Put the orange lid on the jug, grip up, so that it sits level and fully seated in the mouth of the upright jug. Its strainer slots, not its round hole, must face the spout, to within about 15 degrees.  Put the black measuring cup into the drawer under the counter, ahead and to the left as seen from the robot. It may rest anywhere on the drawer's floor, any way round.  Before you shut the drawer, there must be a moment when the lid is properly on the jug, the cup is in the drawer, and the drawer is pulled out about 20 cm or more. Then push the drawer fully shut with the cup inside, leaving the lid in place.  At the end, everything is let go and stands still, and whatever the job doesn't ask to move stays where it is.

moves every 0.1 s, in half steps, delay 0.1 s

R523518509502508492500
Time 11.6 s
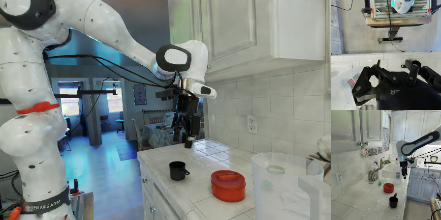C504 R511543381478597490464501593088e414438371

R545536519504516483500
R565550528505524478500
R571560530506528475500
R574562534506530475500
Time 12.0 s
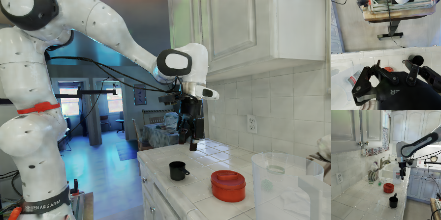C504 R517547383485599492470503595088e416438371

R575562536507530474500
R575560536507530474495
R576558537507530474495
R569554534506528475494
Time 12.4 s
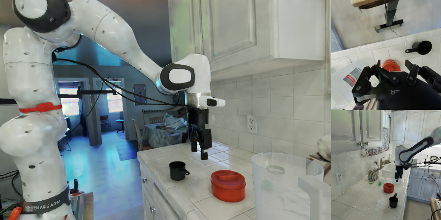C504 R528556387497600496483503599085e422439373

R561548532505526478500
R551540529505522482500
R536526522506516487500
R531520518505514490500
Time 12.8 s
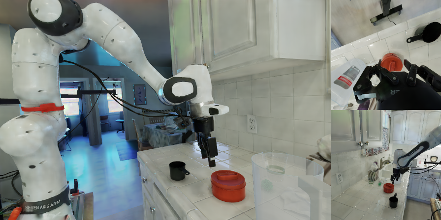C504 R537564391508600497494503600081e428441376

R529516515505512490500
R527514516505512490500
R524514516504510491500
R520514516505510492500
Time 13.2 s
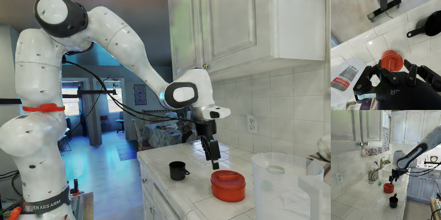C504 R541566392513599498500502600081e431442377

R519514514503510493500
R519514514503510493500
R520512513503508493500
R516508511503506493500
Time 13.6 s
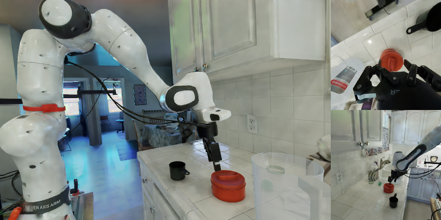C504 R543568393515599499503501600081e433443377

R513504509502504496500
R507502507
R506500506
R506500506
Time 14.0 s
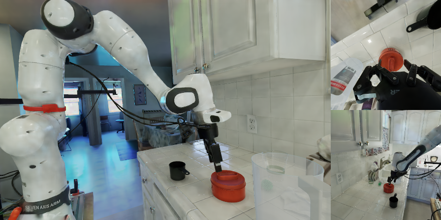C504 R544569393516599499503501600081e434443378

R507500507
R504500507
R503500505
R502500503
hold
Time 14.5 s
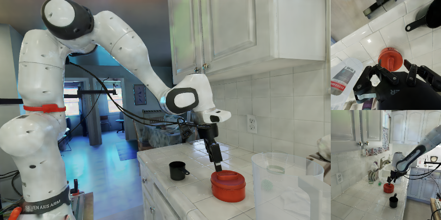C504 R544569394517599499505500600081e434443378

hold
hold
R522510498500502512477
R537518498501504521477
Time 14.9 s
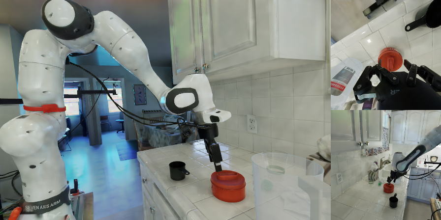C504 R544569394517599499505500600080e435444378

R546522494500504526479
R548528491500500526479
R541530490500498522489
R531528490500496519490
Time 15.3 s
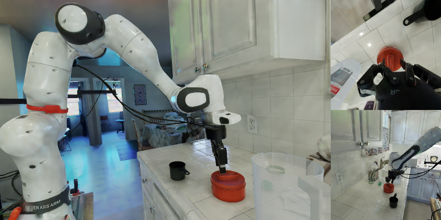C504 R549572395508600500509500600054e442447380

R521518492500496514500
R512514493500496512500
R506512494501494509500
R500512493502494506500
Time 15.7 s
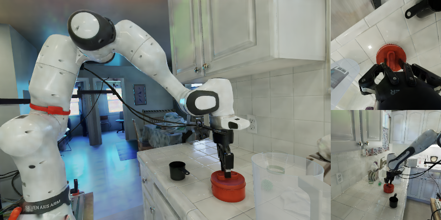C504 R553576394503600499510500599048e448451382

R497514492502494506500
R497512492502494506500
R498506494500494504500
R500500493500494504500
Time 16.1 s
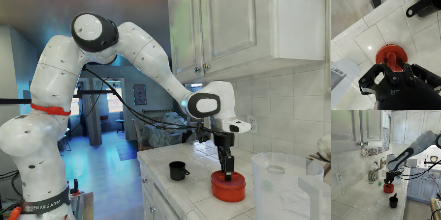C504 R553578394502600499510500599048e449452382

R500496493502494503500
R500496493502494503500
R497496492502494503500
R497496492
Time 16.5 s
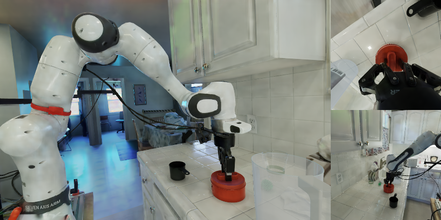C504 R553578394501600500509500600048e450453382

R497498495
hold
hold
hold
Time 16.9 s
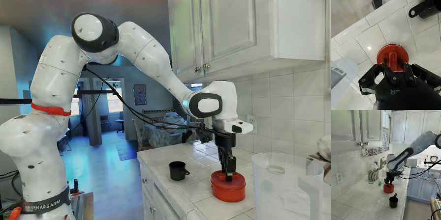C504 R553578393500600500508500600048e450453381

hold
R500500500500500500460
R500500500500502500460
R500500500500502500460
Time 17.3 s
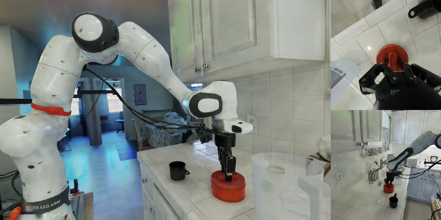C504 R553578394500600501507499600041e450453381

R500500500500500500464
R500500500498500501474
R500500500498500501474
R500500500498500501474
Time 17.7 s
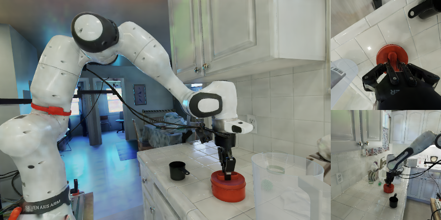C504 R553578394500600501508499600027e450453381

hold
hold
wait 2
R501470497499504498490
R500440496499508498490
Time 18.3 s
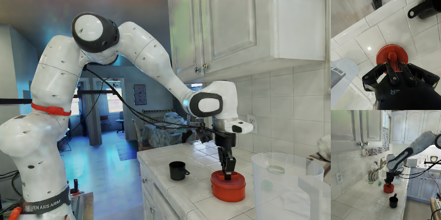C504 R553578394499600501508499600027e450453381

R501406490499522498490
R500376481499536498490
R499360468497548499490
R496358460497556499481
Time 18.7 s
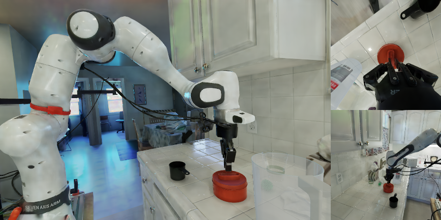C504 R555567393499600501518499598017e447450380

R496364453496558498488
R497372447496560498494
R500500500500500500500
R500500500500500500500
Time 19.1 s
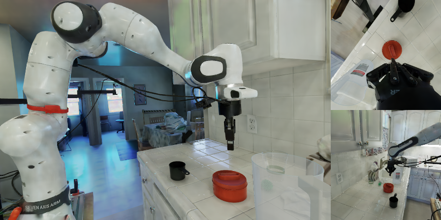C504 R556548388500600502542498591000e441447378

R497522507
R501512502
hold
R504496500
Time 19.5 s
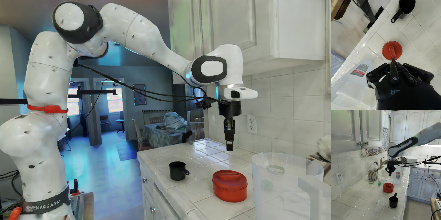C504 R555550388498600501540499592000e442447378

R504496500
R504524510500488496540
R503552519498472494540
R502574525498464494540
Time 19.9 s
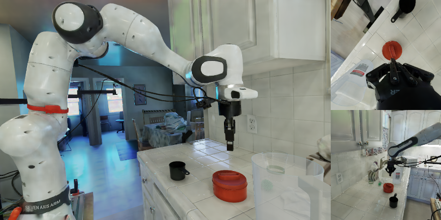C504 R555551389499600501538499592008e442447378

R497590525497462495536
R496592519498466497527
R497584514498468497518
R499560506500476496510
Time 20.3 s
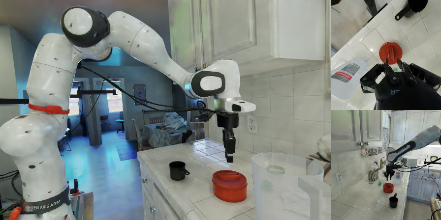C504 R555562393500600500523500597043e445449380

R499548503500482496500
R499540503501484497500
R498532504501488497500
R498532504501490497500
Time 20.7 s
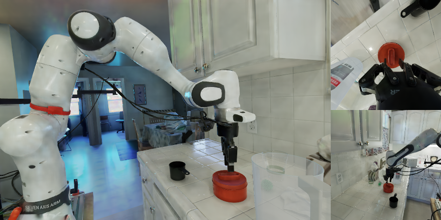C504 R555570393500600500515500599049e448451381

R498530501502492496500
R498528501502494496500
R497522499502494496500
R498520501
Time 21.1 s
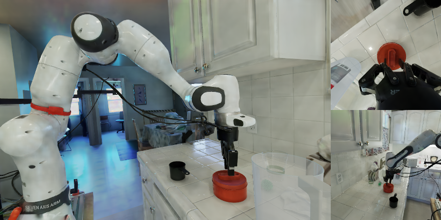C504 R556574393500600499513501599049e450452382

R497520502
R497522502
R497524502
R497520502
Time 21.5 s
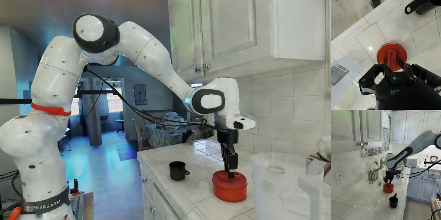C504 R556576393500600499513501599049e451453382

R498514501
R498508501
R498506501
R497504502
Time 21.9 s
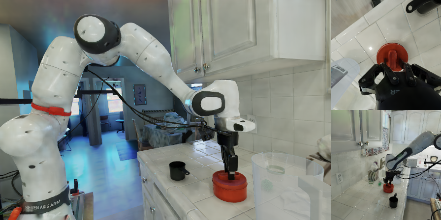C504 R556577393500600499512501599049e451454382

R497504502
R497504502
R496502500
hold
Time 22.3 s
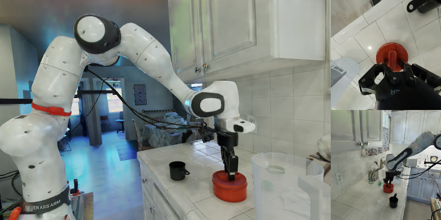C504 R556578393501600500511500599049e451454382

R497496499
R498496501
R498494501
R497494502
R497496499
R497496499
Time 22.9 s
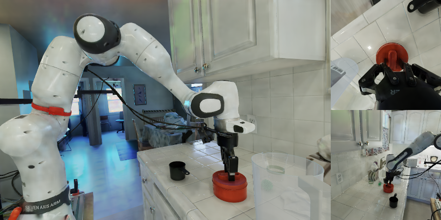C504 R556578394502600500511499599049e451453382

hold
hold
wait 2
R494504499499500503494
R492508498499498506494
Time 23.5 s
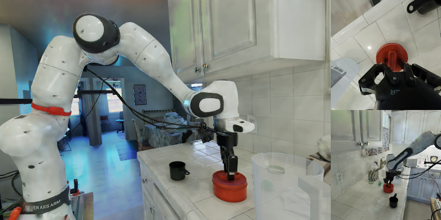C504 R555578394502600501511499599048e451453382

R493506500499498506460
R493504500498500504460
R496504500498500504460
R496504500498500504470
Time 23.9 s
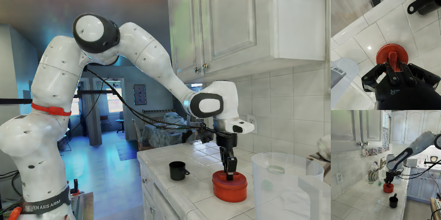C504 R555578393501600500511499599029e451453382

R496502500498500504474
R496502500498500504474
R496502500498500504474
R497502499
hold
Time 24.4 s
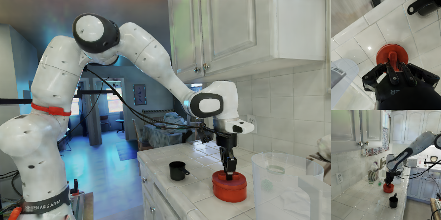C504 R554578393500600500510500599026e451453382

hold
R503504501
R505474497498502501490
R507444496499506498490
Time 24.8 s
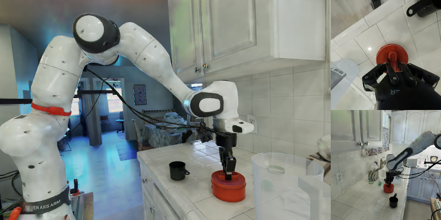C504 R553578394499600500510500599026e450453382

R510408489499522498490
R510380479498536497490
R510364467498548497490
R510360460498554497490
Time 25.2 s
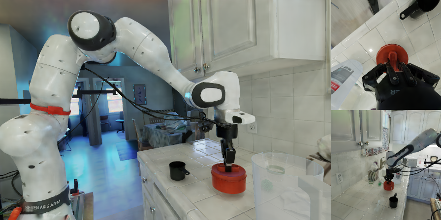C504 R554568393498600500520500598026e448451381

R511366453498558497490
R513372449498558497490
R513378446498560497490
R515380445498560497490
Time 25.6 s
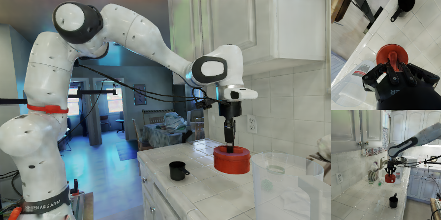C504 R555548386498600500547501588026e441447378

R517380444498560497490
R519380443498558497490
R520388438498558497490
R521398432498558497490
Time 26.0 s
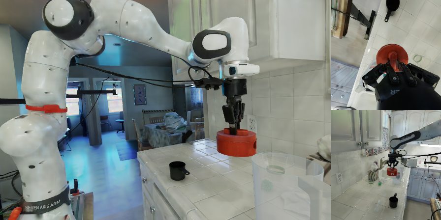C504 R557531378498600500570501571026e438445376

R523422421498558497490
R527442412498556497490
R528466406496552498490
R533484403496550498490
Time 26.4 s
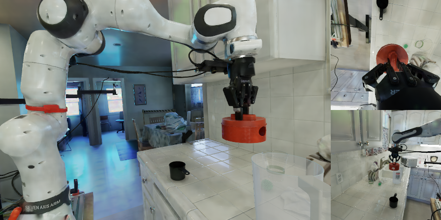C504 R558519367499600500587501549026e438445374

R538496403493548497490
R541502403490546495490
R535502433492532495490
R533500436489530493490
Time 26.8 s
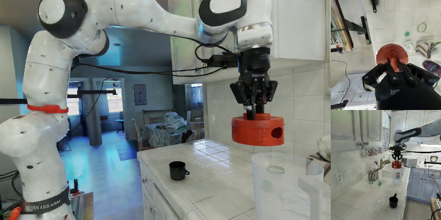C504 R560518353499600497596502527026e441446372

R532498439486528492490
R533496436485528491490
R533496451489520490490
R533498455489518490490
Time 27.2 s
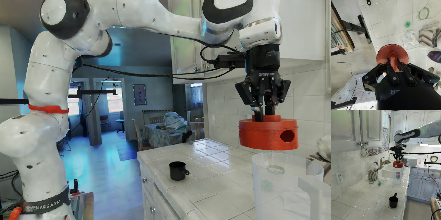C504 R561518345499600492599502514026e443447372

R533498458489516490490
R534498460489516490490
R533498462489514490490
R532498465491512489490
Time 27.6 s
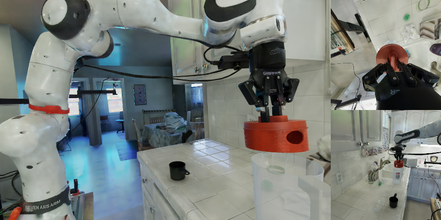C504 R562518341499599488600502507026e444448372

R531498466492512491490
R529498467492510491490
R529496467492510491490
R529496472492508491490
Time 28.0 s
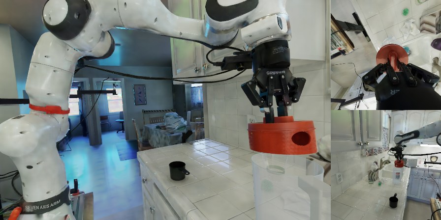C504 R563519337499599485600501501026e445448371

R529496479493506493490
R528496485495504492490
R527498487496502493490
R525498487496502493490
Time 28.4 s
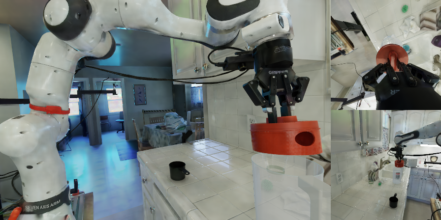C504 R563519336500599484600500499026e445448372

R525496487496502493490
R521498489496500493490
R515498493
R508500497
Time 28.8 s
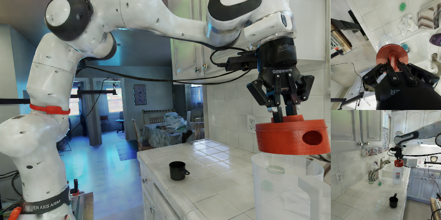C504 R566518335502598483600498499026e446449372

hold
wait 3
R494514516500498500490
R489528528500494500490
R488540536501494502490
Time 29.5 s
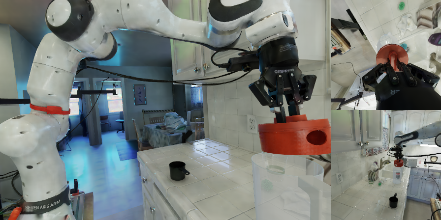C504 R567519335503598482600497500026e446449372

R482548540503492501490
R482544528
R483538518
R480532510
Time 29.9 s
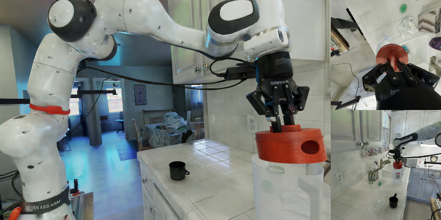C504 R567525339503598482600497503026e446449373

R481528507
R484528505511500502490
R485528502517500504490
R486536500526500507490
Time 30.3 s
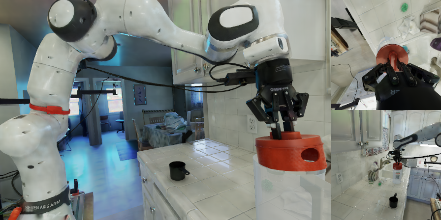C504 R567528339504598482600497503027e446449373

R486546497533498507490
R487546501529496508490
R487556506524496511490
R487564513519494512490
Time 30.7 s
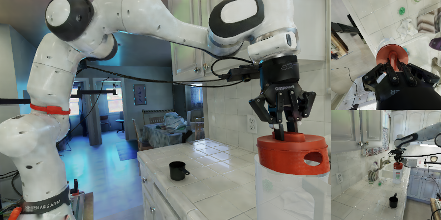C504 R567527336505599491600495501027e447449371

R487570517517494513490
R486576516517494513490
R484582512515496512490
R483586511513496513490
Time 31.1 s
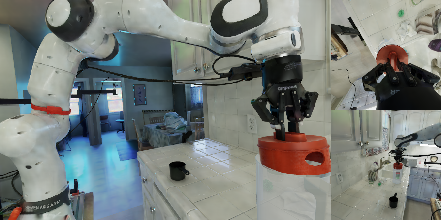C504 R567528336505600494600495501027e447450370

R482592513512496511490
R482592513510496512490
R481590512510496512490
R481590512510496512490
R481590512510496512490
R480590510510496512490
R480590510510496512490
R480590510510496512490
R480590510510496512490
R480590510510496512490
R480590510510496512490
R480588510510496512490
R480588510510496512490
R480588510510496512490
R500500500500500500490
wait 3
R498494501
R497488502
R493482504502500503490
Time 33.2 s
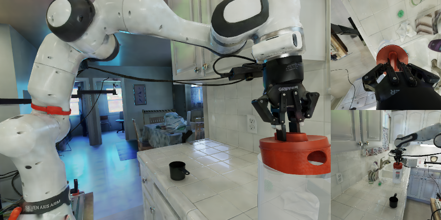C504 R568528336505600494600495501027e448450370

R492476505
R487472506503498505490
R484470505503498508490
R480462506504498510490
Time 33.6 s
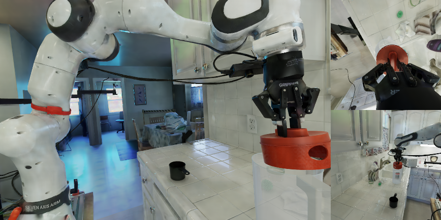C504 R568525337505600494600495502027e448450370

R477456505505496511490
R482464505504496510490
R487476501504496507490
R489490502504496507490
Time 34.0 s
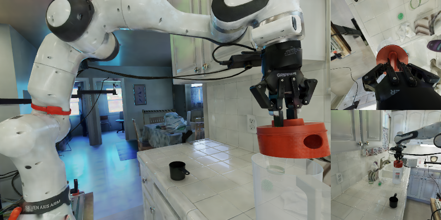C504 R567520337503600495600498502027e448450370

R489498502504496507490
R489500502503496505490
R492500503503496505490
R495498503502496503490
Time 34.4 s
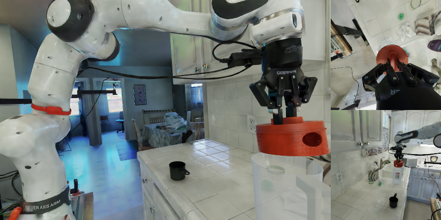C504 R566519337501600495600499502027e448450370

R498498504
hold
hold
hold
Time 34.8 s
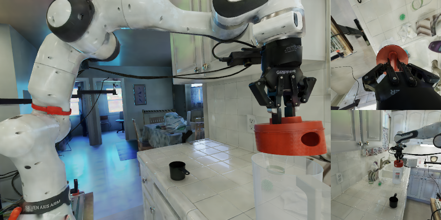C504 R566519337500600496600500503027e448451370

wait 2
R501512509502502499490
R501524516502506499490
R500534522502508499490
R500540526502510499490
R502538525501510497490
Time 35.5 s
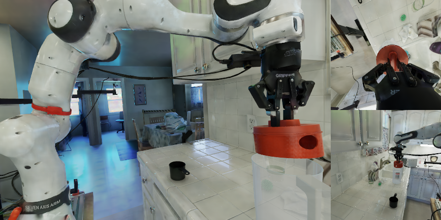C504 R565521338498600496600502503027e449451370

R503536524501508494490
R503532519501508494490
R501528516504508495490
R500526512508508495490
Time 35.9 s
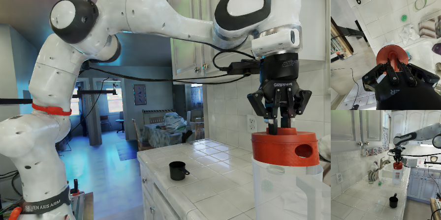C504 R565526341497600496600503502027e450451370

R502526506510506494490
R503526501513506494490
R501524497514504496490
R502526496516504495490
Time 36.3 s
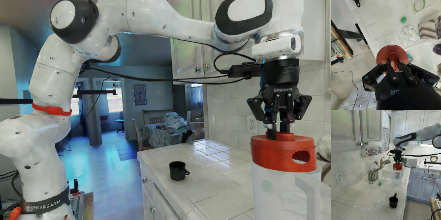C504 R565529341498600501600502501027e450452370

R501526494516502495490
R501530494517502496490
R501532494518502495490
R501532497514502496490
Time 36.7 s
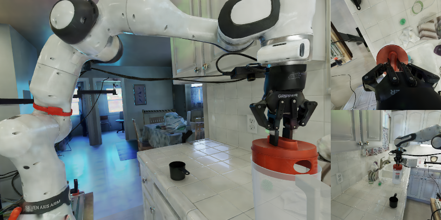C504 R566533340498600510600502500027e451453368

R500530500510502496490
R500528504505502497490
R502526506
R502524506
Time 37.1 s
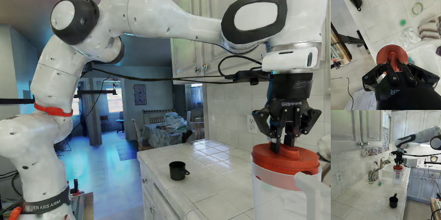C504 R565536339498599513600503500027e453454367

R502526503
R501522502
R501516502
R499516503
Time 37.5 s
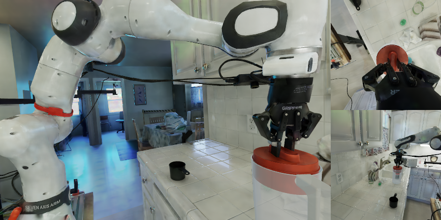C504 R566538339498599513600502500026e453454367

R498516504
R498516504
R495514503
R493512504
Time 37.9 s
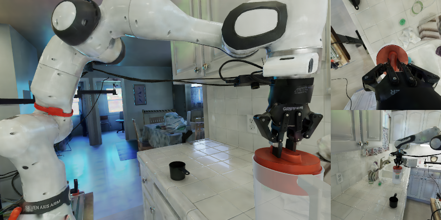C504 R566538339499599513600501500026e453454367

R493512504
R493512504
R495512503
R496512505
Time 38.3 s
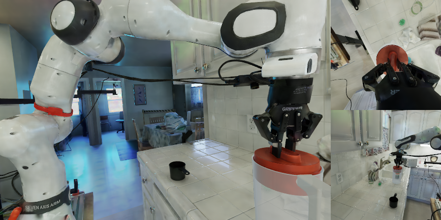C504 R566538339500599513600500499026e453454367

R496512505
R496512505
R496512505
R495512503500500500534
R495512503500500500534
R495512503500500500534
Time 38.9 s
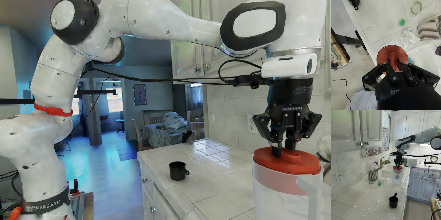C504 R566538339500599514600500499035e453453367

R495510503500500500526
R493508504500500500517
R500500500500500500508
R500500500
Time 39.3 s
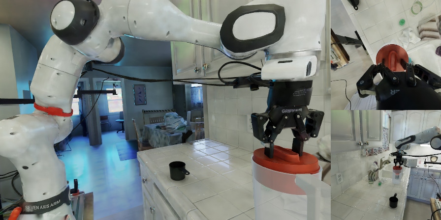C504 R566539339500599514600500499061e452453367

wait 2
R499470503487500501500
R499438506474498500500
R491436534472492501500
R485436562476488499500
R477448579482486497500
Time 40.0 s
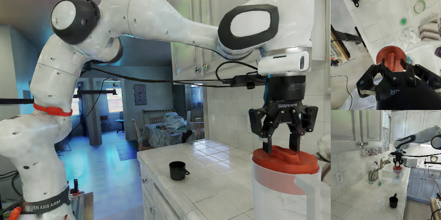C504 R566536342499600507600501504061e451452369

R476462555487492499500
R472474553490492499500
R472482556492490498500
R470484569493488497500
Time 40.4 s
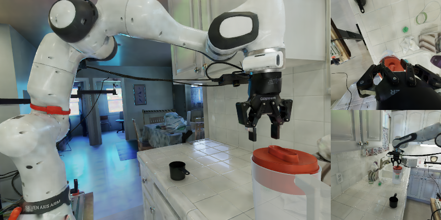C504 R564533354499600503599501512061e446449373

R475482554493490497500
R472482556493490497500
R468482558493488497500
R466486569493486497500
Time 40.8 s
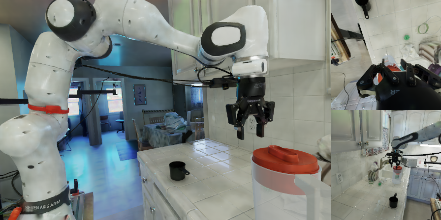C504 R561534365498600502598501520061e443447375

R473484550493490497500
R469486553493488497500
R466488555495488496500
R462492564495486496500
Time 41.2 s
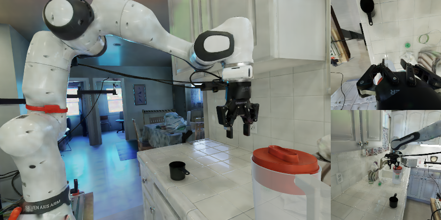C504 R556536376498600502596501528061e439445376

R470488545495490496500
R466490547492488495500
R466492550492486495500
R460496561494484494500
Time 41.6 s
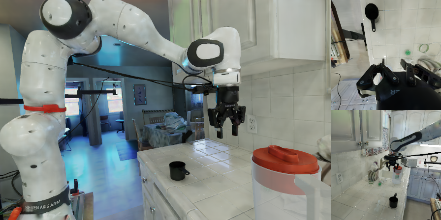C504 R552538386498600502593501536061e435444377

R470490545495488496500
R468492546495488496500
R467492549495486496500
R464496559494484494500
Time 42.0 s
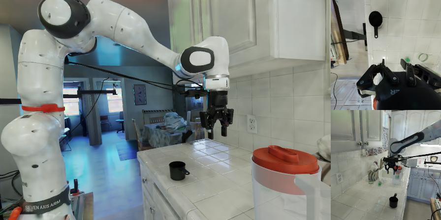C504 R546541396498600502590501543061e432443378

R473492543494486494500
R471492547494486494500
R470494550495486496500
R465496560497484495500
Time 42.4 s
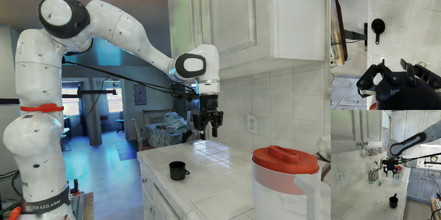C504 R541544406498600502586501551061e430442379

R476492544496486493500
R475492547496486493500
R472494549494484494500
R469496560495482496500
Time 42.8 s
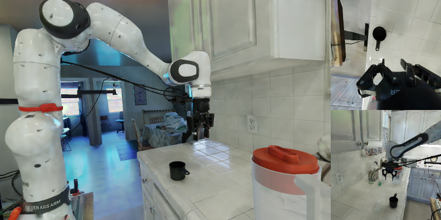C504 R535547416498600502582501558061e428441380

R478492544497486495500
R478492547497484495500
R477494550496484493500
R470496561496480493500
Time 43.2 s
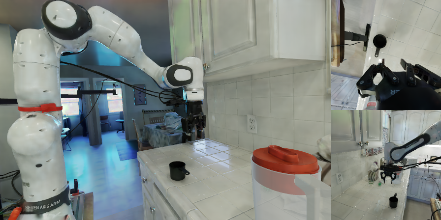C504 R530549426497600501577501564061e427441382

R480492546496486493500
R479494549497484495500
R478494552497484495500
R476498563497482495500
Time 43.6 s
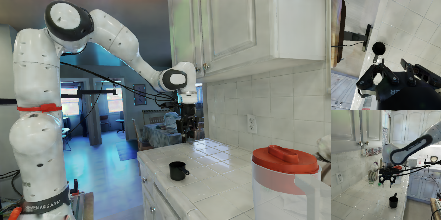C504 R524552435497600501571501570061e426441383

R485494547497486495500
R484498553496484493500
R483504556496482493500
R478508566496480493500
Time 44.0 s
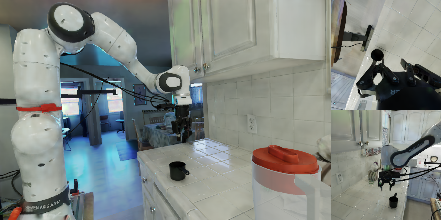C504 R519554444498600501565501576061e425441385

R487504551496484493500
R485506552496484493500
R482508554493482493500
R473512562493480493500
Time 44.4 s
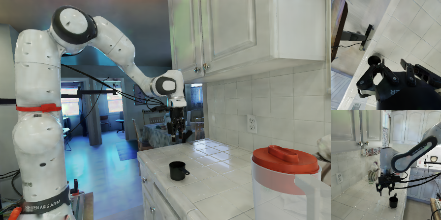C504 R512557454498600500557501582061e425442388

R484506550493484493500
R479508549495484492500
R474510549494484490500
R464512556493482488500
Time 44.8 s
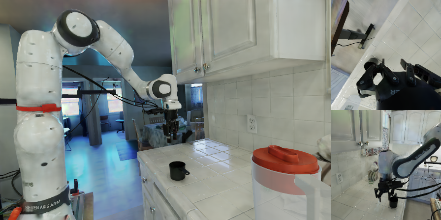C504 R506560462499600499549501587061e425442390

R476506544494488490500
R470508545491488489500
R467510545490486488500
R458514550489484486500
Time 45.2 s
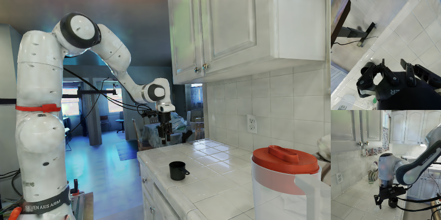C504 R498563469502600496540503592061e424443392

R471508540491490486500
R465508539491488486500
R463510538490486485500
R453514542489484483500
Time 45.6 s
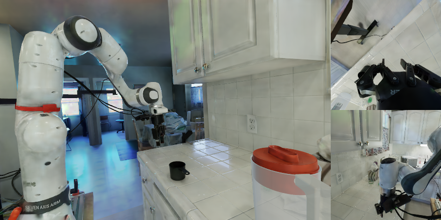C504 R488567475507599492530506595061e423443395

R465508534492490484500
R460510535492490484500
R458510531491488482500
R449512535490484480500
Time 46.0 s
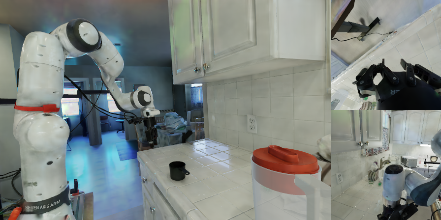C504 R479570479512599488522509597061e421443397

R464506530492490484500
R461508532492488484500
R459510533491486482500
R449516535489484479500
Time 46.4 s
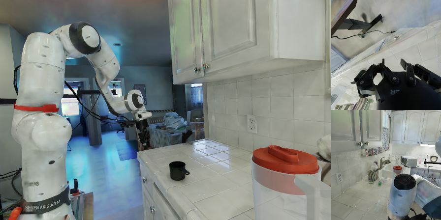C504 R468574482519597485512513598061e419444399

R464510530491490482500
R460514530490488480500
R462516529486486478500
R459518528485484476500
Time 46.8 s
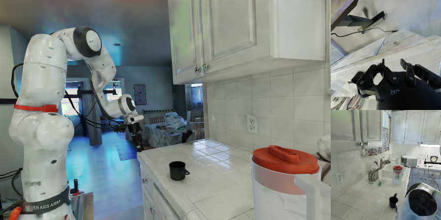C504 R459578486526595483504516599061e418445403

R454528532483480473500
R458536534481478470500
R476528534485484472500
R486538535483482470500
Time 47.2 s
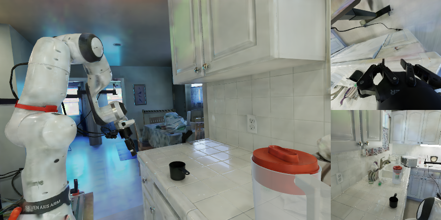C504 R448585487537591479493525597061e416448409

R496546535483478466500
R504558536481472462500
R504570536480470461500
R516578537481470462500
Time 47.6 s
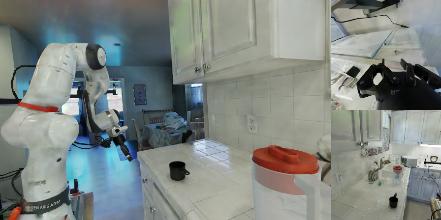C504 R443594487550583477482536592061e415453418

R531578537483472466500
R541566538488476470500
R549554540494482475500
R552538541496486479500
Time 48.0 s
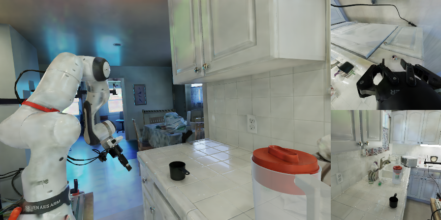C504 R441608487562575478471548583061e414462429

R550526542499488479500
R547518541500490481500
R542512540501490483500
R539506539502492485500
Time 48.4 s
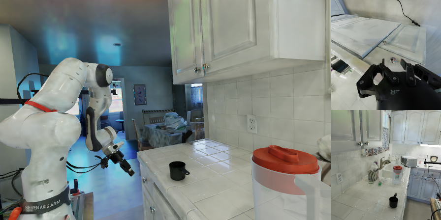C504 R444615487566572479468552579061e415468434

R538502537504492483500
R536500539505494485500
R536500539505494485500
R536502539505494485500
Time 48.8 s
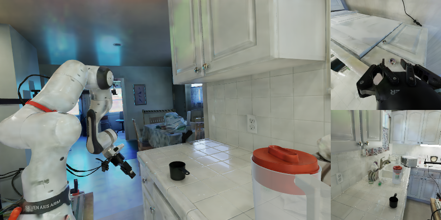C504 R446618487568571480466554577061e415471435

R535498540505496485500
R532494539506496487500
R529488538507498489500
R529484538507498489500
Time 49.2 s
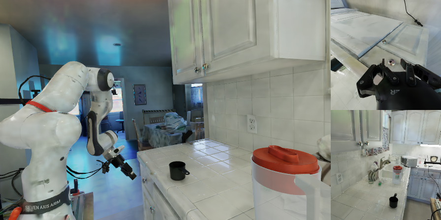C504 R446620487569570481465555575061e415472437

R529482538507498489500
R529484538507498489500
R525486532507500489500
R516492518504502491500
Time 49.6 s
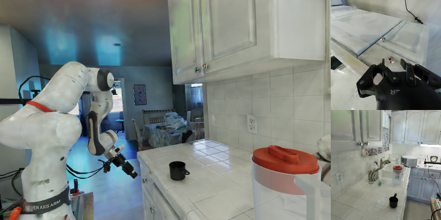C504 R449619490570569483465555576061e414472437

R507498507501502494500
hold
hold
hold
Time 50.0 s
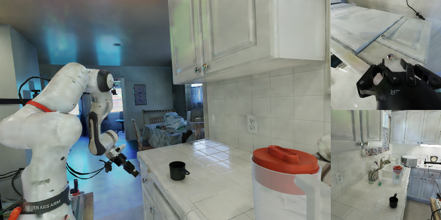C504 R450618492572567483467555577061e414474438

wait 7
R517512496
R532526494
R545540493
R551554494
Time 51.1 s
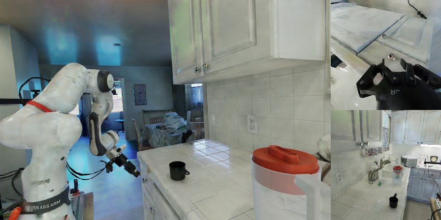C504 R453619491573566483468556577061e414474438

R541556498
R532552501503500505500
R521544503503500505500
R515538505503498505500
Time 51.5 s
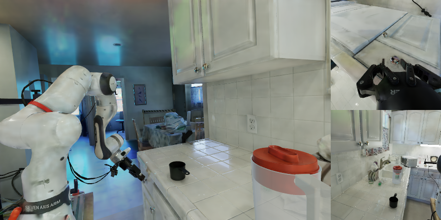C504 R460624489574565482469557576061e417478440

R507530507503498505500
R503522508503500505500
R498518508504500507460
R495516508504500507460
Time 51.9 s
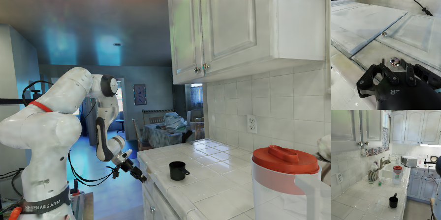C504 R462626489574565482469557576060e418480441

R497516507503500505460
R498516504503500505460
R502512499500500504461
R502510496499500503465
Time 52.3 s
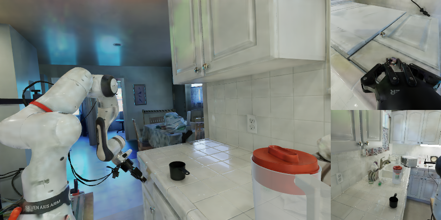C504 R461627491573566484467555577036e418480441

R502510496499500503465
R502510496499500503465
R502510496
R502510496
R502510496
R502510496
R483508487500502504490
R463506479499502506490
R436506467498504508490
R411506457496506509490
R386506444498506511490
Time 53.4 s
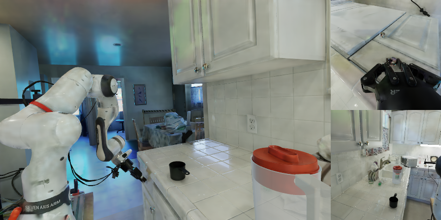C504 R460627490573566484467555577036e417480441

R369506439496508512490
R361504434494508513490
R361504434495508515490
R366504438495508515490
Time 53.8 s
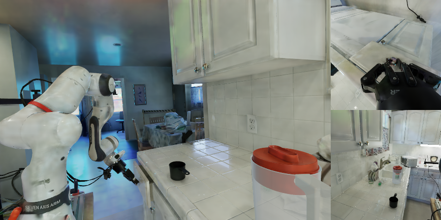C504 R447627485571568482468555577036e414478440

R374504440497508514490
R379504444496508512490
R382504445496508512490
R382504445496508512490
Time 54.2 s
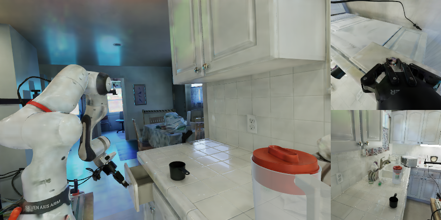C504 R434627479569570479467555577036e410475439

R382502445496508512490
R386502447496508512490
R396502452496508512490
R408502456496506512490
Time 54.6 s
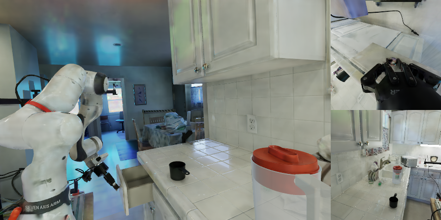C504 R421627474566571477468555577036e407474439

R429502467498506511490
R439502470498506508490
R444502472498504508490
R445502473498504508490
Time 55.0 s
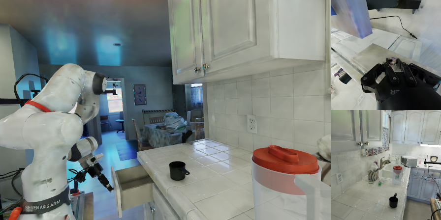C504 R415627471565572476467555577036e405474439

R445502473498504508490
R445502473498506508490
R445502473498506508490
R445502473498506508490
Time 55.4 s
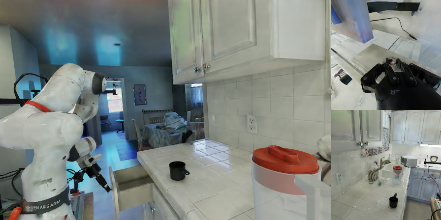C504 R412627469564573475467555577036e404474439

R448502474497504507490
R453502478497504507490
R458502479499504506490
R462502481499504506490
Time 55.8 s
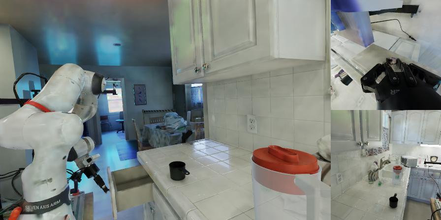C504 R409627468563573475467555577036e404473438

R465502482499504506490
R468502483499504506490
R468502483499504506490
R468502483499504506490
R468502483499504506490
R468502483499504506490
R468502483499504506490
R469502484499504506490
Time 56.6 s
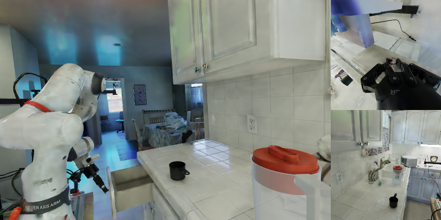C504 R408627468563573474467555577036e403473438

R471502485499504506490
R475502487
R478502488
R478502488
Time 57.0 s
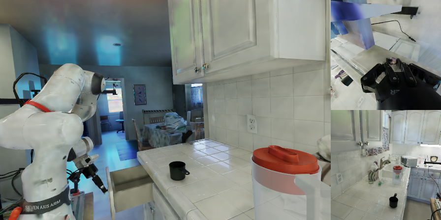C504 R407627468563574474467555577036e403473438

R478502488
R478502488
R478502488
R478502488
R478502488
R478502488
R478502488
R478502488
R478502488499502506525
R478502488499502506525
R478502488499502506525
R485498488499502503518
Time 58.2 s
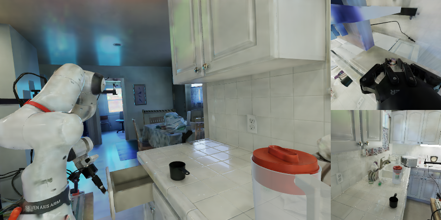C504 R406627467561575474467554577047e403473438

R496496490498502501509
R503496493
R506496498
R506494501
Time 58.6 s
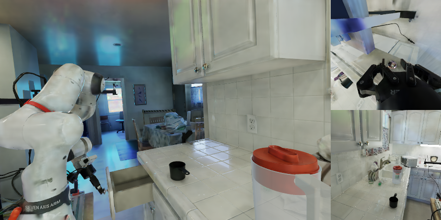C504 R404628466560575473467554577061e403473438

R506494501
R506494501
R506494501
R506494501
R494468513
R483444525
R485408533506502510500
R492382536510504520500
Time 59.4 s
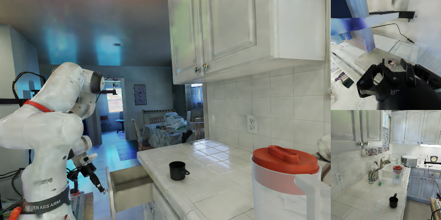C504 R403624468559576473468553578061e403470436

R514360529515508531500
R533350522520510539500
R561354514524510542500
R580362506527512539500
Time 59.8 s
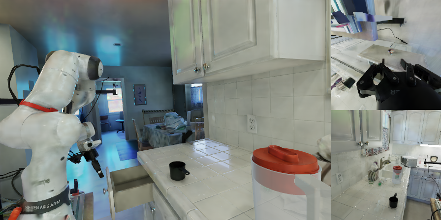C504 R404606475545586476466541585061e407457423

R584388499525510532508
R578412493521508525508
R571434493517506520511
R569448497516506518500
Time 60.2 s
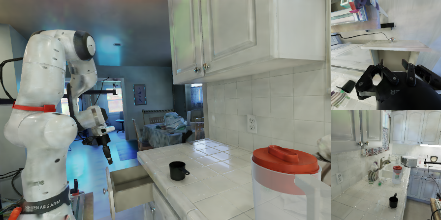C504 R417590476527595484468524592069e409444403

R572454502515506516508
R578456503515506516500
R582456502514508515508
R584458499514508515505
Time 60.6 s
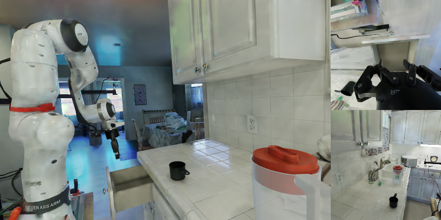C504 R429582477518598491473514595077e408440393

R584460494513512513509
R583462490510514512505
R584466482509516511506
R582468476509518511500
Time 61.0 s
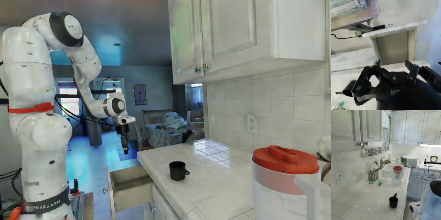C504 R442576476510599496481506598087e408439388

R581472470508520509500
R579476464505522508500
R576480456503526508500
R573484451502528506500
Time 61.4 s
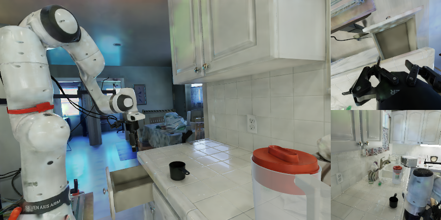C504 R456572471506600501495500600088e408438384

R571486443500528507500
R569488440497530507500
R566490437495530508500
R566490437495532508500
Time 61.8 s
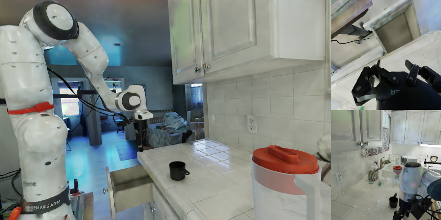C504 R468570464504600502512497599088e409438382

R566492437494534506500
R567494438496534505500
R567496441496536505500
R568496443496536505500
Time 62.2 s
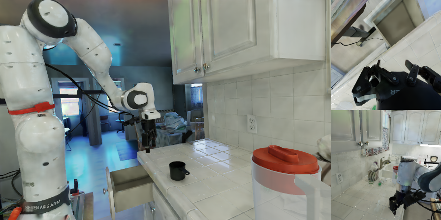C504 R479569454503600502528497596088e410438380

R569498444494538506500
R571500448494538506500
R572504450494538506500
R575508450494536506500
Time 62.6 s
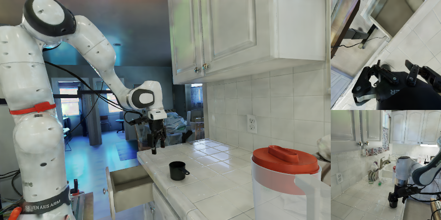C504 R490568444502600502546497589088e411438378

R555512467494526506500
R553516471494524506500
R549516476494522506500
R549516476494522506500
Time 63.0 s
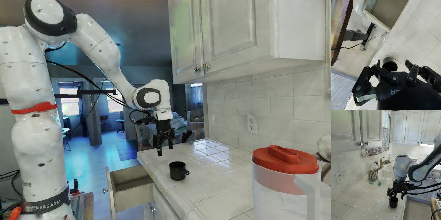C504 R498568437502600502558497581088e414438378

R539514483494516506500
R536514486494514506500
R531514490494512506500
R530512491494512506500
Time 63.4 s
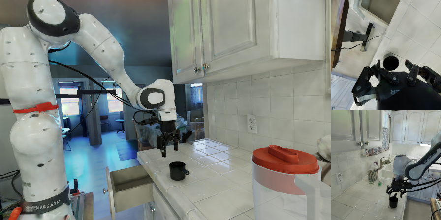C504 R503568433502600502565497576088e416438379

R527512490494512506500
R527512490494510506500
R525512491494510506500
R523512492494508506500
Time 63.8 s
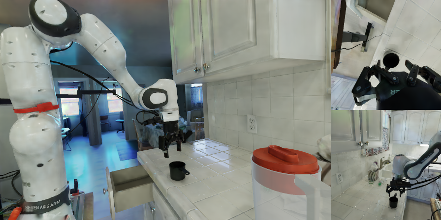C504 R506569431502600502569497573088e418439379

R523512492494508506500
R519512497494506506500
R514512500494506506500
R511512502494504506500
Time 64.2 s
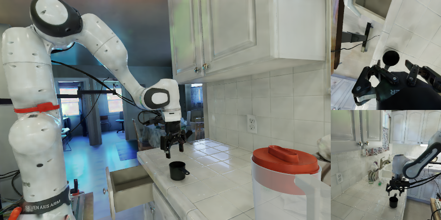C504 R508569429502600502571497570088e419439379

R509512504494502506500
R509510504494502506500
R509510504494502506500
R508510502496500505500
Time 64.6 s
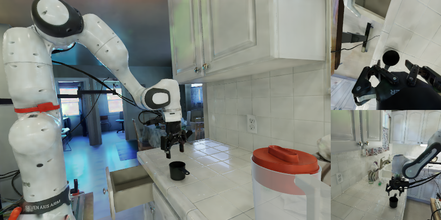C504 R509569429502600502572498570088e420439380

R507508503
R503506501
hold
hold
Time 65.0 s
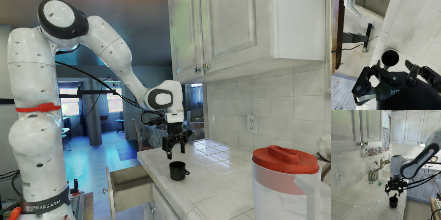C504 R510571430499600500572500570088e422440381

R497496499
R496496498
R496496498
R496496498
R496496498
R496496498
R496496498
R496496498
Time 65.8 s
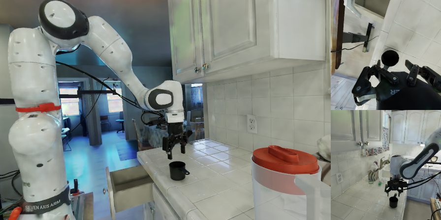C504 R510571430500600500572500570088e422440382

R496496498
R496498498
R496500498
R496502498
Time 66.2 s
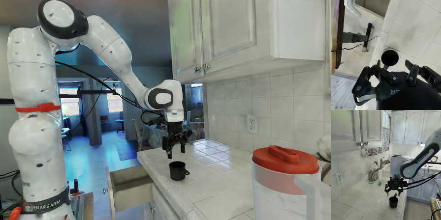C504 R510570430500600500571500570088e422440381

hold
hold
hold
hold
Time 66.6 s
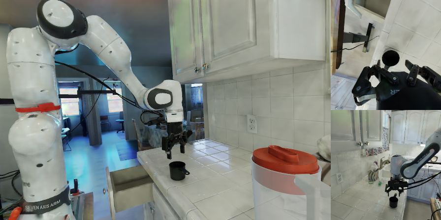C504 R509570430499600500571500570088e422440381

hold
R502522496
R503542493
R503542493
R506552498
R511554502
R513552506
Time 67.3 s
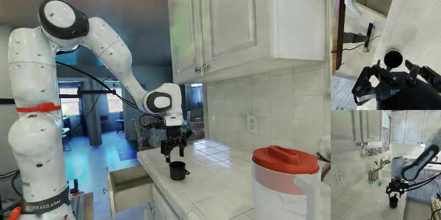C504 R508575428499600500572501570088e423440382

R513542506
R513538506
R513534506
R513534506
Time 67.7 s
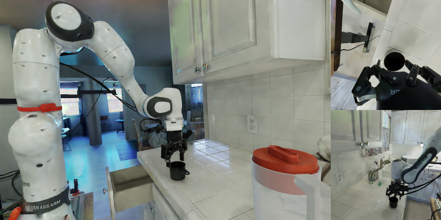C504 R508579428499600499572501570088e426441383

R511534507
R511534507
R511534507
R511530507
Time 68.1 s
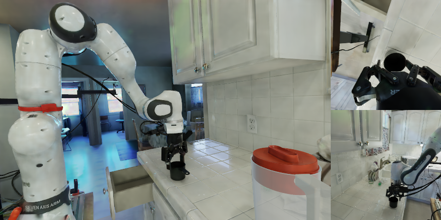C504 R508582428499600499572501570088e427442385

R511524507
R511518507
R511516507
R511514507
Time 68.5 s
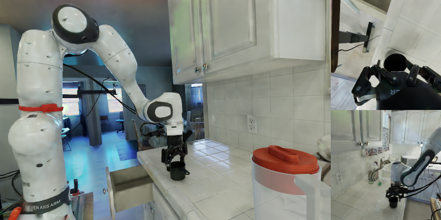C504 R508584428499600499572501570088e429442385

R510512505
R508510505
R507504503
R505500504
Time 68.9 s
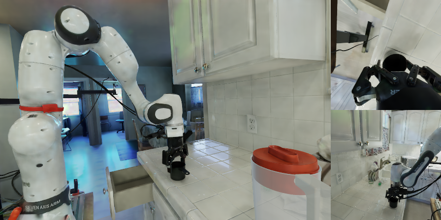C504 R509585428500600500572500570088e430443386

R505498504
R504496502
hold
hold
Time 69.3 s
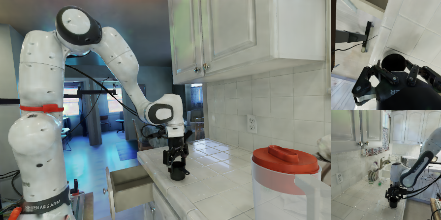C504 R510585429500600500571500570088e430443386

hold
hold
hold
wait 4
R496500498498502501460
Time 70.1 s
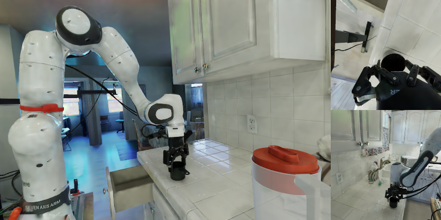C504 R510585429500600501571499570088e430443386

R496500498498502501460
R499500498498502501460
R500500500500500500460
R500500500500500500460
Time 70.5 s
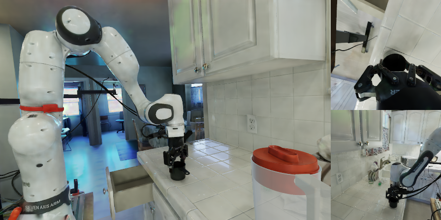C504 R509585429500600500572500570075e430443386

R500500500500500500460
R500500500500500500460
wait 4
R498468501
R498436501
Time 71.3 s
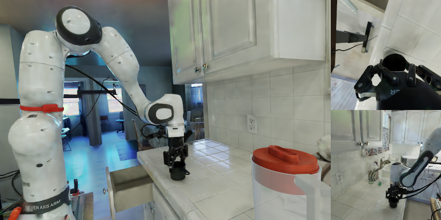C504 R509585429499600500572500570075e429443386

R480418513499492498490
R461408525501484497490
R435426536501476497490
R416448544501468497490
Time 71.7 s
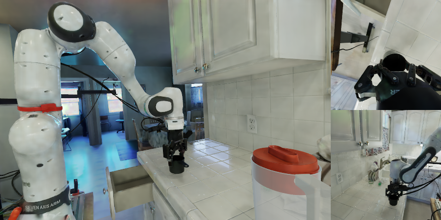C504 R508577431499600500569501572075e425441384

R403470545501464497490
R399482543498462497490
R401486542498462497490
R405488541500462496490
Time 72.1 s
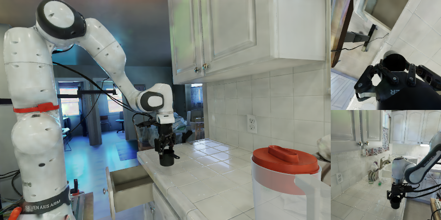C504 R496572440498600500557501582075e418439382

R410488541500462496490
R411490542501462497490
R413490546502462496490
R414492547502462496490
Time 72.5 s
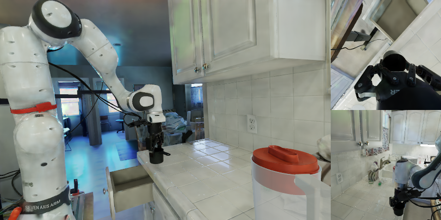C504 R483572448498600499541502591075e413438381

R413494550502464496490
R413496550502464496490
R414498552503464498490
R417500552503464498490
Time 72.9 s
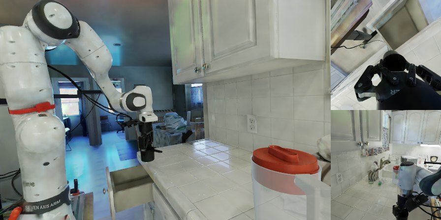C504 R471572456499600498524502597075e410438382

R420502553505464497490
R421502555505464497490
R420506558505466497490
R422508559505468497490
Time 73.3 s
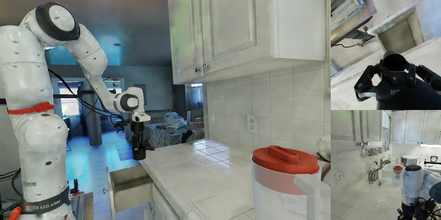C504 R459573464499600498507502600075e408438383

R429512559505472497490
R434516561505476497490
R440520559504480500490
R444522561504484500490
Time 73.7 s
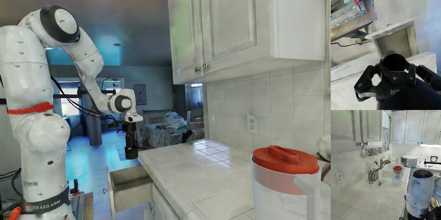C504 R447574471499600498493502600075e407438385

R446526560503490498490
R446530560505496497490
R462524548
R470530543
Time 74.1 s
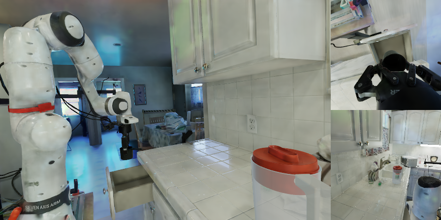C504 R438577478498600498488501599075e409439389

R476532537
R478534536
R483528530
R490528525
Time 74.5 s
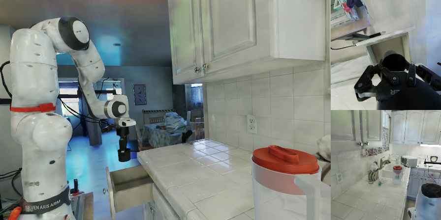C504 R434581481498600498488501599075e411441393

R496526519
R497526518
R498524515
R498524515
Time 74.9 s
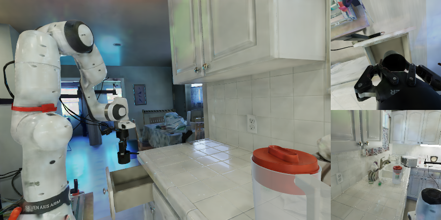C504 R433584482498600498488502599075e413442396

R498522515
R500522514
R500516514
R500510514
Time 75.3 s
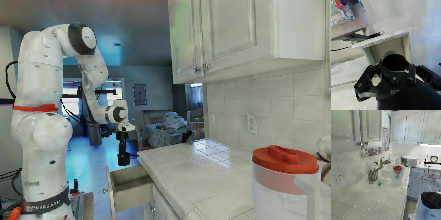C504 R433587482498600498488502599075e415443398

R502506515
R502502515504500495490
R502502511
R500502507
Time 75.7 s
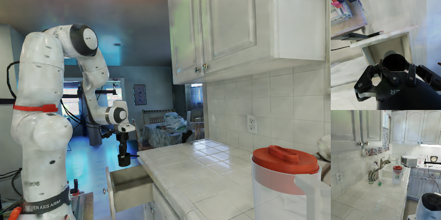C504 R433588483500600499488501599075e415443399

R498502504
hold
hold
hold
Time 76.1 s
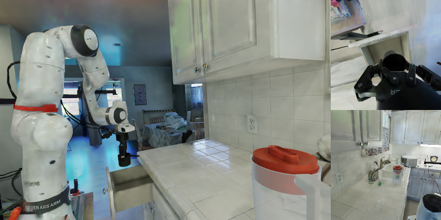C504 R433589484500600500488500599075e416443400

hold
R500528500
R500558500
R501586497
R500604496
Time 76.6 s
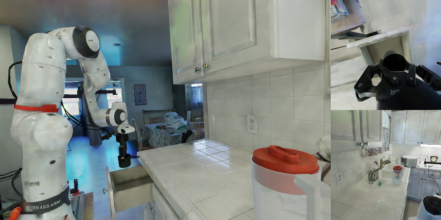C504 R433592485501600500487500599075e417445402

R501608497
R500604500
R502598506
R503596508
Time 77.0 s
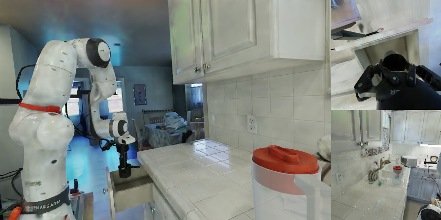C504 R433607483500600500487500599075e423451412

R504568507
R504562507
R504554507
R506550506
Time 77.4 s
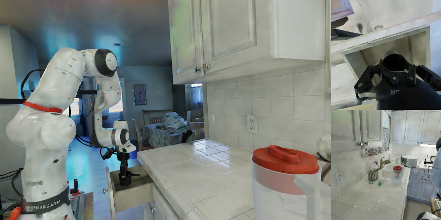C504 R432618483500600499487501599075e426458421

R505536504
R505532504
R506528506
R508526505
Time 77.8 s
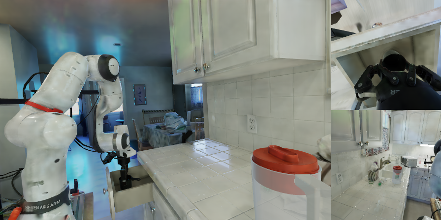C504 R432624484500600499487501599075e427463425

R507520503
R506518501
R506516501
R504518502
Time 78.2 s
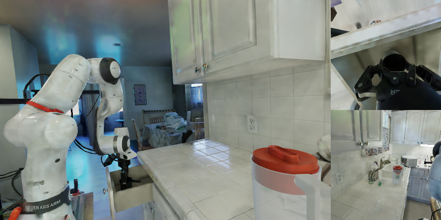C504 R432628484500600499487501599075e427466428

R504518502
R504516502
R506510501
R506506501
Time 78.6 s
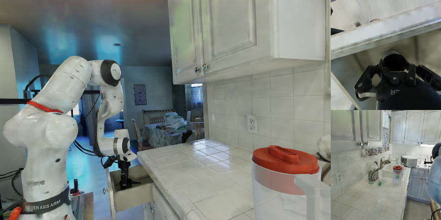C504 R432630484500600499487501599075e427467429

R506504501
R506504501
R506504501
R506504501
R504504500
R504504500
R503504498
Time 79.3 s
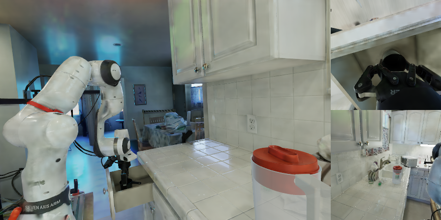C504 R433630484500600500487500599075e427467429

R503504498
R503504498
R503504498
R503504498
R502504499
R501504497
R501504497
R501504497
R501504497500500500514
R501504497500500500514
R501502497500500500514
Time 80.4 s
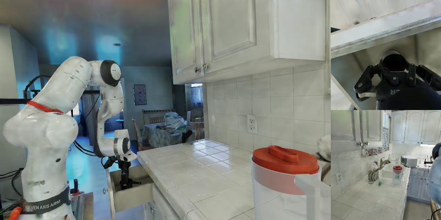C504 R433630484500600500488500599081e427468430

R500500500500500500508
R497494502
R496488505
R495488503
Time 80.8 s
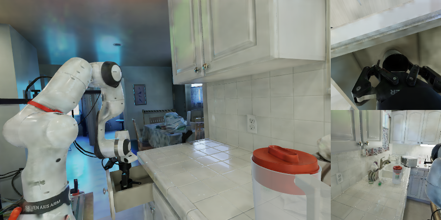C504 R434632484500600499488501599088e427469430

R497488502
R497488499
R497490499
R498490497
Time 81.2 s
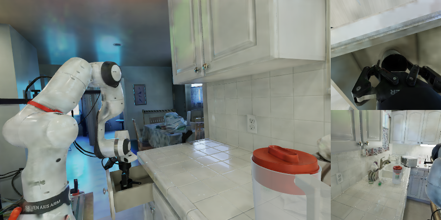C504 R433631485501600500488500599088e427468430

R497446495
R496404493
R498364489
R501338483
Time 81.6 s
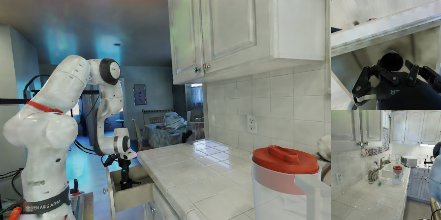C504 R433625486501600501487499599088e426464427

R491342475496498500481
R480358468493492497481
R449404461490486492466
R425446460490480488476
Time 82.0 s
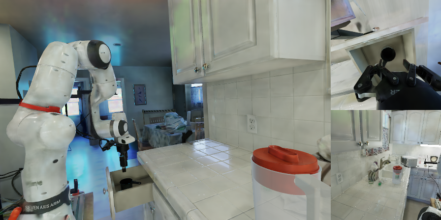C504 R432603487503600501487499599072e421451413

R409480461489478486471
R401498463488478481480
R406504467487480480475
R411504471489480479484
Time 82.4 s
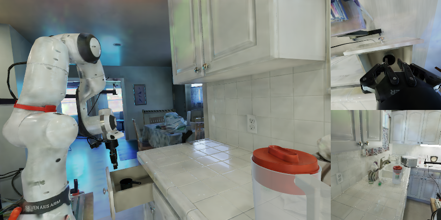C504 R418599483511599498476505597039e413447408

R416506475491480478472
R420508478491480478479
R429528481493482474479
R438548487495484473489
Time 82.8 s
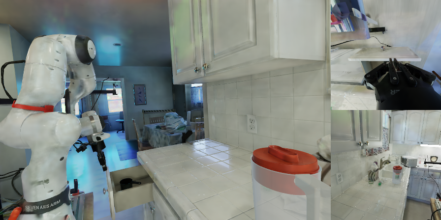C504 R404600479522597496466512593011e407447409

R459576495498488475491
R479598504499492479500
R506610513500496481500
R523614518500498481500
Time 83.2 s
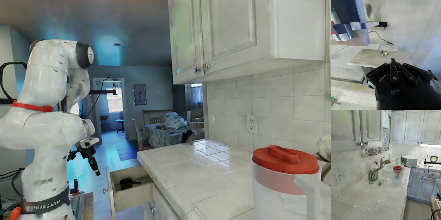C504 R396607476534594500461515591000e402450415

R542592528501500483500
R552570533500500486500
R561546540501498487500
R567528543502498489500
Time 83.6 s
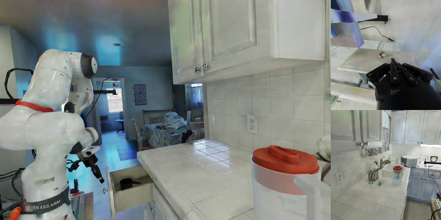C504 R402618478541591501461517591000e401458425

R576522542505498485500
R588520546505498482500
R600520550507496477500
R609522552506496475500
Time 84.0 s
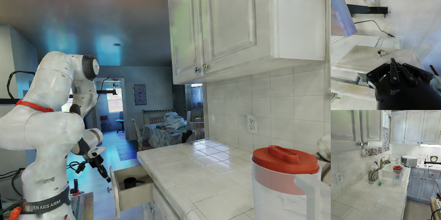C504 R411619483546589505461516591000e402460427

R610522554507496474500
R610524554507496474500
R609524552506496472500
R609526552506496472500
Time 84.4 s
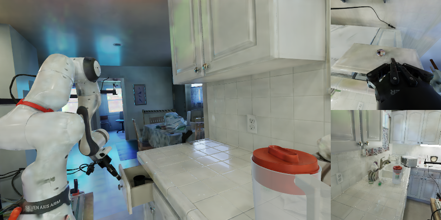C504 R425620489555583510461515591000e402463430

R609526552506496472500
R609526552507496474500
R605526550506496475500
R601526547506496475500
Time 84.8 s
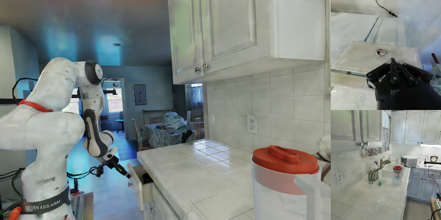C504 R438620495564576515461515591000e403467434

R587524540503498479500
R574524534502498485500
R563522529500498488500
R557520526499498491500
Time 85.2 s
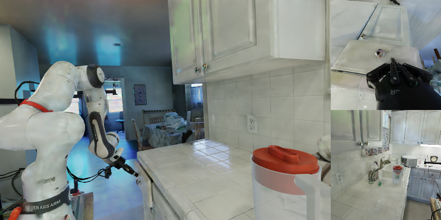C504 R449621500569570518461516591000e404471437

R545520519498500494500
R542520518
R542520518
R542520518
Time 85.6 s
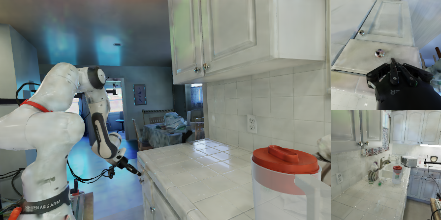C504 R453621501571568518462516591000e405473438

R538518516
R536520515
R536518515
R536520515496496498500
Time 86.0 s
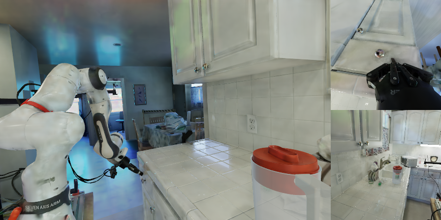C504 R456621503571568518463515591000e406473438

R538520516496496498500
R535518514496496498500
R529518512
R528518511
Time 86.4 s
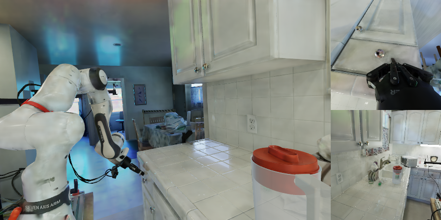C504 R457621503572567518462516591000e406474439

R528518511
R528518511
R528518511
R528518511
R528518511
R528518511
R528518511
R528518511
R528518511
R528518511
R528518511
R529508512
R532498513
R532498513
R532498513
R509496504
R490494495
R468490487498500501500
R447488477
R435478465494502506532
R433468457492504510532
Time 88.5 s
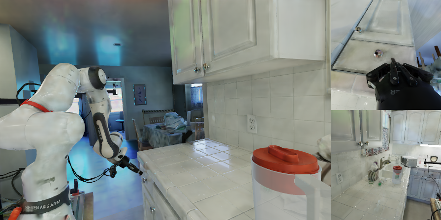C504 R453620504571568520461514591002e405472437

R434448452486506519540
R435428449478504526540
R453440456480502520540
R473460465484500515540
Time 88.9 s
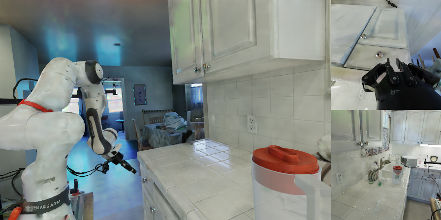C504 R442612500565574515462515592039e404465432

R491486470488498510540
R495506473489500509540
R495514477490500506532
R494514483490500506523
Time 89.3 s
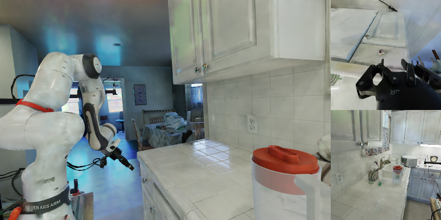C504 R441609498564575514462515591070e405460428

R495510489492498505514
R497506495495498503505
R501504497
hold
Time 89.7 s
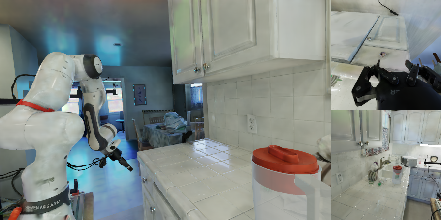C504 R441610496562577511462517591088e406460428

hold
hold
hold
hold
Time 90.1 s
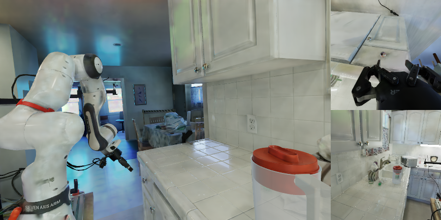C504 R441610496562578511461518591088e406460428

hold
hold
hold
hold
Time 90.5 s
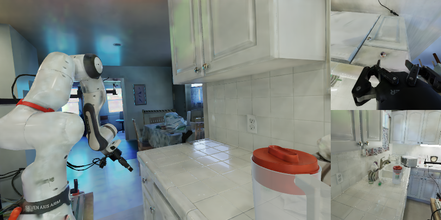C504 R441610496562578511461518591088e406460428

hold
hold
hold
hold
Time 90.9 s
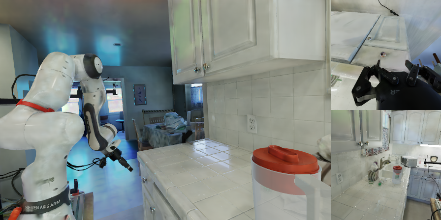C504 R441610496562578511461518591088e406460428

hold
hold
hold
hold
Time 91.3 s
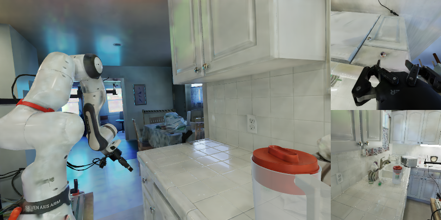C504 R441610496562578511461518591088e406460428

done
